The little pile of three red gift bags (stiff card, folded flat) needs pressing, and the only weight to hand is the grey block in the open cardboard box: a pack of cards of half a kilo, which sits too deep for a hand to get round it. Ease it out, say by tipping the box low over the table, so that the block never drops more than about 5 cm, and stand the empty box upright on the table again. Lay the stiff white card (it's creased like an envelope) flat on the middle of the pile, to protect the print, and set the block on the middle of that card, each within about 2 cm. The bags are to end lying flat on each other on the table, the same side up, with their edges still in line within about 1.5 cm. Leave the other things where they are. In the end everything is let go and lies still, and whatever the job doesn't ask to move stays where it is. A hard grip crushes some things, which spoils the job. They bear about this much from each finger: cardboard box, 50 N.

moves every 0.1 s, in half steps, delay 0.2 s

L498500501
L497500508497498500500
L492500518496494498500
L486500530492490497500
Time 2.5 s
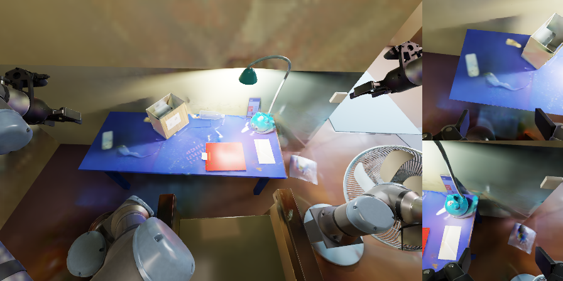C554 R645609381494587548600502509087 L378611351495588547599501510088

L481502545489486496500
L479504561486482496500
L477508581485478497500
L480514602483474499500
L484520625483470502500
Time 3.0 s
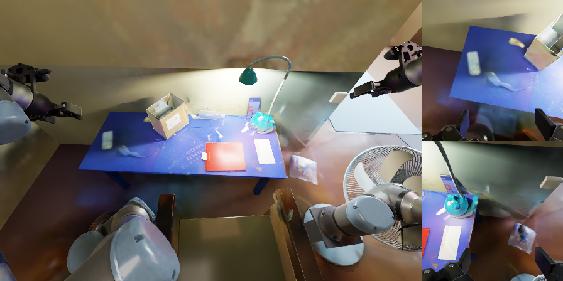C554 R645609381494587548600502509087 L376611356494590542599499515088

L495528647483468504500
L508538668484464506500
L528548688488462510500
L548560705492460512500
L575572718496460517500
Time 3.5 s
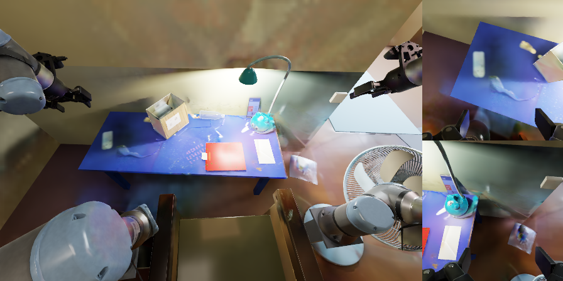C554 R645609381494587548600502509087 L374615375488594532595502531088

L603582726503460519500
L590566674503470516500
L612574673509470516500
L635584671513470518500
L667598678517468520500
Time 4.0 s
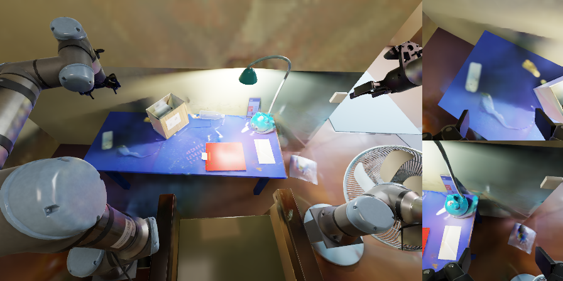C554 R645609381494587548600502509087 L384625406475593526587510549088

L640580640516474515500
L662588635519474516500
L681594626523476514500
L705604624529476515500
L666584594523482512500
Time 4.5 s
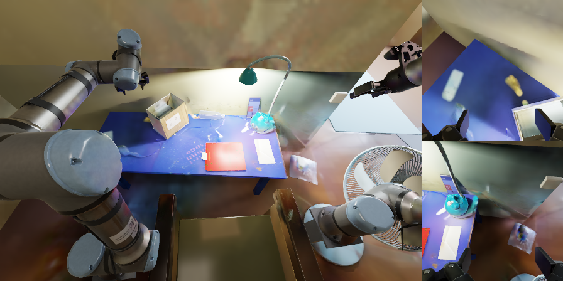C554 R645609381494587548600502509087 L405638429463588528578513562088

L676588583525482510500
L679588570526482509500
L686592561528484508500
L685592551529484506500
L669584539526488506500
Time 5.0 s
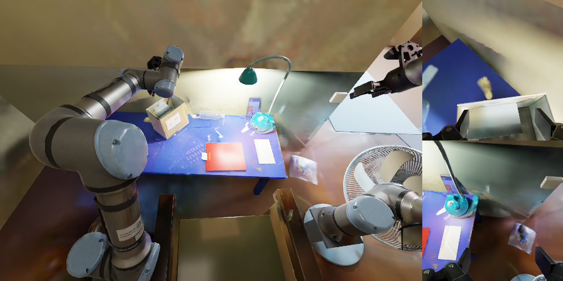C554 R645609381494587548600502509087 L432651444454582535570509571088

L640570527522490504500
L604552516517494504500
L566534509511496501500
L539518506507498502500
L521510503
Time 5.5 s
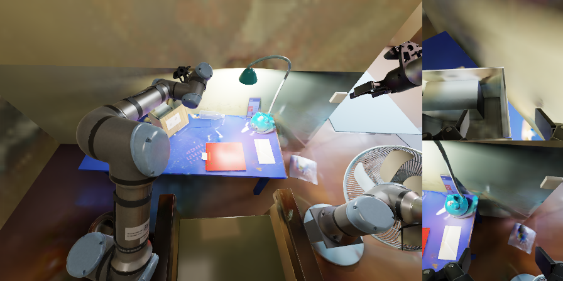C554 R645609381494587548600502509087 L455663449449576542565502576088

L510504502
L506502500
hold
hold
hold
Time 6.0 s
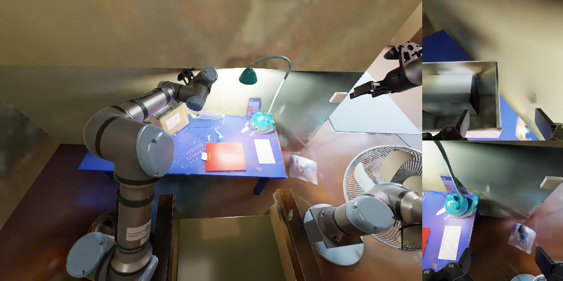C554 R645609381494587548600502509087 L459664450449574543565501576088

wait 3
L492510507500498500460
L486518512500498500460
L479526516500498500460
L481522514
L478524517500498500460
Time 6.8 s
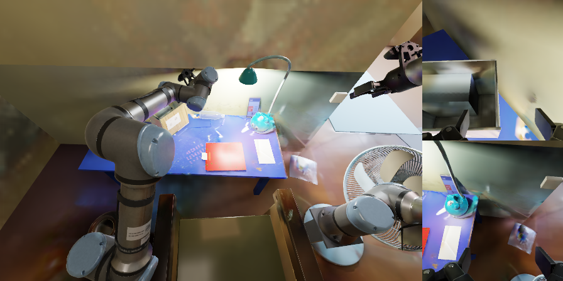C554 R645609381494587548600502509087 L459665450448574543564500577081

L476528515499498498472
L475532517499496498485
L479526516499496498485
L481524514500498500493
L482520513
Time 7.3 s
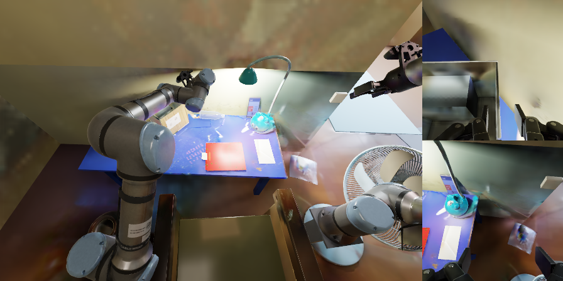C554 R645609381494587548600502509087 L456669453448574542563500577036

L482520513
L482522513
L481522511
L481524511
L482522510
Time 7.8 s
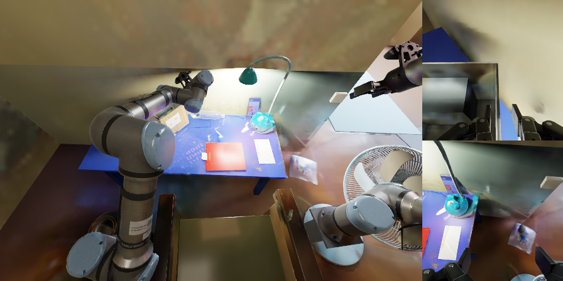C554 R645609381494587548600502509087 L453672455448574542563500578032

L484520509
L485518507
L487516506
L490514506
L491512505
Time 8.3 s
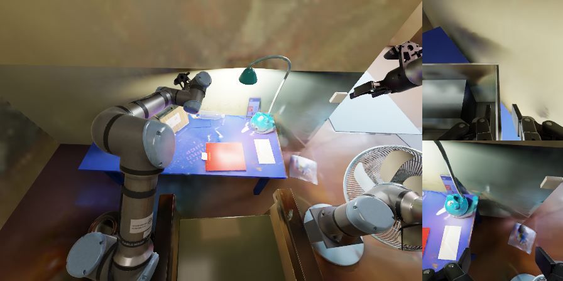C554 R645609381494587548600502509087 L451675456448574542563500578032

L494508502499500498468
L496506501499500498468
L496504501500500500468
L497502500
L497502500500500500480
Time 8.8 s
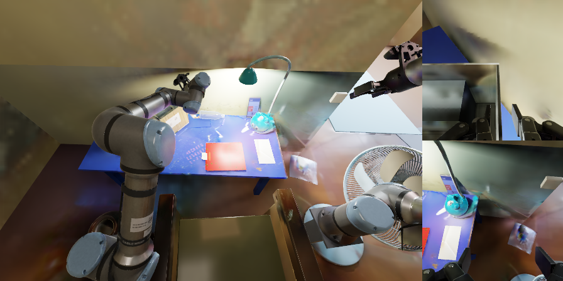C554 R645609381494587548600502509087 L450676457448574542563500578026

L497502500500500500495
L499502498500500500495
L499502498500500500495
hold
hold
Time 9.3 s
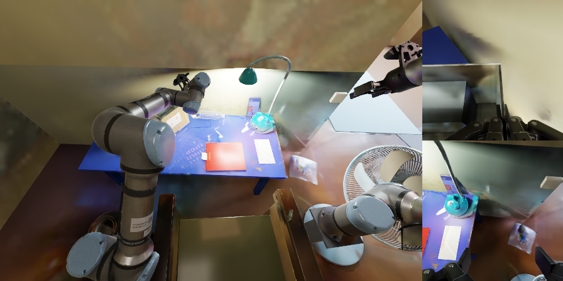C554 R645609381494587548600502509087 L450676457448574543563500578005

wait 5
L497502497
L497500497
L497496497
L497488497
L499480498
L499474496
L499468493
L499468496
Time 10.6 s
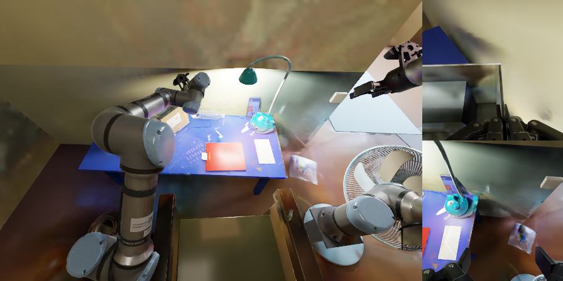C554 R645609381494587548600502509087 L450676457448574542563500578005

L500472497
L502480499
L502484499
L502486499
L500488500
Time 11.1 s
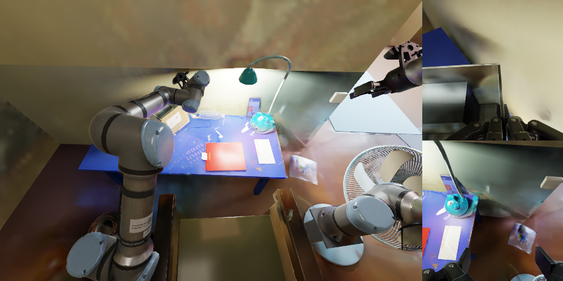C554 R645609381494587548600502509087 L450674456448574542563500578005

L501490502
L501494502
hold
hold
hold
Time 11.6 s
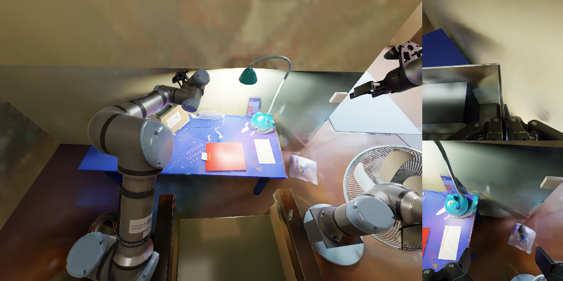C554 R645609381494587548600502509087 L450672456448574542563500578005

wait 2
L500504500
L498502489499508498495
L497502476499516498495
L495500464499526498495
L494496460500528500495
L492492457502532499495
L492490457503534497495
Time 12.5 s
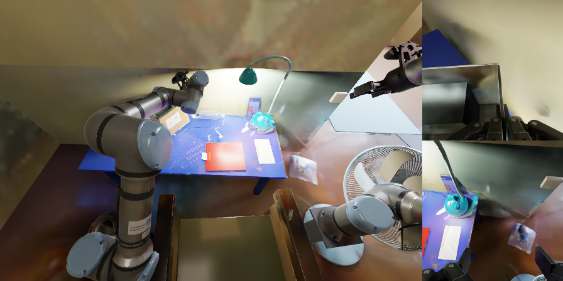C554 R645609381494587548600502509087 L450672454451575545567500574005

L490488455503534497495
L493488458503534497495
L492486457505534496495
L492484457505534493495
L492482457505536493495
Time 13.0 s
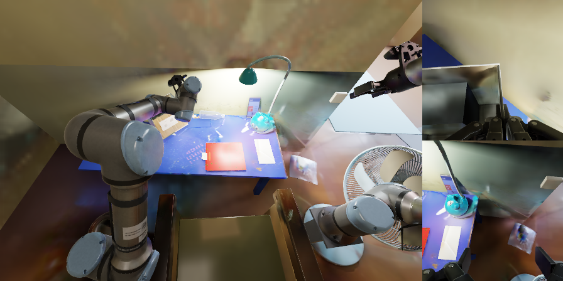C554 R645609381494587548600502509087 L449671448460574554579498561005

L493484461505532493495
L493482461505534490495
L491480463505534490495
L492478460505536488495
L492482467505530490495
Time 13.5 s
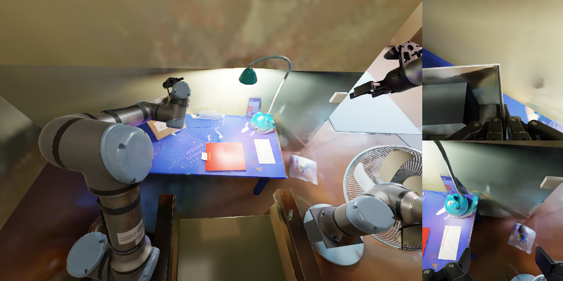C554 R645609381494587548600502509087 L448668442473574561588494546005

L490476461505538485495
L489470454507544481495
L488462450507550475495
L485456446508554469495
L485452446507556465495
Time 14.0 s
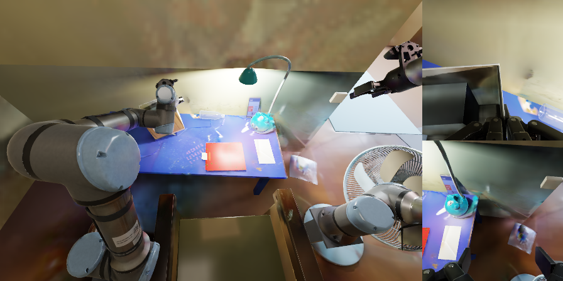C554 R645609381494587548600502509087 L447665436491574566595486528005

L487448448505556464495
L485448449503556461495
L485448452500554457495
L485450455498552454495
L485452458496550453495
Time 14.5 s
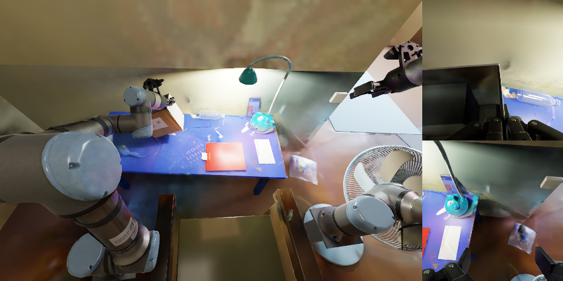C554 R645609381494587548600502509087 L445658429523571566595469500005

L483456459493550453495
L481458463491548453495
L481462466488548452495
L479462470486546451495
L478468471484546451495
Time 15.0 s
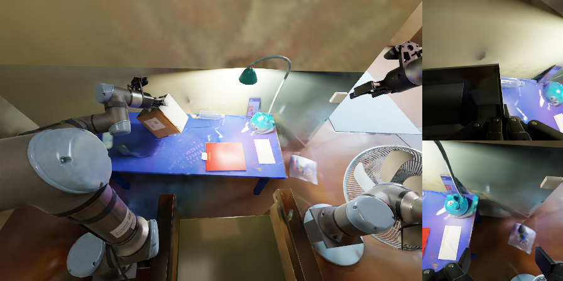C554 R645609381494587548600502509087 L443653422556564552582447477005

L476476473481544450495
L476484476477544452495
L476488478475544453495
L475494480471542454495
L473500481469542455495
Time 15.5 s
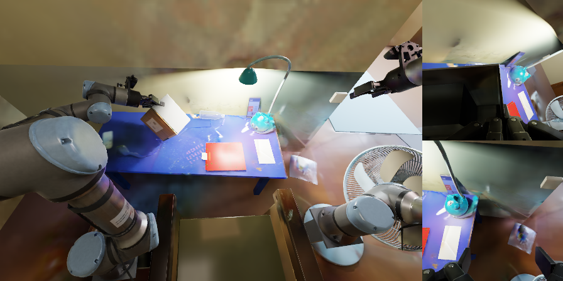C554 R645609381494587548600502509087 L440649418580552529560427466005

L473508484466540455495
L473514484464540455495
L471522485462538456495
L471526488459536459495
L477522491467526468495
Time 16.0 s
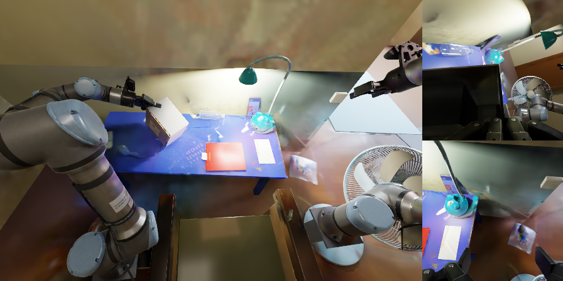C554 R645609381494587548600502509087 L436650415594535502534411469005

L478524496469522471495
L478528496468520472495
L479530497469518474495
L479534500468514475495
L479536500468508475495
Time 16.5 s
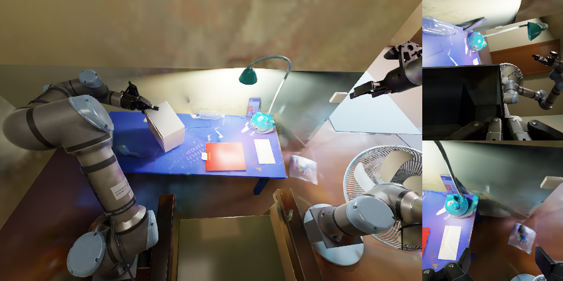C554 R645609381494587548600502509087 L433654414597517483514403482005

L480534501468506478495
L483532502472502480495
L479524503466502476495
L477518504462500475495
L480512504465500478495
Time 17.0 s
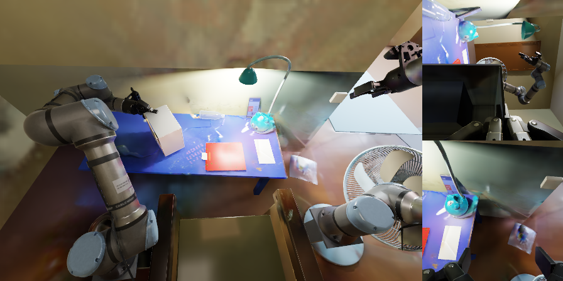C554 R645609381494587548600502509087 L430659413597502477501400497005

L478510506463500476495
L481510506466498476495
L481512506468498478495
L484512506472498480495
L484512506474500483495
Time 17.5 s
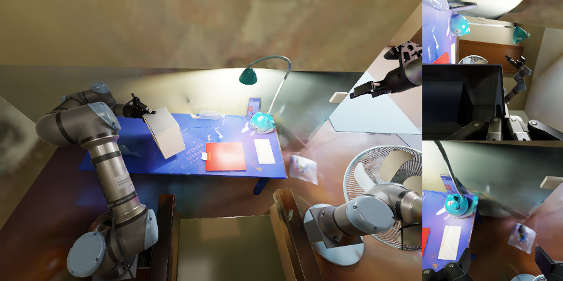C554 R645609381494587548600502509087 L427661414596486477490402515005

L487512506476500484495
L488512505477500486495
L490510504482500489495
L491510502484500490495
L491508502486498491495
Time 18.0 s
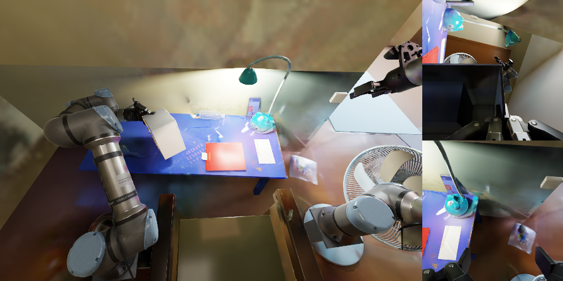C554 R645609381494587548600502509087 L425662415595475480481406528005

L493508504486498491495
L493508504486498491495
L493508504488500492495
L494508502488500492495
L494508502489500494495
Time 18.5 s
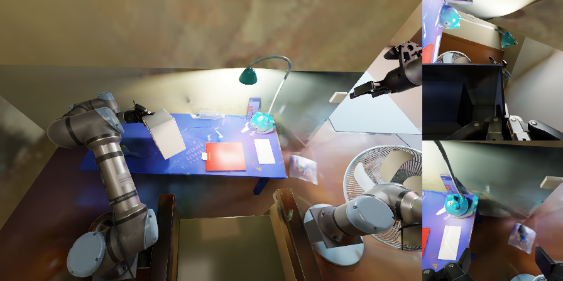C554 R645609381494587548600502509087 L425663415593469482476409534005

L494510502489500494495
L496510501489500494495
L496510501489500494495
L496510501489500494495
L496508501489498494495
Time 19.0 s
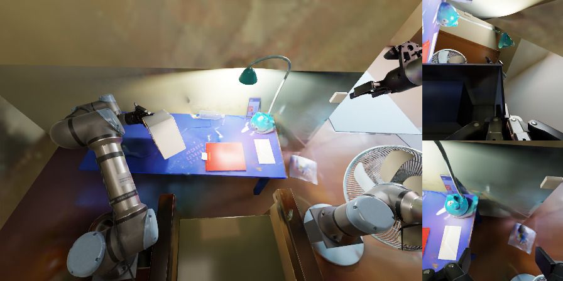C554 R645609381494587548600502509087 L424665415592465483474412539005

L494508502489498494495
L496508501492498494495
L496506501493500495495
L496506501
L497504500
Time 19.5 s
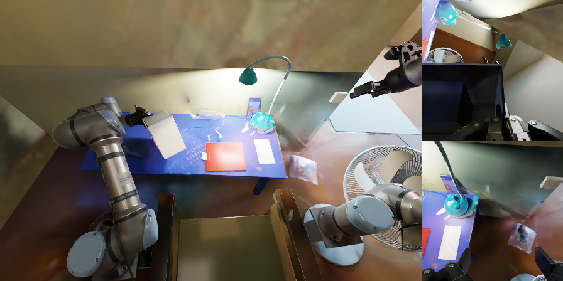C554 R645609381494587548600502509087 L424666415591462485471414542005

hold
hold
hold
hold
hold
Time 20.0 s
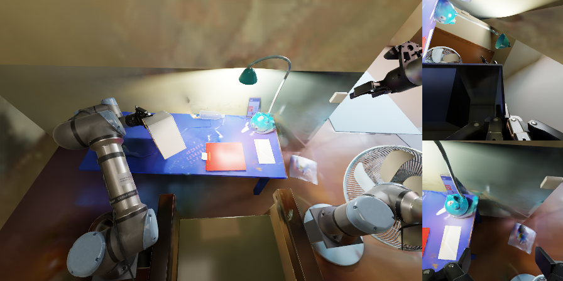C554 R645609381494587548600502509087 L423666415591461486470415544005

hold
hold
hold
hold
L508500491
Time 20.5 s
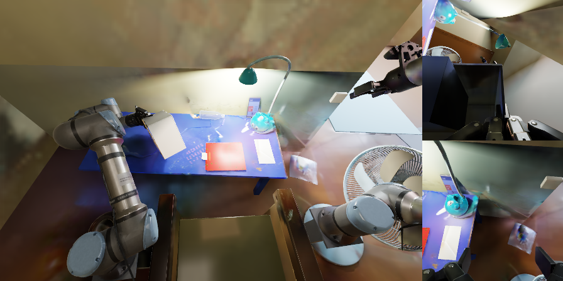C554 R645609381494587548600502509087 L423666415591460486470415544005

L514500480
L520498472
L525494465
L528494462
L528494462
L530496461
L530496461
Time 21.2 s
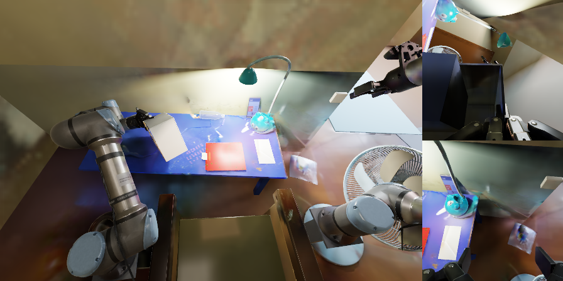C554 R645609381494587548600502509087 L426667412591460486470415544005

L530496458
L530496458
L530494458
L530494461
L530494461
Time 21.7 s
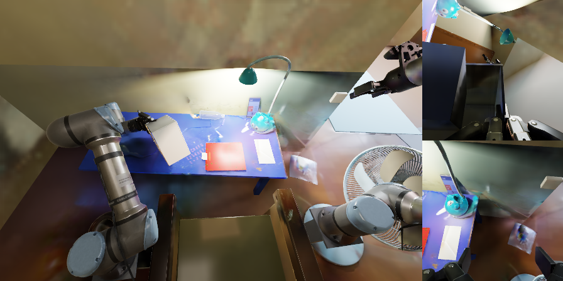C554 R645609381494587548600502509087 L430667406591460486470415544005

L530494461
L528494459
L530494458
L530494458
L528494459
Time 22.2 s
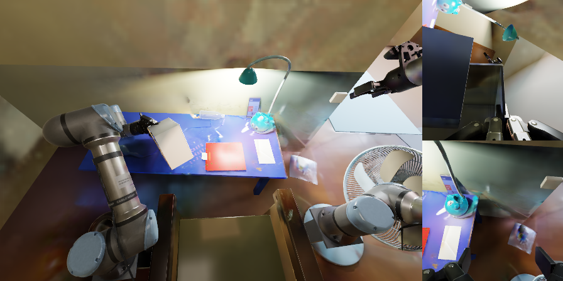C554 R645609381494587548600502509087 L434666400591460486470415544005

L528492459
L528492459
L527490458
L527488458
L527486458
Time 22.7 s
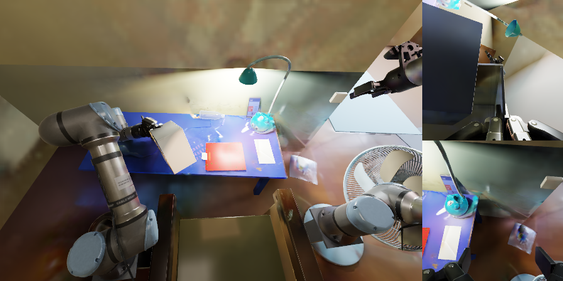C554 R645609381494587548600502509087 L438666394591460486470415544005

L524486461
L523484459
L520482459
L519480457
L517478456
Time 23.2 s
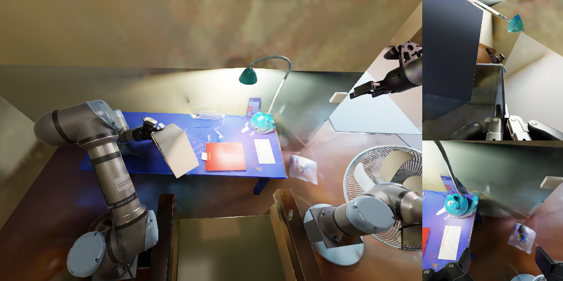C554 R645609381494587548600502509087 L441664388591460486470415544005

L515478456499500498495
L513478460
L506480458500502500495
L499480459
L493480456503504500495
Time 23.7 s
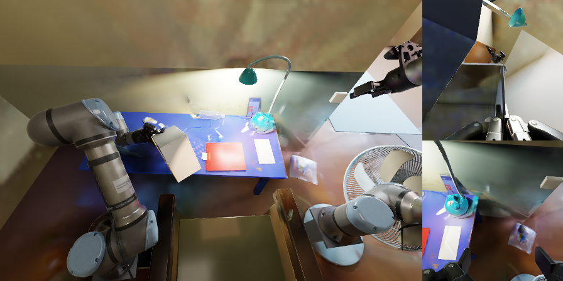C554 R645609381494587548600502509087 L444662382591460486470416544005

L490478455504504502495
L488478455504504502495
L487480458504504502495
L482482460505506503495
L476482463507506505495
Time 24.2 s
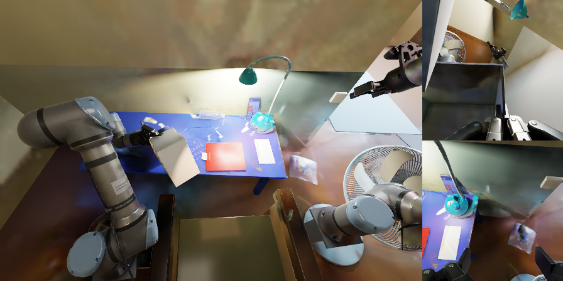C554 R645609381494587548600502509087 L443659375591461484471415544005

L471484464508506506495
L468484467511506506495
L466484466511506506495
L468486469511506506495
L465486472512506508495
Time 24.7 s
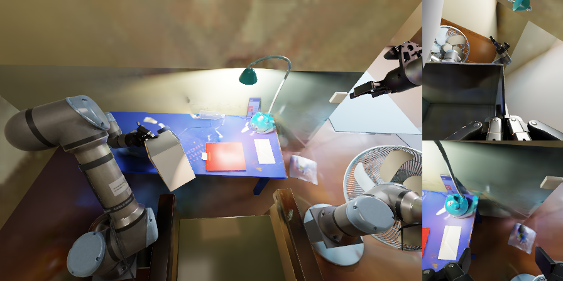C554 R645609381494587548600502509087 L439657370591464481474413542005

L463486476516506510495
L460484479519506510495
L458484479522506513495
L457484481522506513495
L457484484526504515495
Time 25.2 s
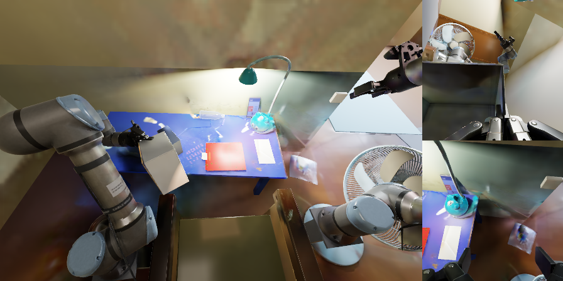C554 R645609381494587548600502509087 L434655366592469475479409536005

L457484487530504516495
L455484488533502519495
L464486492527502516495
L464486495534500521495
L466486498541498523495
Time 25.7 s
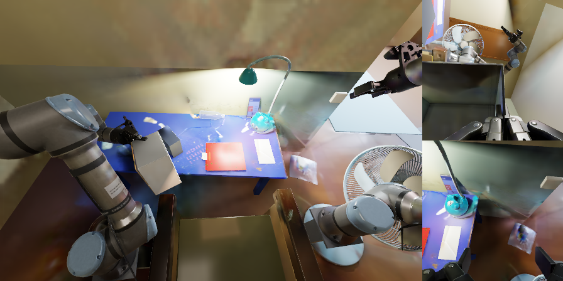C554 R645609381494587548600502509087 L428653364593480470487404523005

L469484503549496529495
L471484506554494532495
L474484509556492534495
L476486512559492534495
L479488513557490535495
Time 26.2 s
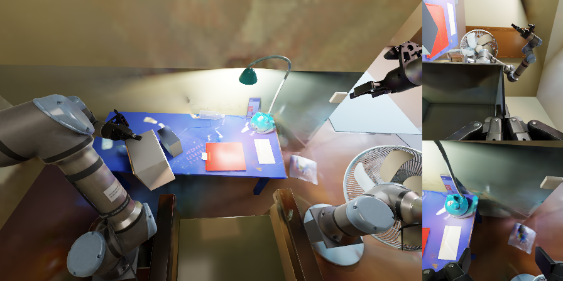C554 R645609381494587548600502509087 L423651364595499469499400502005

L481490514557490535495
L481492514556488537495
L483496514556486537495
L485498516554486538495
L485498516554484538495
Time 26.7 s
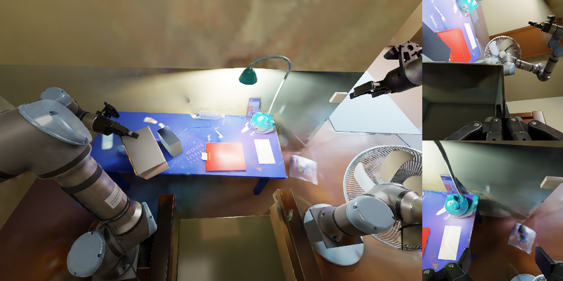C554 R645609381494587548600502509087 L420649366594524478518405473005

L485500516552484539495
L485500516552484539495
L484506519551482541495
L483510520551482541495
L481520521548478543495
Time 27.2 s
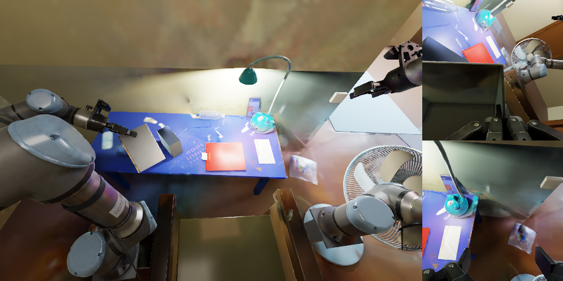C554 R645609381494587548600502509087 L417650368588547495539422451005

L483528523548476543495
L481534524545474543495
L481536524542474543495
L484530519533478532495
L486530517529478530495
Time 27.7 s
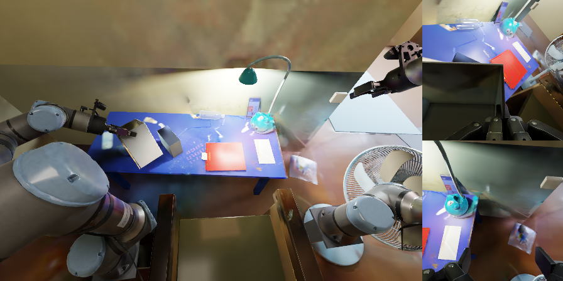C554 R645609381494587548600502509087 L415653371575564519560447440005

L486532517526476527495
L486532517524476524495
L486536517522472523495
L486538517523470520495
L486540517521470519495
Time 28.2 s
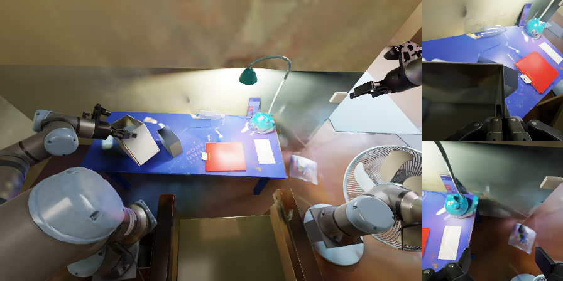C554 R645609381494587548600502509087 L412658374560570538574467442005

L491532514517474514495
L489530512515476514495
L491530511513478512495
L491530511512478514495
L494528511510480512495
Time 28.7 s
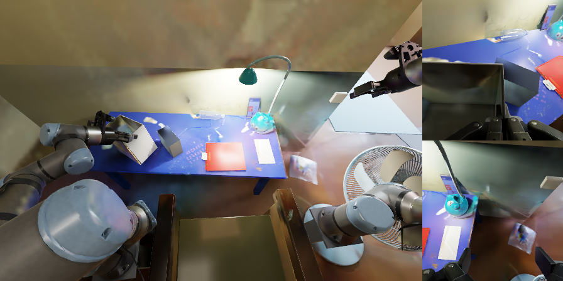C554 R645609381494587548600502509087 L410664377547571552585480451005

L494526511510482512495
L497522508508486509495
L497520505505488509495
L498520504504490507495
L498520504502492506495
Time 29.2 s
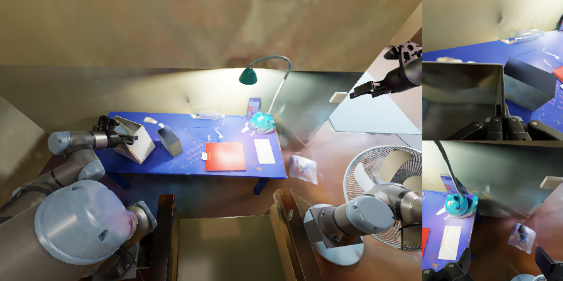C554 R645609381494587548600502509087 L409668379537570561590488459005

L498520504502492506495
L498518504502494506495
L498516501502494506495
L498514501501496504495
L498514501501496504495
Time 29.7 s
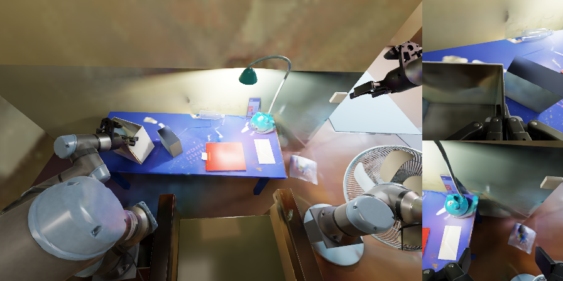C554 R645609381494587548600502509087 L408671379532570564592491463005

L500512503
L500512503501496504495
L501510502
L501510502
L500510500
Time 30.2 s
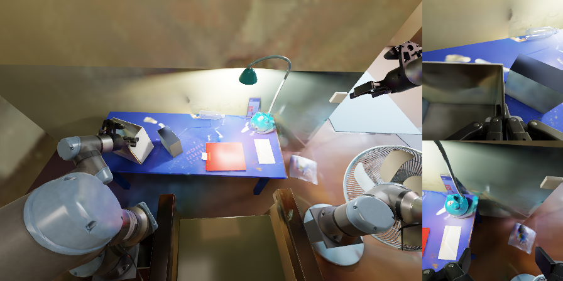C554 R645609381494587548600502509087 L408673380529570565593494465005

L500510500501498502495
L500510500
L500508500501496504495
L501508502
L501508502
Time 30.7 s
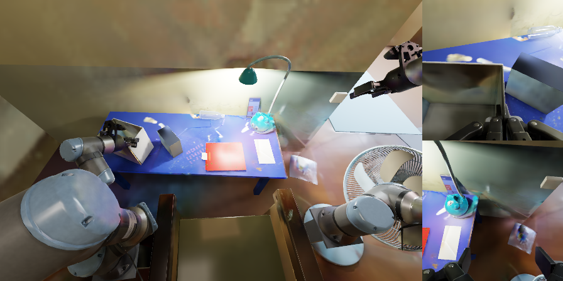C554 R645609381494587548600502509087 L408674380528570565594495466005

L501508502
L500508500501498502495
L500506500
L500504500
hold
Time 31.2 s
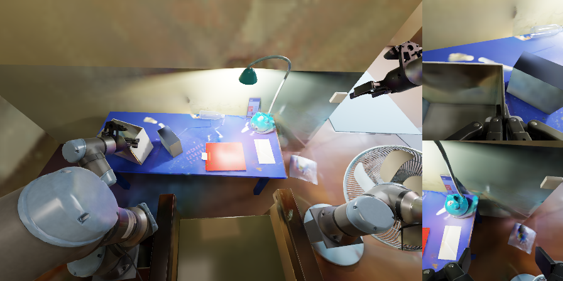C554 R645609381494587548600502509087 L407675380525570566595496468005

hold
hold
hold
hold
L500500500500500500525
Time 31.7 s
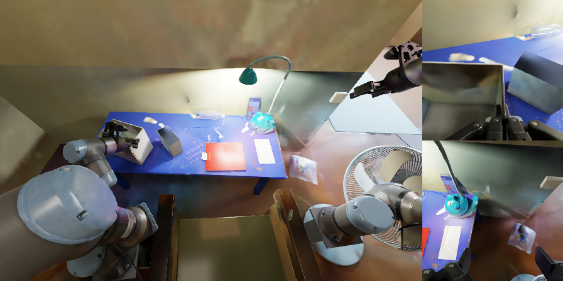C554 R645609381494587548600502509087 L407675380525570567595497468005

L500500500500500500525
L500500500500500500525
L500500500500500500525
L500500500500500500516
hold
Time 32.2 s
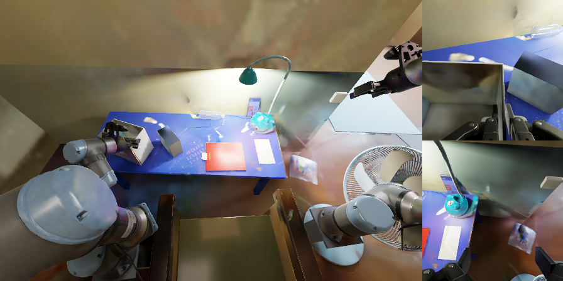C554 R645609381494587548600502509087 L407675380525570567595497468022

hold
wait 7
L499478498500500500540
L499456496500500500540
L498434494500500500540
L496418495500500500540
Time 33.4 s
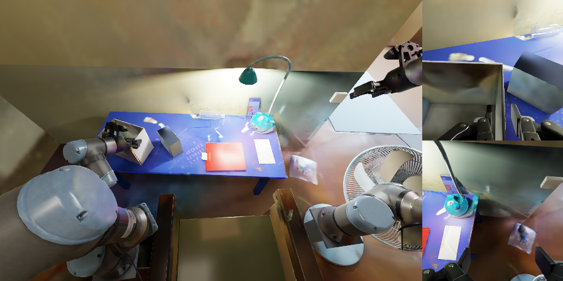C554 R645609381494587548600502509087 L408675380525570566595496468030

L495412494500500500540
L496408493500500500530
L496406493501500502517
L496404493501500502517
L498426494501500502510
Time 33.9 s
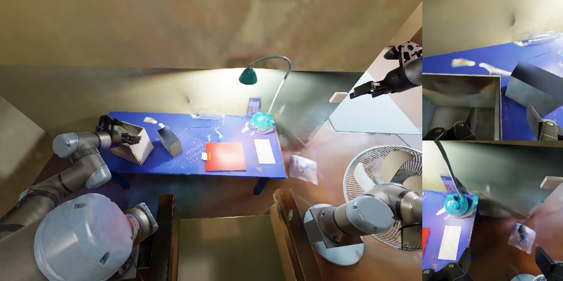C554 R645609381494587548600502509087 L407664379525571566595496468074

L496448495
L497468497
L497482500
L497490500
L498494501
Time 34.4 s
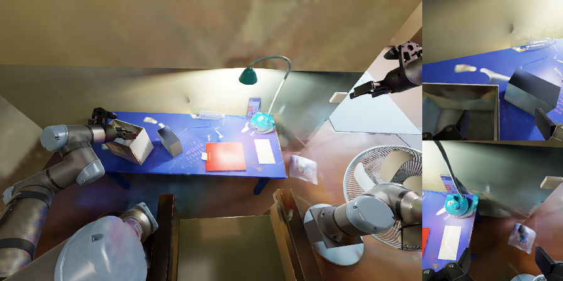C554 R645609381494587548600502509087 L407655378525571566595497468087

L498496501
hold
hold
hold
hold
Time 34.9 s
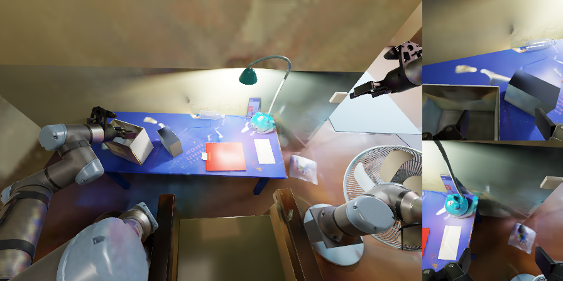C554 R645609381494587548600502509087 L407653378525570567595497468087

hold
R492508507498500501500
R470532523495498507500
R437570547488496513500
R400618571480492523500
R369668587471490531500
R345712592465488539500
R376676571471492531500
R370702560468492536500
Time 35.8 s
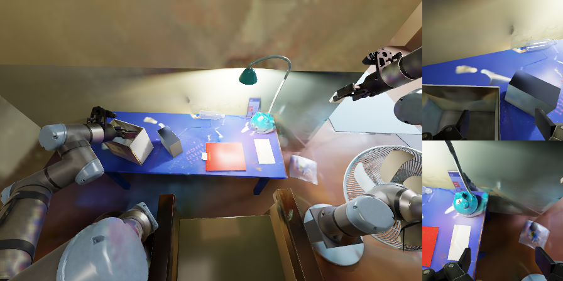C554 R634621389485590541599511511087 L407653378525570567595497468087

R368722543463492540500
R396680529471494533500
R393700514466492537500
R395708495464494541500
R397718476461494544500
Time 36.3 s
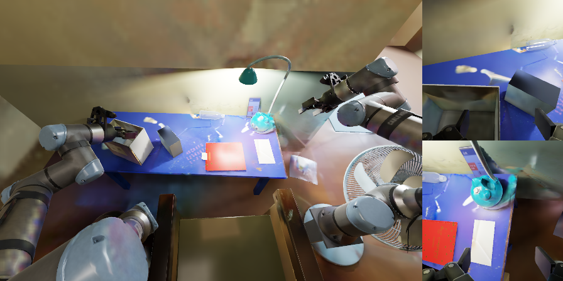C554 R614651398466591524594532512087 L407653378525570567595497468087

R404714456460494545500
R419690443463496543500
R438654440468496536500
R457612450475498527500
R474570464483498517500
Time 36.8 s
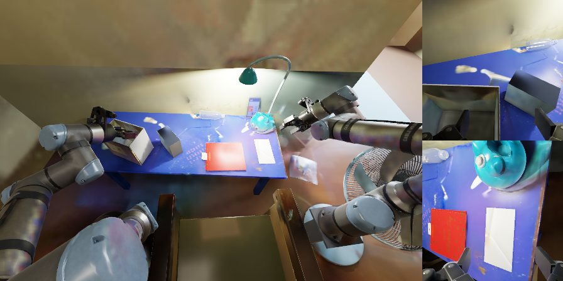C554 R599682395446584506584553507087 L407654378525570567595497468087

R486540478491500511500
R494520490494500505500
R498510494
R500506497
R500504497
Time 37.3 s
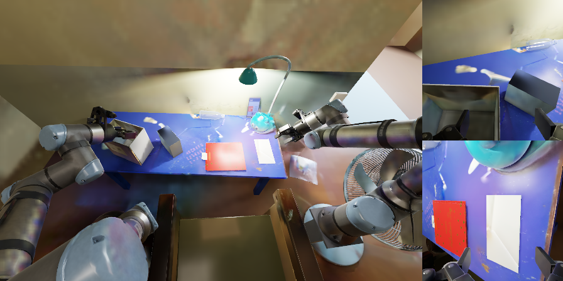C554 R595693390439579499579561503087 L407654378525570567595497468087

hold
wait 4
R483506504
R440522507499500493500
R377544508499498487500
R315562504500500484500
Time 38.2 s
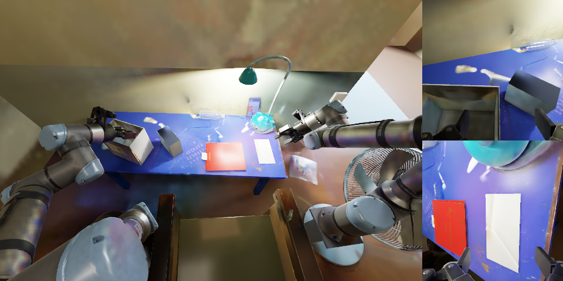C554 R594694390439579498579561502087 L407654378525570567595497468087

R271574495501500483500
R262574482503502485500
R295562474504502489500
R356542477503502492500
R411524482
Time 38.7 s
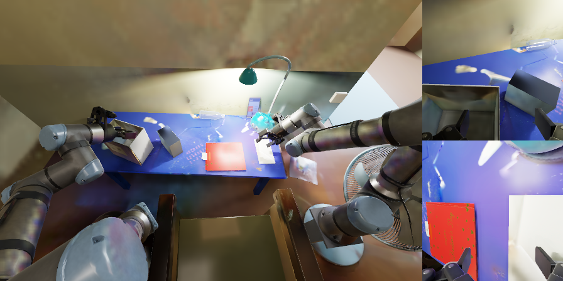C554 R569703390445583498583555502087 L407654378525570567595497468087

R452512491
R475504495
R486502499
R493500501
hold
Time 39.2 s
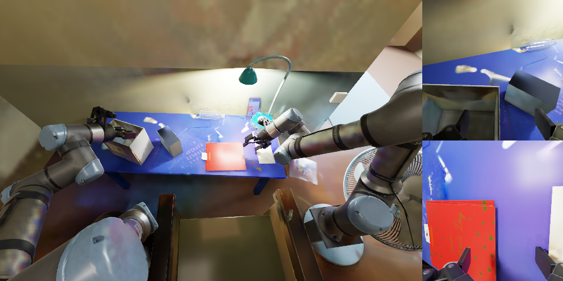C554 R555707387447585499585553501087 L407654378525570567595497468087

hold
R504498502
R504498502
R504500502
R503500500
hold
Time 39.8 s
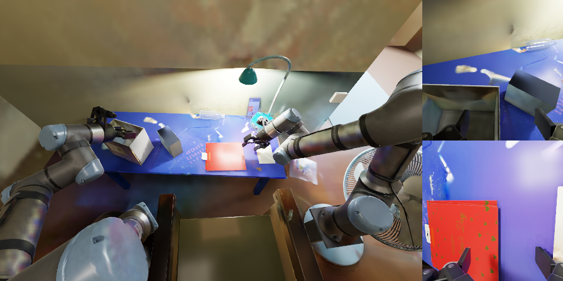C554 R554708387447585499585553502087 L407654378525570567595497468087

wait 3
R502502499
R502506499
R502508499
R502510499
R502512499
R500512500
R500512500
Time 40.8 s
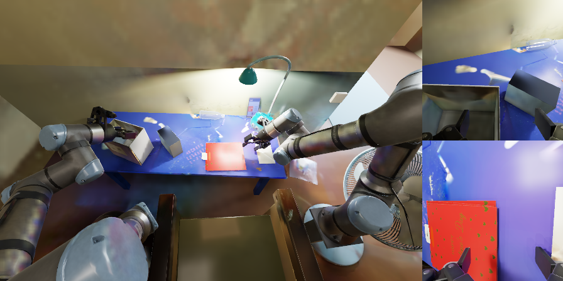C554 R554708387447585499585553502087 L407654378525570567595497468087

R500512500
R502512499
R502510499
R502510499
R502510499
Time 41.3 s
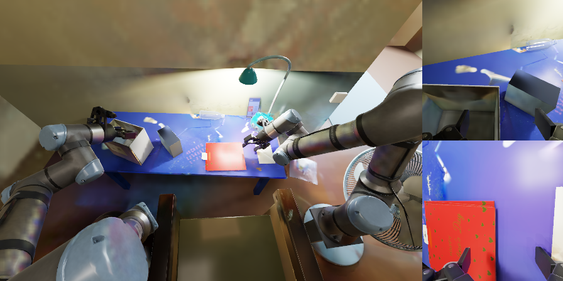C554 R554709387447585499585553502087 L407654378525570567595497468087

R502512499
R502512499
R500510500
R500508500
R500506500
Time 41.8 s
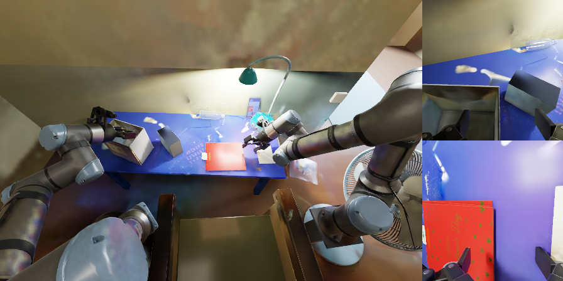C554 R554710387447585499585553502087 L407654378525570567595497468087

R502506499
R502506499
R502506499
R502506499
R503506500
R502506499
R502506499
R502506499
R504502499
R507498499
R513500499
R517500498
R521500500
R523500499
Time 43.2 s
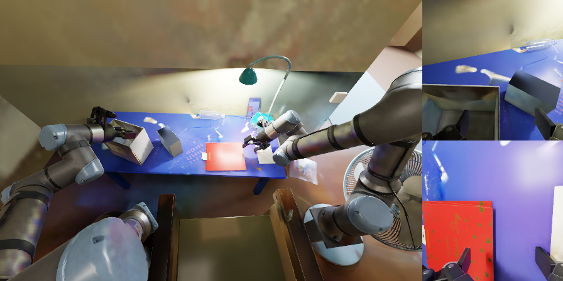C554 R555710387447585499585553502087 L407653378525570567595497468087

R524500500
R526500499
R527500501
R527502501
R527502501
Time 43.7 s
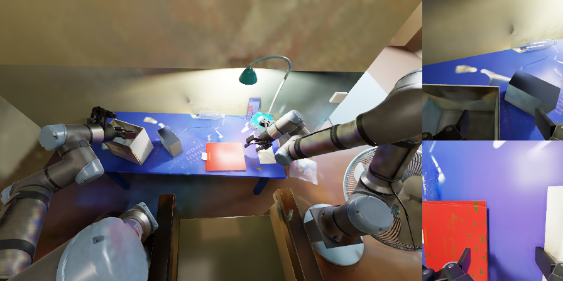C554 R558710387447585499585553502087 L407653378525570567595497468087

R528502499
R528502499
R528502499
R528502499
R528502499
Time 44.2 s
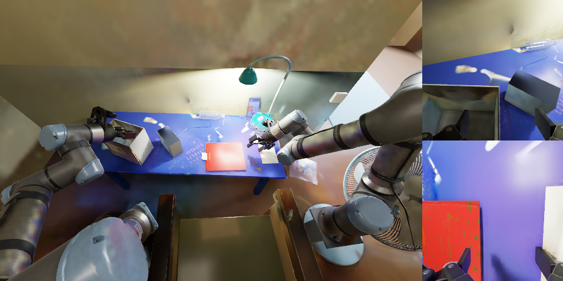C554 R562710387447585499585553502087 L407653378525570567595497468087

R528502499
R528502499
R528502499
R528502499
R528502499
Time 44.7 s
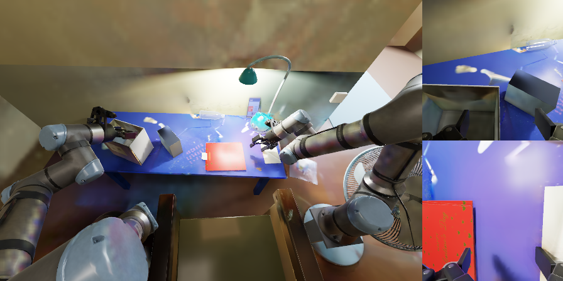C554 R565710387447585499585553502087 L407653378525570567595497468087

R528504499
R528504499
R528504499
R528504499
R528504499
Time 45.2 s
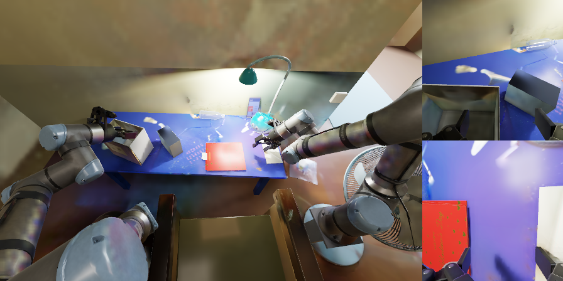C554 R569710388447585499585553502087 L407653378525570567595497468087

R528504499
R530504498
R530504498
R530504498
R530504498
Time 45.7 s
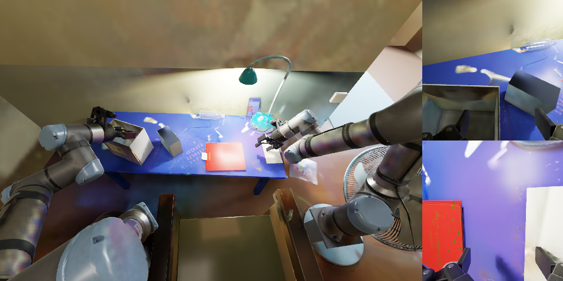C554 R573710388447585499585553502087 L407653378525570567595497468087

R528504499
R523502499
R521502500
R520502499
R516492500
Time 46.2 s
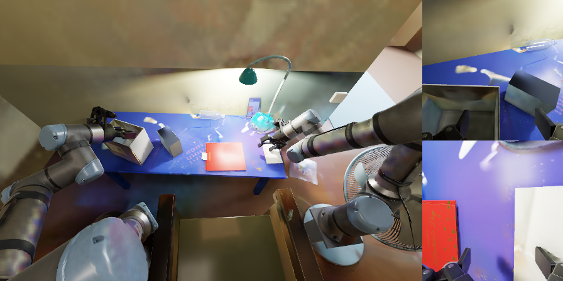C554 R577710388447585499585553502087 L407653378525570567595497468087

R511482498
R509470498
R507462499
R506468500
R504478502
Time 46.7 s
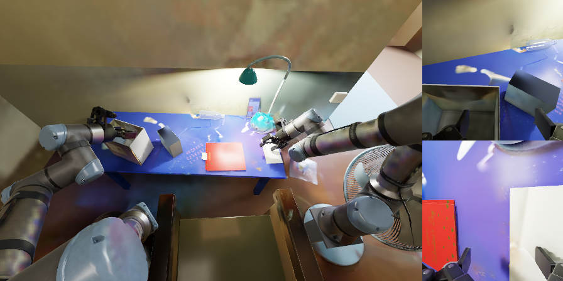C554 R579708387447585499585553502087 L407653378525570567595497468087

R501486502
R500494503
R500496503
hold
hold
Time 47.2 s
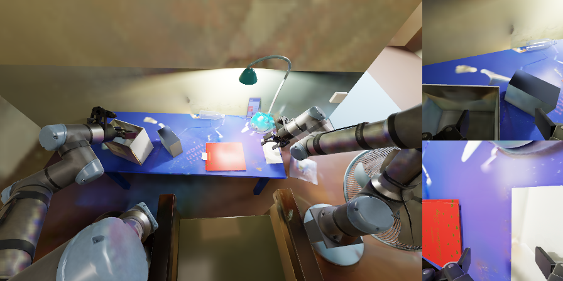C554 R580705387447585499585553502087 L407653378525570567595497468087

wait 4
R489504499
R477506498
R467508499
R463510500
R462510499
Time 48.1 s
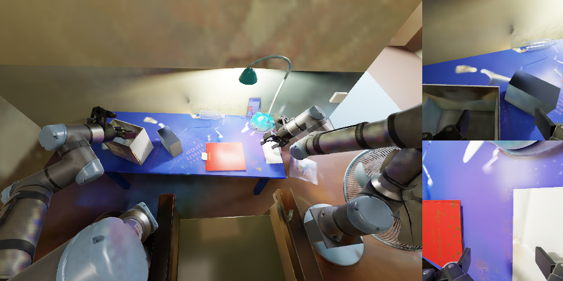C554 R579705388447585499585553502087 L407653378525570567595497468087

R465510499
R467510499
R469510501
R470508499
R473508499
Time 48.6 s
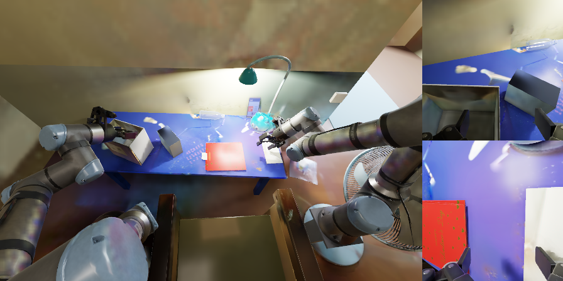C554 R574706388447585499585553502087 L407653378525570567595497468087

R479506500
R482508500
R484508500
R486510499
R486510499
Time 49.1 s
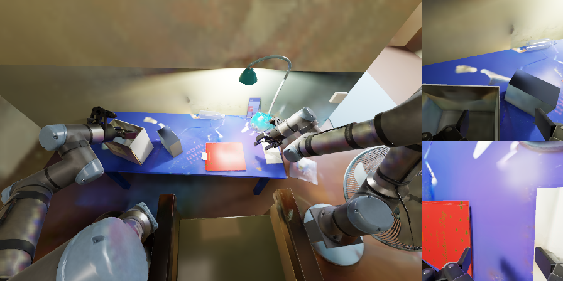C554 R570707388447585499585553502087 L407653378525570567595497468087

R487510498
R489508499
R489508499
R490508501
R492508499
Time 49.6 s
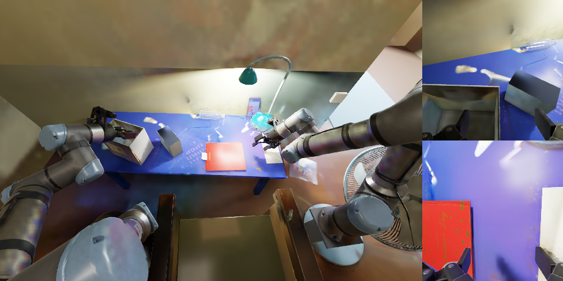C554 R568708388447585499585553502087 L407653378525570567595497468087

R492508499
R492506499
R492506499
R492506499
R492506499
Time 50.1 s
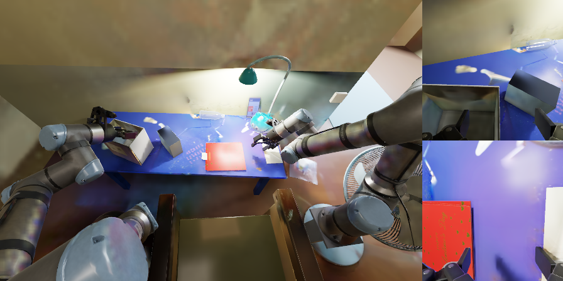C554 R567709388447585499585553502087 L407653378525570567595497468087

R493506498
R494506500
R496508498
R497508500
R499508498
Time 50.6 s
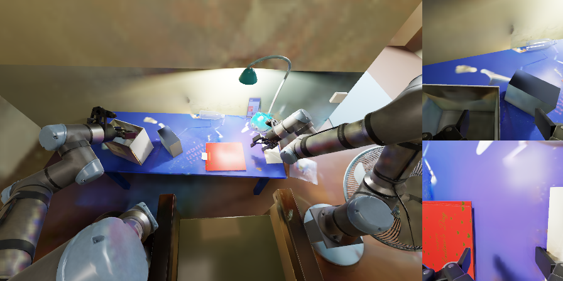C554 R566710388447585499585553502087 L407653378525570567595497468087

R499506498
R499504498
hold
hold
hold
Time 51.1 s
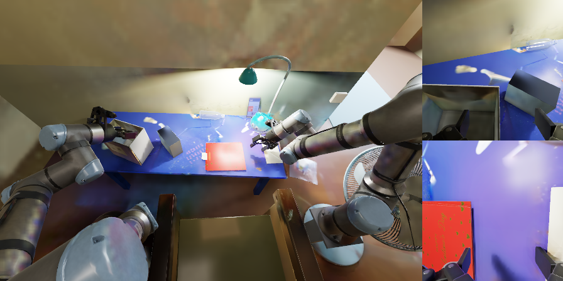C554 R566710388447585499585553502087 L407653378525570567595497468087

R504502499
R507502499
R513500499
R517500498
R523500499
R526500499
R527500501
R527500501
R527500501
R527500501
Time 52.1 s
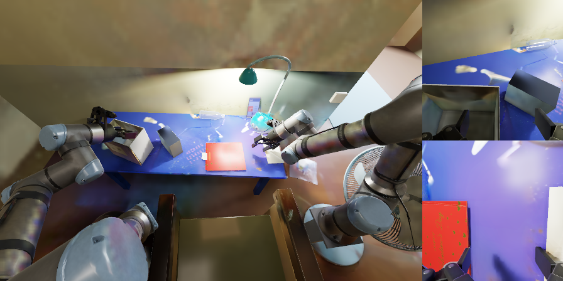C554 R568710388447585499585553502087 L407653378525570567595497468087

R528500499
R528500499
R528500499
R528500499
R528502499
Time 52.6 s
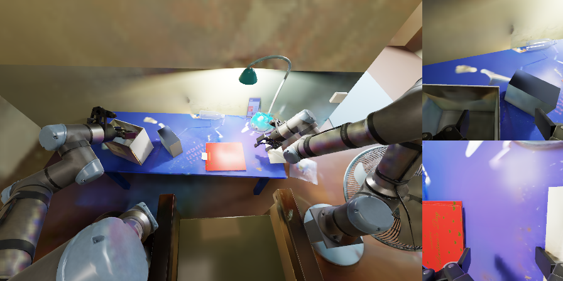C554 R572710388447585499585553502087 L407653378525570567595497468087

R528502499
R528502499
R528502499
R523502499
R523502499
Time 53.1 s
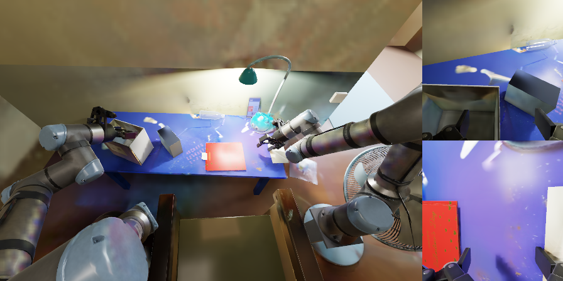C554 R576710388447585499585553502087 L407653378525570567595497468087

R520502499
R517490498
R513480499
R510468499
R508460501
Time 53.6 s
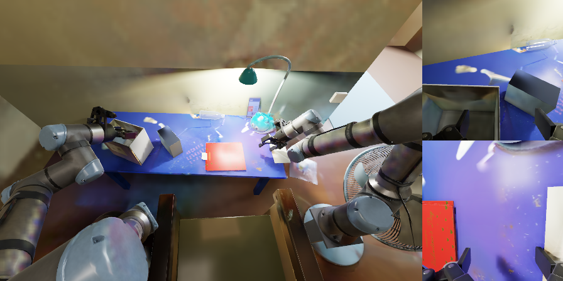C554 R578710388447585499585553502087 L407653378525570567595497468087

R506466500
R504474502
R501484502
R501490502
R501492502
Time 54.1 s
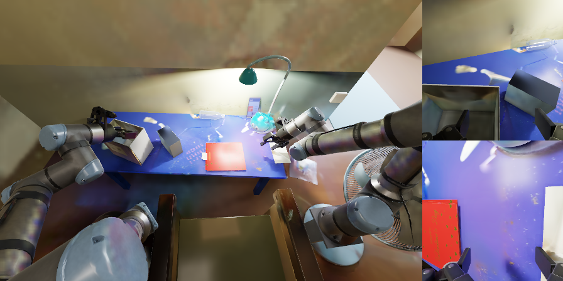C554 R579706388448585499585552502087 L407653378525570567595497468087

R501494502
R501496502
hold
hold
hold
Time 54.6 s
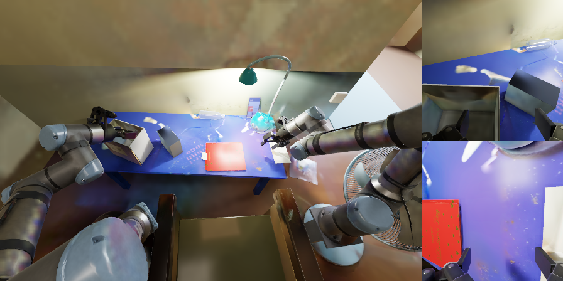C554 R580705388447585499585553502087 L407653378525570567595497468087

hold
R513502502498500501500
R551504506498498507500
R599504507496498514500
R644504507496498522500
R671500502497498527500
R672498497499500530500
R642496493501502526500
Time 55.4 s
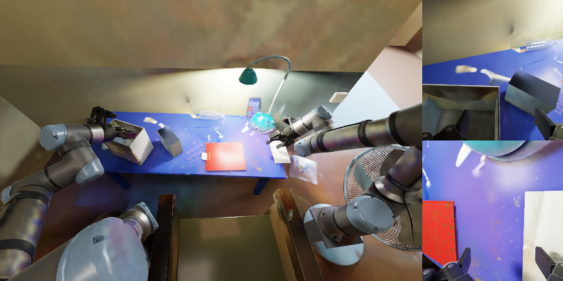C554 R590705389443582498582557502087 L407653378525570567595497468087

R597496493501502520500
R557498493502502511500
R530500495500502506500
R515502495
R507504496
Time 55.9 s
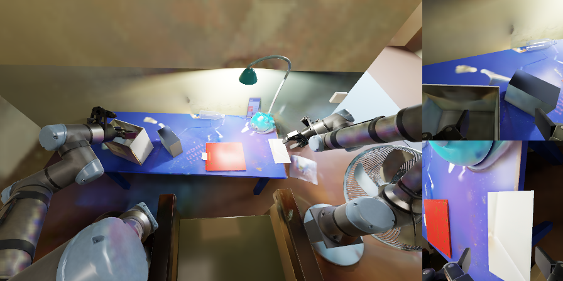C554 R609704389434575499575566502087 L407653378525570567595497468087

R505504496
R502504496
R500502497
hold
hold
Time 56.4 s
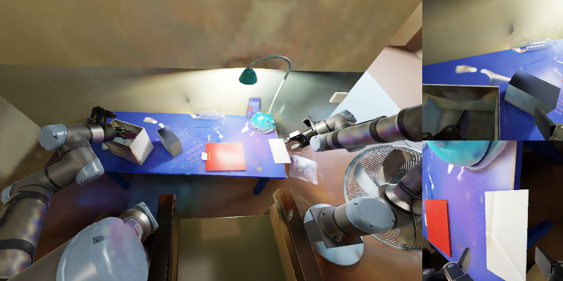C554 R610704389433574499574567501087 L407653378525570567595497468087

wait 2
R500510500502500514500
R503522500501500528500
R506530500501500541500
R508536501499500548500
R501530502501500552500
R494520502500500555500
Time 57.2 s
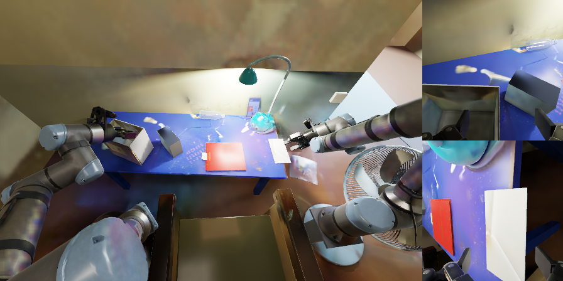C554 R610707388427568498568573501087 L407653378525570567595497468087

R483506504500500555500
R474496504500500555500
R471490504501500544500
R471490504502502533500
R479492503501502520500
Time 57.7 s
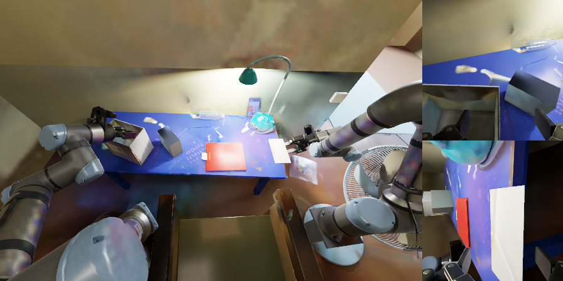C554 R608709388411545497545589500087 L407653378525570567595497468087

R484494503502502511500
R489496502501500507460
R493496501500500503460
R496496501500500503460
R498496501
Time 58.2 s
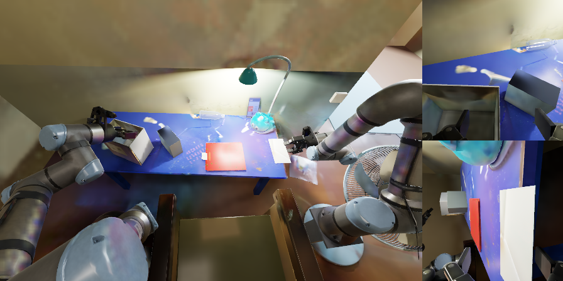C554 R605708388406535498535594500087 L407653378525570567595497468087

R498494501501500502460
R498494501500500500460
R500492503502500499460
R500488503502500499460
R501486502502500499465
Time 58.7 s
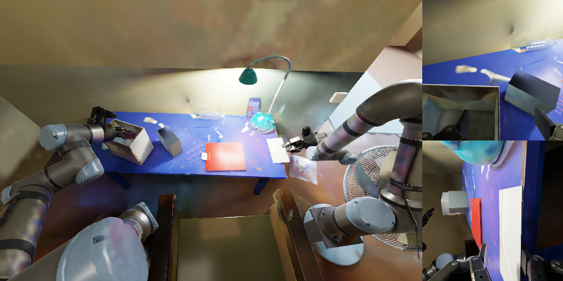C554 R605708388406534498534594500041 L407653378525570567595497468087

R500482500500500500480
R500472500500500497492
R500464500500500497493
R500448500501500492500
R500436500499500487500
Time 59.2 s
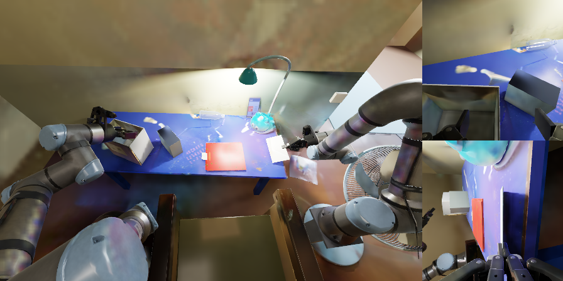C554 R605706388406535498535594500003 L407653378525570567595497468087

R502426499501500483500
R502420499501500480497
R502436499501500486497
R502456499501500489497
R502474499
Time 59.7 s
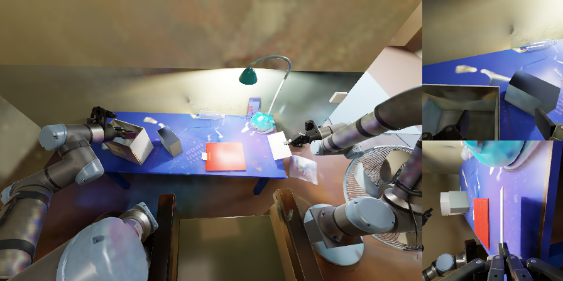C554 R605696388409541498541591501003 L407653378525570567595497468087

R500486500
R500494500
hold
hold
hold
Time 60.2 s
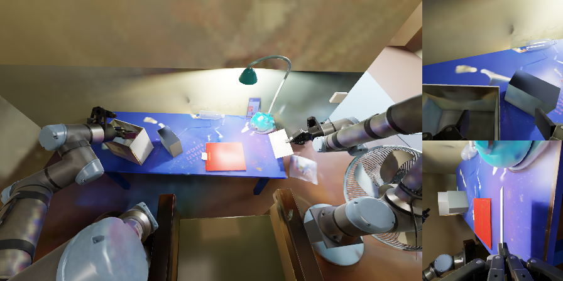C554 R605692388410544498544590501003 L407653378525570567595497468087

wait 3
R496502501
R483506504500498497497
R460514508500496494497
R432522514499494490497
R404528517499492487497
R375532521500492484497
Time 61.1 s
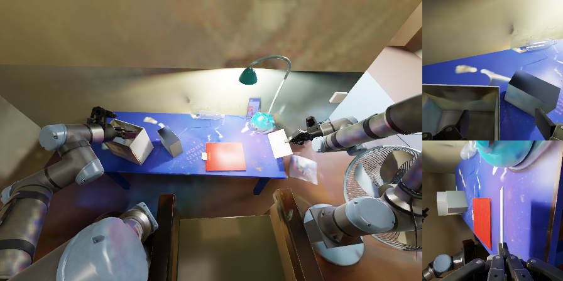C554 R603693389411545498545589501003 L407653378525570567595497468087

R348532520501494483497
R324530517503496485497
R304526509504498489497
R289520498505502493497
R280512484504504499497
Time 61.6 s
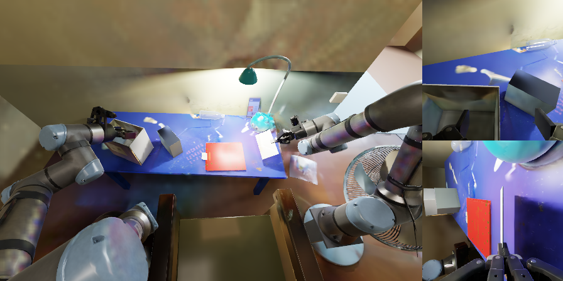C554 R584697391415552494552585503003 L407653378525570567595497468087

R278502470504506505497
R282492456504506510497
R296484444500506516497
R315480436497506518497
R340478435496506520497
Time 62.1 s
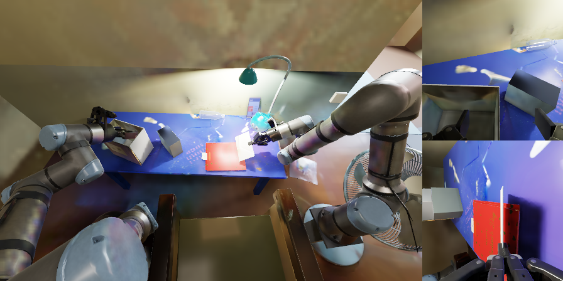C554 R552699389415553497553585504003 L407653378525570567595497468087

R371480440496504517497
R407484454496504514497
R440488470498502510497
R466492482
R482496492
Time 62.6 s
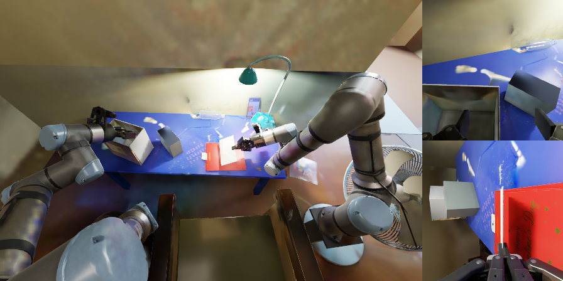C554 R529696380411546498546589501003 L407653378525570567595497468087

R492498497
R494500500
hold
hold
hold
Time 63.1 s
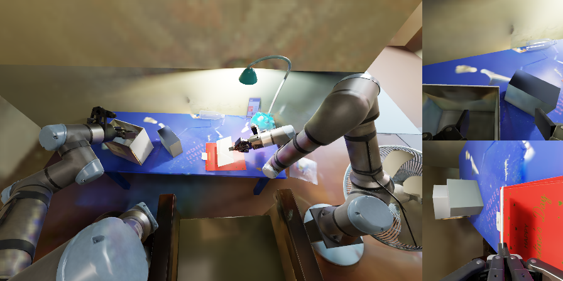C554 R526695378410544499544590501003 L407653378525570567595497468087

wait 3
R502512499
R502524499
R502532499
R500540500
R500544500
R500538500499500496514
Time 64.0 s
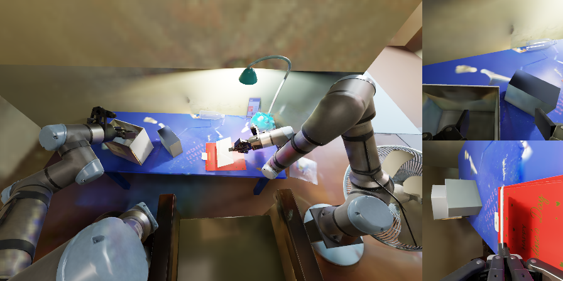C554 R526698378410544499544590501003 L407653378525570567595497468087

R500530500501500492509
R500522500500500484519
R497516500502500477519
R499514498501500470516
R499516498501500465517
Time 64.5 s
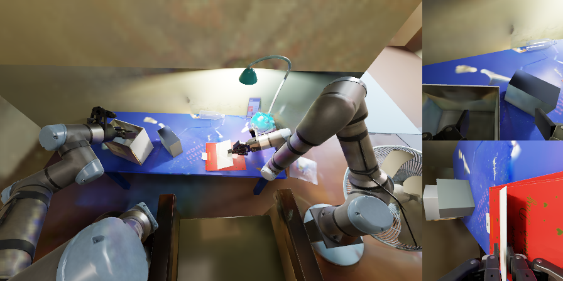C554 R525703378411547499547589501013 L407653378525570567595497468087

R502518499501500462509
R504520499500500460508
R517518498501500465500
R530514498501498470500
R527510498500498479500
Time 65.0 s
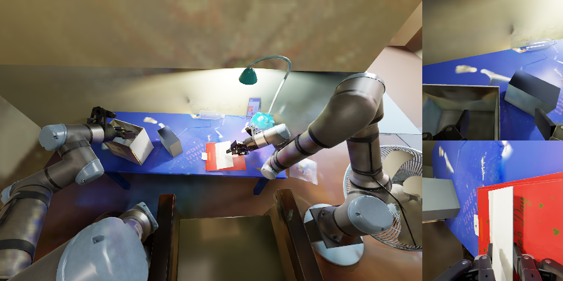C554 R525706379421561499561579501030 L407653378525570567595497468087

R534504497499498487500
R538500498499500493500
R543498500
R548482501
R552466499
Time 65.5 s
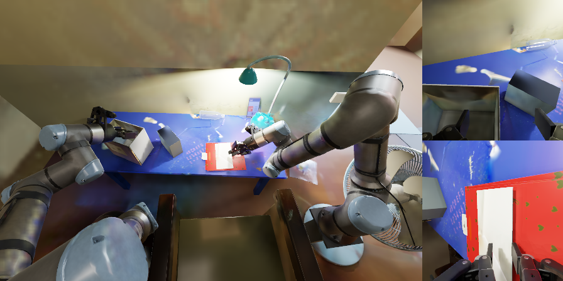C554 R529707378428569499569572501030 L407653378525570567595497468087

R561428500500500500540
R567394501500500500540
R554406501500500500540
R538430498500500500540
R524458497500500500540
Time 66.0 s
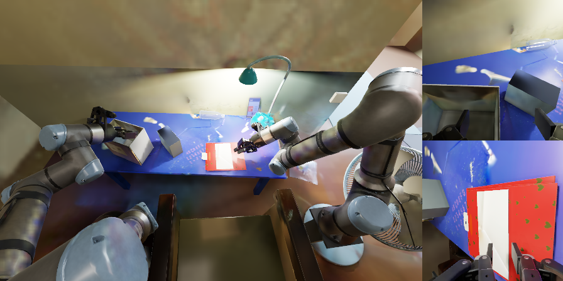C554 R537700379428570499570572501037 L407653378525570567595497468087

R514480498500500500529
R509490498500500500517
R504496499500500500517
R504498499500500500505
hold
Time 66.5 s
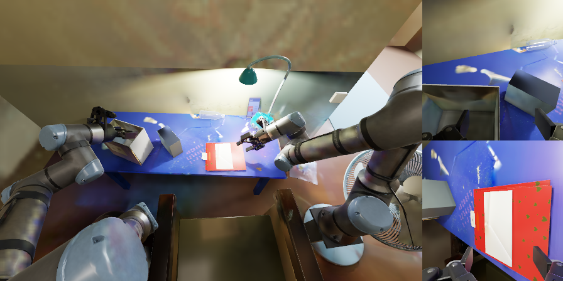C554 R541693379428570499570572501084 L407653378525570567595497468087

hold
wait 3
R503498503
R520488511500500497500
R545474522502500496500
R574456531502500493500
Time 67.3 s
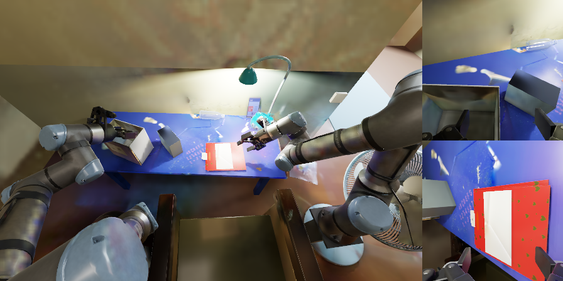C554 R541693379428570499570572501087 L407653378525570567595497468087

R602440538502500490500
R629424539502500490500
R651414533501498489500
R664408522501498489500
R669406509499498490500
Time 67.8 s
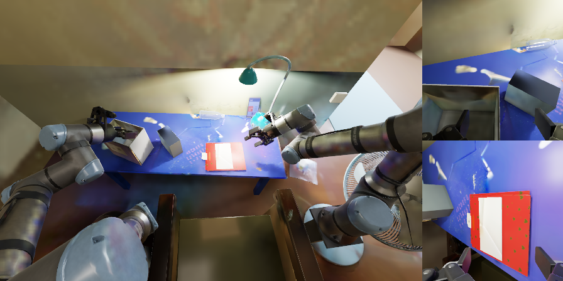C554 R553686383431572499572569502087 L407653378525570567595497468087

R663408496501498492500
R649416485499500493500
R625428479
R594446480
R561464484
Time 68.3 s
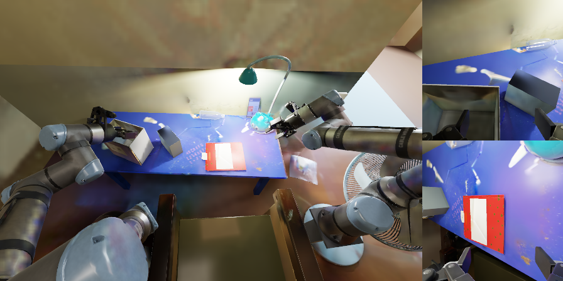C554 R578673384435576499576565502087 L407653378525570567595497468087

R535478491
R517488496
R507492499
R503494500
hold
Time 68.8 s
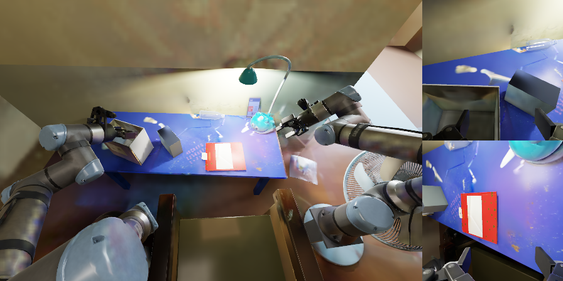C554 R587668382436577499577564502087 L407653378525570567595497468087

hold
R496502501
R496502501
R496502501
R497504500
hold
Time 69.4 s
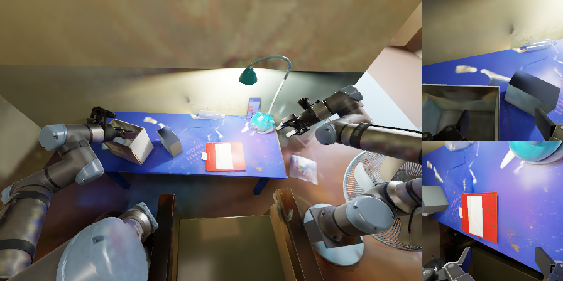C554 R587667382436577499577564502087 L407653378525570567595497468087

hold
hold
L502500499499498498500
L504504502495496497500
L508510503490492495500
L515516505482488492500
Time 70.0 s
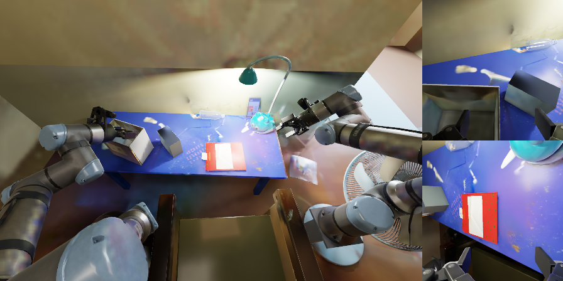C554 R587667382436577499577564502087 L407654378525570566595497468087

L521524509477484488500
L529530512470478486500
L536536514465472488500
L540542516460468487500
L547546518458462489500
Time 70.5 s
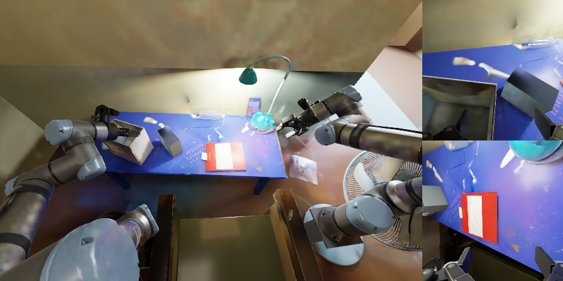C554 R587668382436577499577564502087 L409656379524575561596489475087

L551548519458458491500
L557550520458454494500
L561550521459450498500
L565548523460448503500
L571546523464446507500
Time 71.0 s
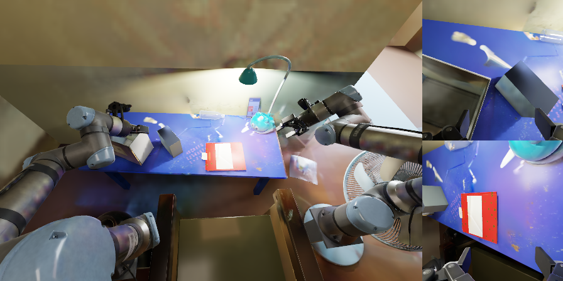C554 R587668382436577499577564502087 L416663381518586548598481498087

L575544525469444511500
L578540525475444514500
L579536524482446516500
L581532523487448519500
L582526521493450519500
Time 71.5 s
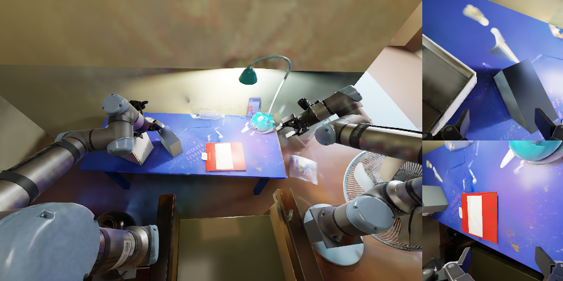C554 R587668382436577499577564502087 L427670385503594534595486529087

L581522520499454520500
L577518518503460519500
L570514516504464517500
L561512513505470515500
L550508509505476512500
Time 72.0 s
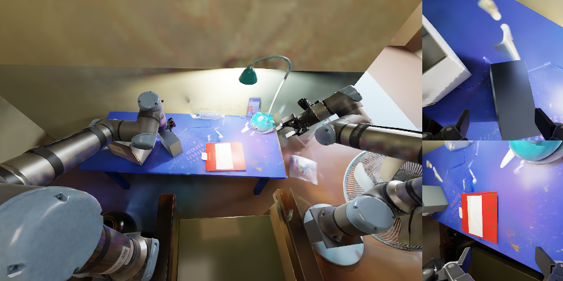C554 R587668382436577499577564502087 L439674388486595529585497553087

L538506507505484509500
L525504505504490505500
L514502504503494503500
L507502502
L504500502
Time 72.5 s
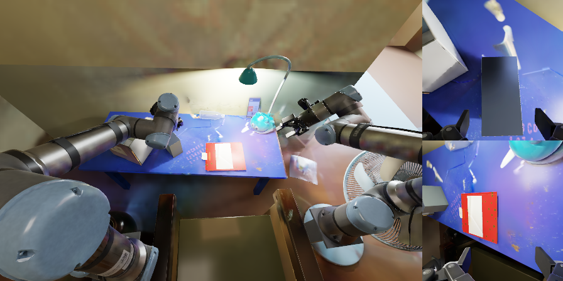C554 R587668382436577499577564502087 L446675389477593529578500562087

hold
hold
hold
hold
hold
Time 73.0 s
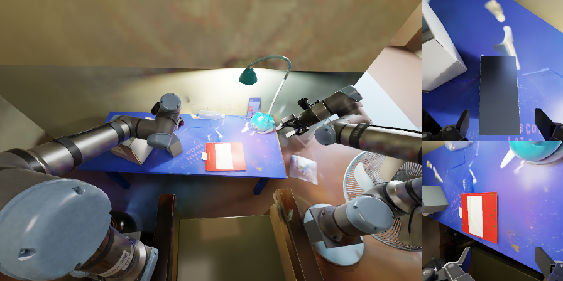C554 R587668382436577499577564502087 L446676389476593529578500563087

hold
L495512504
L492524507
L491534511
L488536510
L488540510
L488540513
L488544513
L489540512
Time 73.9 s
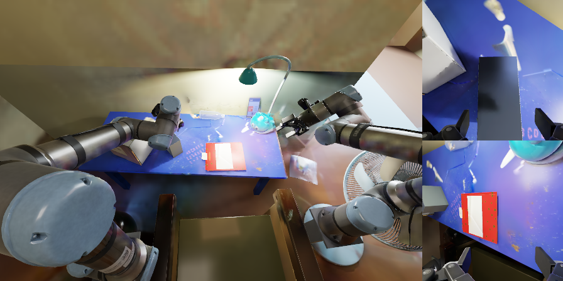C554 R587668382436577499577564502087 L445680391476593529578500563087

L488538510
L489534509
L489534509
L489532509
L489532509
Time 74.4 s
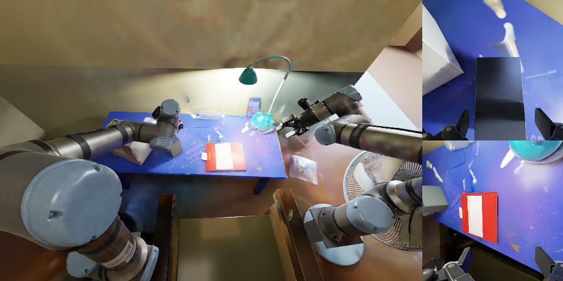C554 R587668382436577499577564502087 L444685393476593529578500563087

L491530508
L491528508
L492528507
L492524507
L494522505
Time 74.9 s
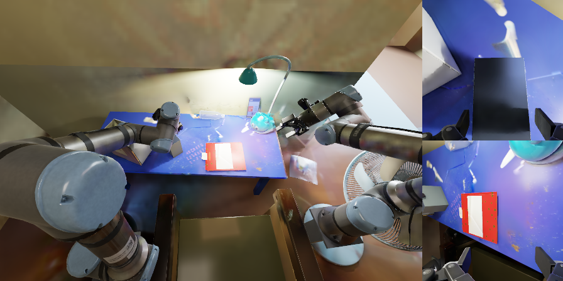C554 R587668382436577499577564502087 L443690394476593529578500563087

L494516505
L494514502
L496508501500500500460
L497506500500500500460
L497504500500500500460
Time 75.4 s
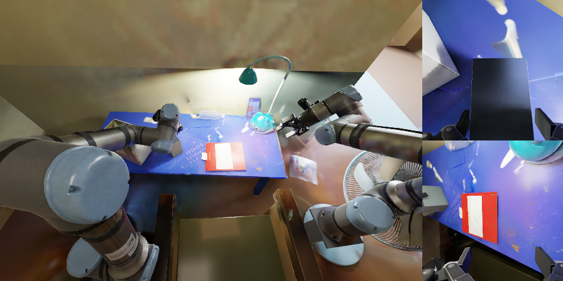C554 R587668382436577499577564502087 L442692395476593529578500563087

hold
L499502498500500500460
L499502498500500500460
L499498498500500500460
L499494498500500500460
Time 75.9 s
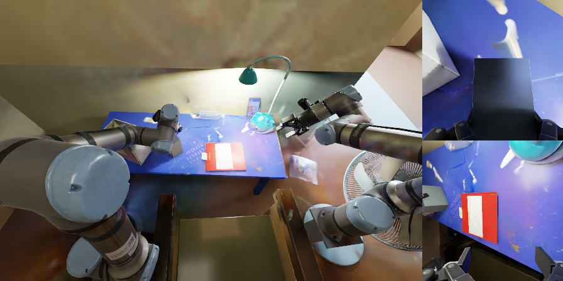C554 R587668382436577499577564502087 L442693395476593529578500563069

L499482498
L499470498
L500452500
L500434503
L501442504
L500456503
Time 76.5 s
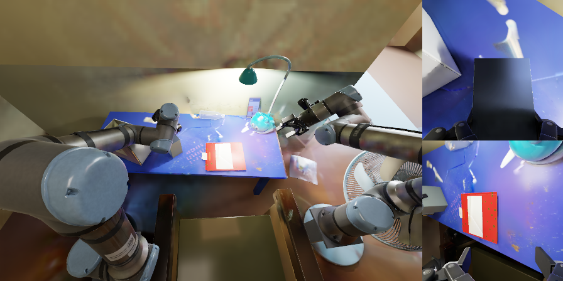C554 R587668382436577499577564502087 L441691395476593529578500563069

L501472502
L501482502
L501488502
L501490504
L501492504
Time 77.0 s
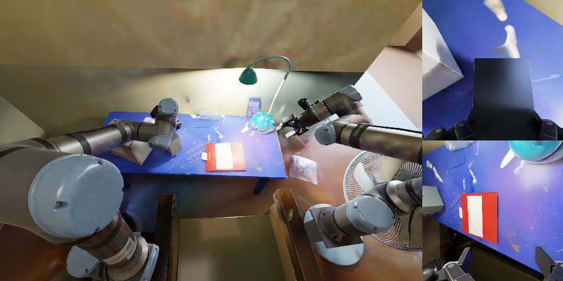C554 R587668382436577499577564502087 L441686395476593529578500563069

L501494502
L501496502
hold
hold
hold
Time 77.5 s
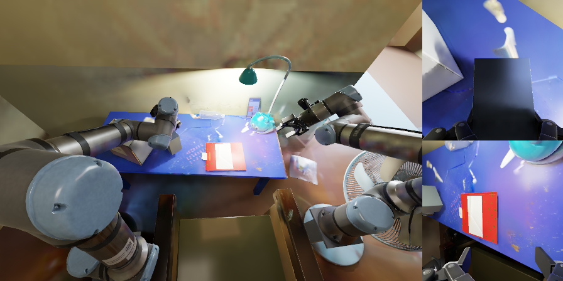C554 R587668382436577499577564502087 L441684395476593529578500563069

hold
L533502501500508500490
L620502504500530500490
L740502496500558500490
L724504493497554500490
L814506466497576500490
L745506465497558500490
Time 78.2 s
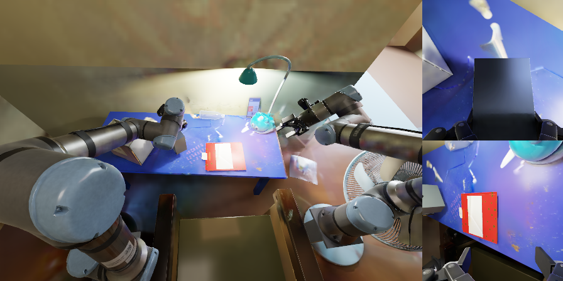C554 R587668382436577499577564502087 L454684396480593532584500555069

L806508428500572500490
L733508439500554500490
L762510411500562500490
L692508429500546500490
L669508430500540500490
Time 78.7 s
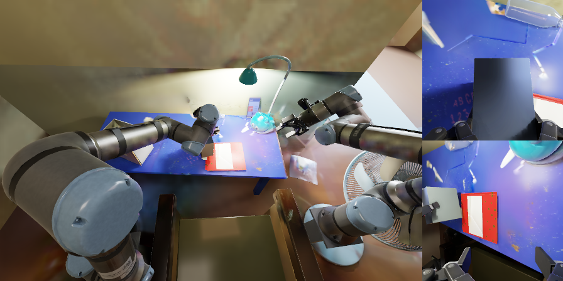C554 R587668382436577499577564502087 L495684390491593536597500523069

L613506450500528500490
L572506467500518500490
L540506482498510501490
L519504491
L509504495
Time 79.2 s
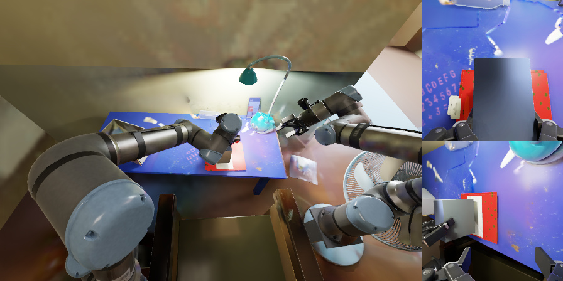C554 R587668382436577499577564502087 L518685381498593538600500505069

L503504497
L502504499
hold
hold
hold
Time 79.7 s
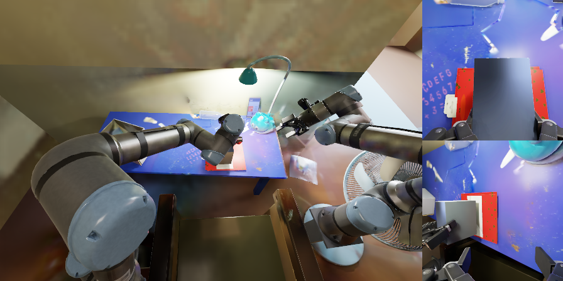C554 R587668382436577499577564502087 L520685380499593537600500503069

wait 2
L498504501
L498508501
L498510501
L498510501
L497512500
L497512500
L499512498
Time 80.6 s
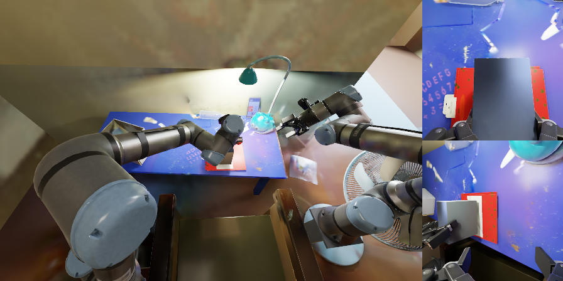C554 R587668382436577499577564502087 L520686380499593537600500503069

L499510498
L500510500
L500510500
L500508500
L499508498
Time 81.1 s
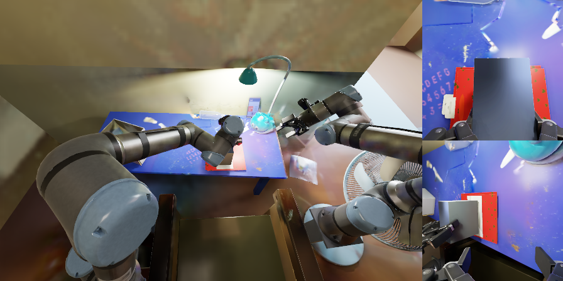C554 R587668382436577499577564502087 L520688380499593537600500503069

L499508498
L499508498
L499510498
L500510500
L498508501
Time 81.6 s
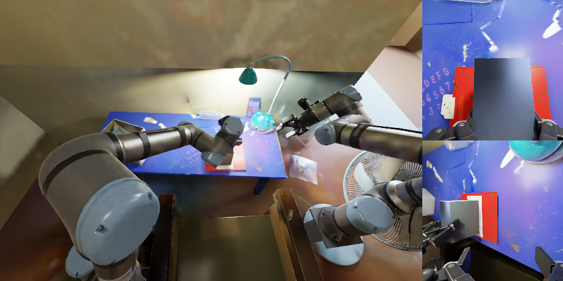C554 R587668382436577499577564502087 L520689380499593537600500503069

L498508501
L499508498
L499508498
L499506498
L499504498
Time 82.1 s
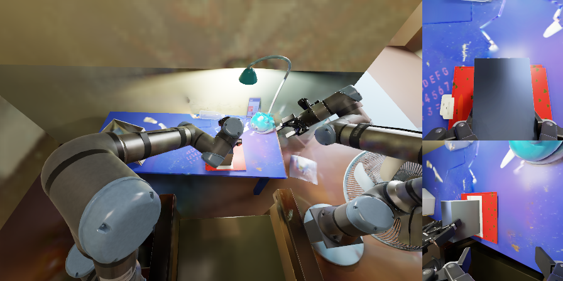C554 R587668382436577499577564502087 L520690380499593537600500503069

hold
hold
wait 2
L500502500500500500519
L500502500500500500519
L498502501500500500519
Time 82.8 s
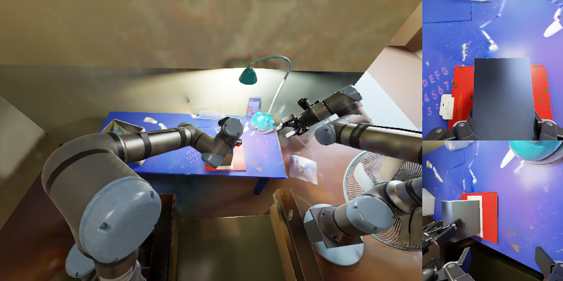C554 R587668382436577499577564502087 L520690380499593537600500503069

L498502501500500500519
L499480493500500500518
L500458484
L500436476
L502420469
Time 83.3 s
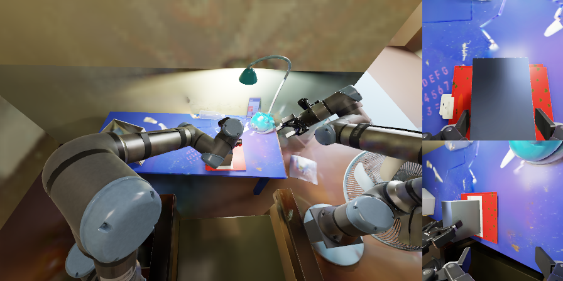C554 R587668382436577499577564502087 L520690379499593537600500503087

L504412468
L505408466
L504406465
L504406465
L503426473
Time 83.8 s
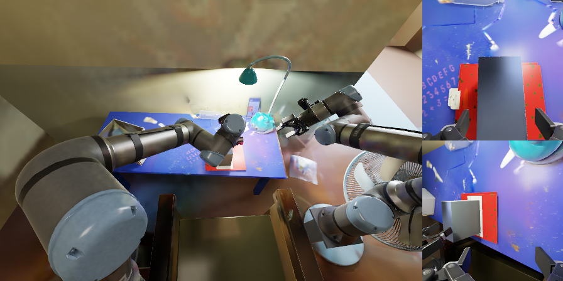C554 R587668382436577499577564502087 L520680375498593537600501503087

L503446482
L502466490
L502480496
L502488499
L501496502
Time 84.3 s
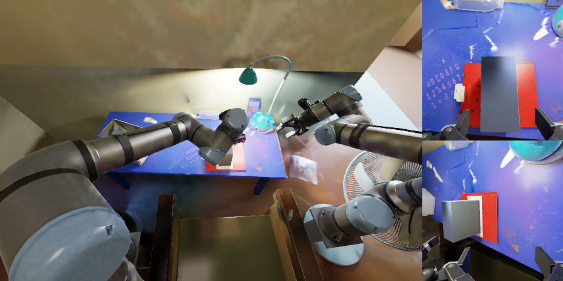C554 R587668382436577499577564502087 L520671371498593537600501503087

L501500502
L501504502
L501504502
L500506500
L498506501
L498506501
L499506498
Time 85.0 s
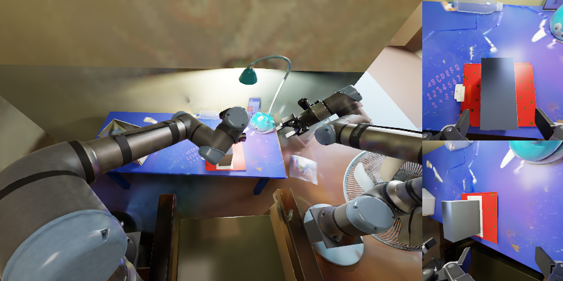C554 R587668382436577499577564502087 L520669371499593538600500503087

L499504498
hold
hold
hold
hold
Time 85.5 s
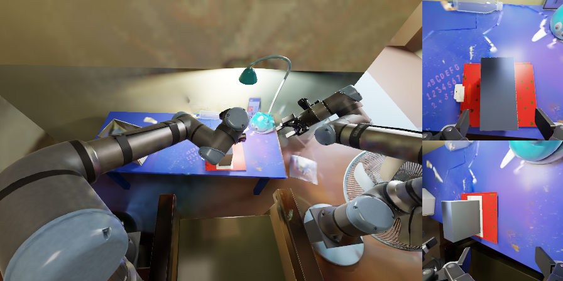C554 R587668382436577499577564502087 L520669371499593537600500503087

hold
hold
hold
hold
hold
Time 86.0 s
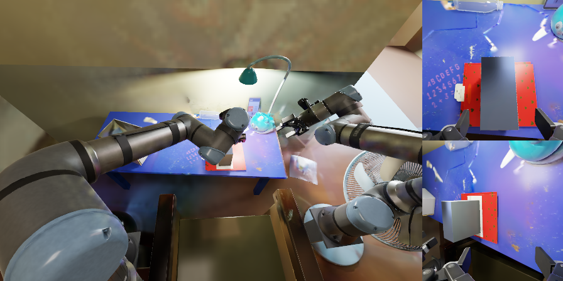C554 R587668382436577499577564502087 L520670371499593537600500503087

hold
hold
hold
hold
hold
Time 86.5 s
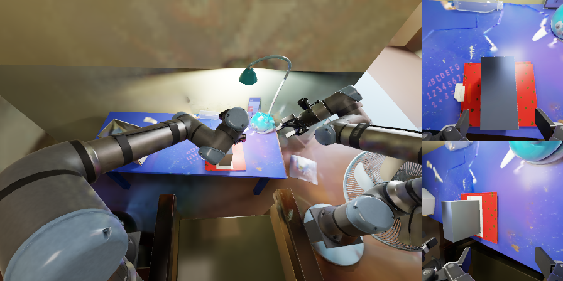C554 R587668382436577499577564502087 L520670371498593537600500503087

done
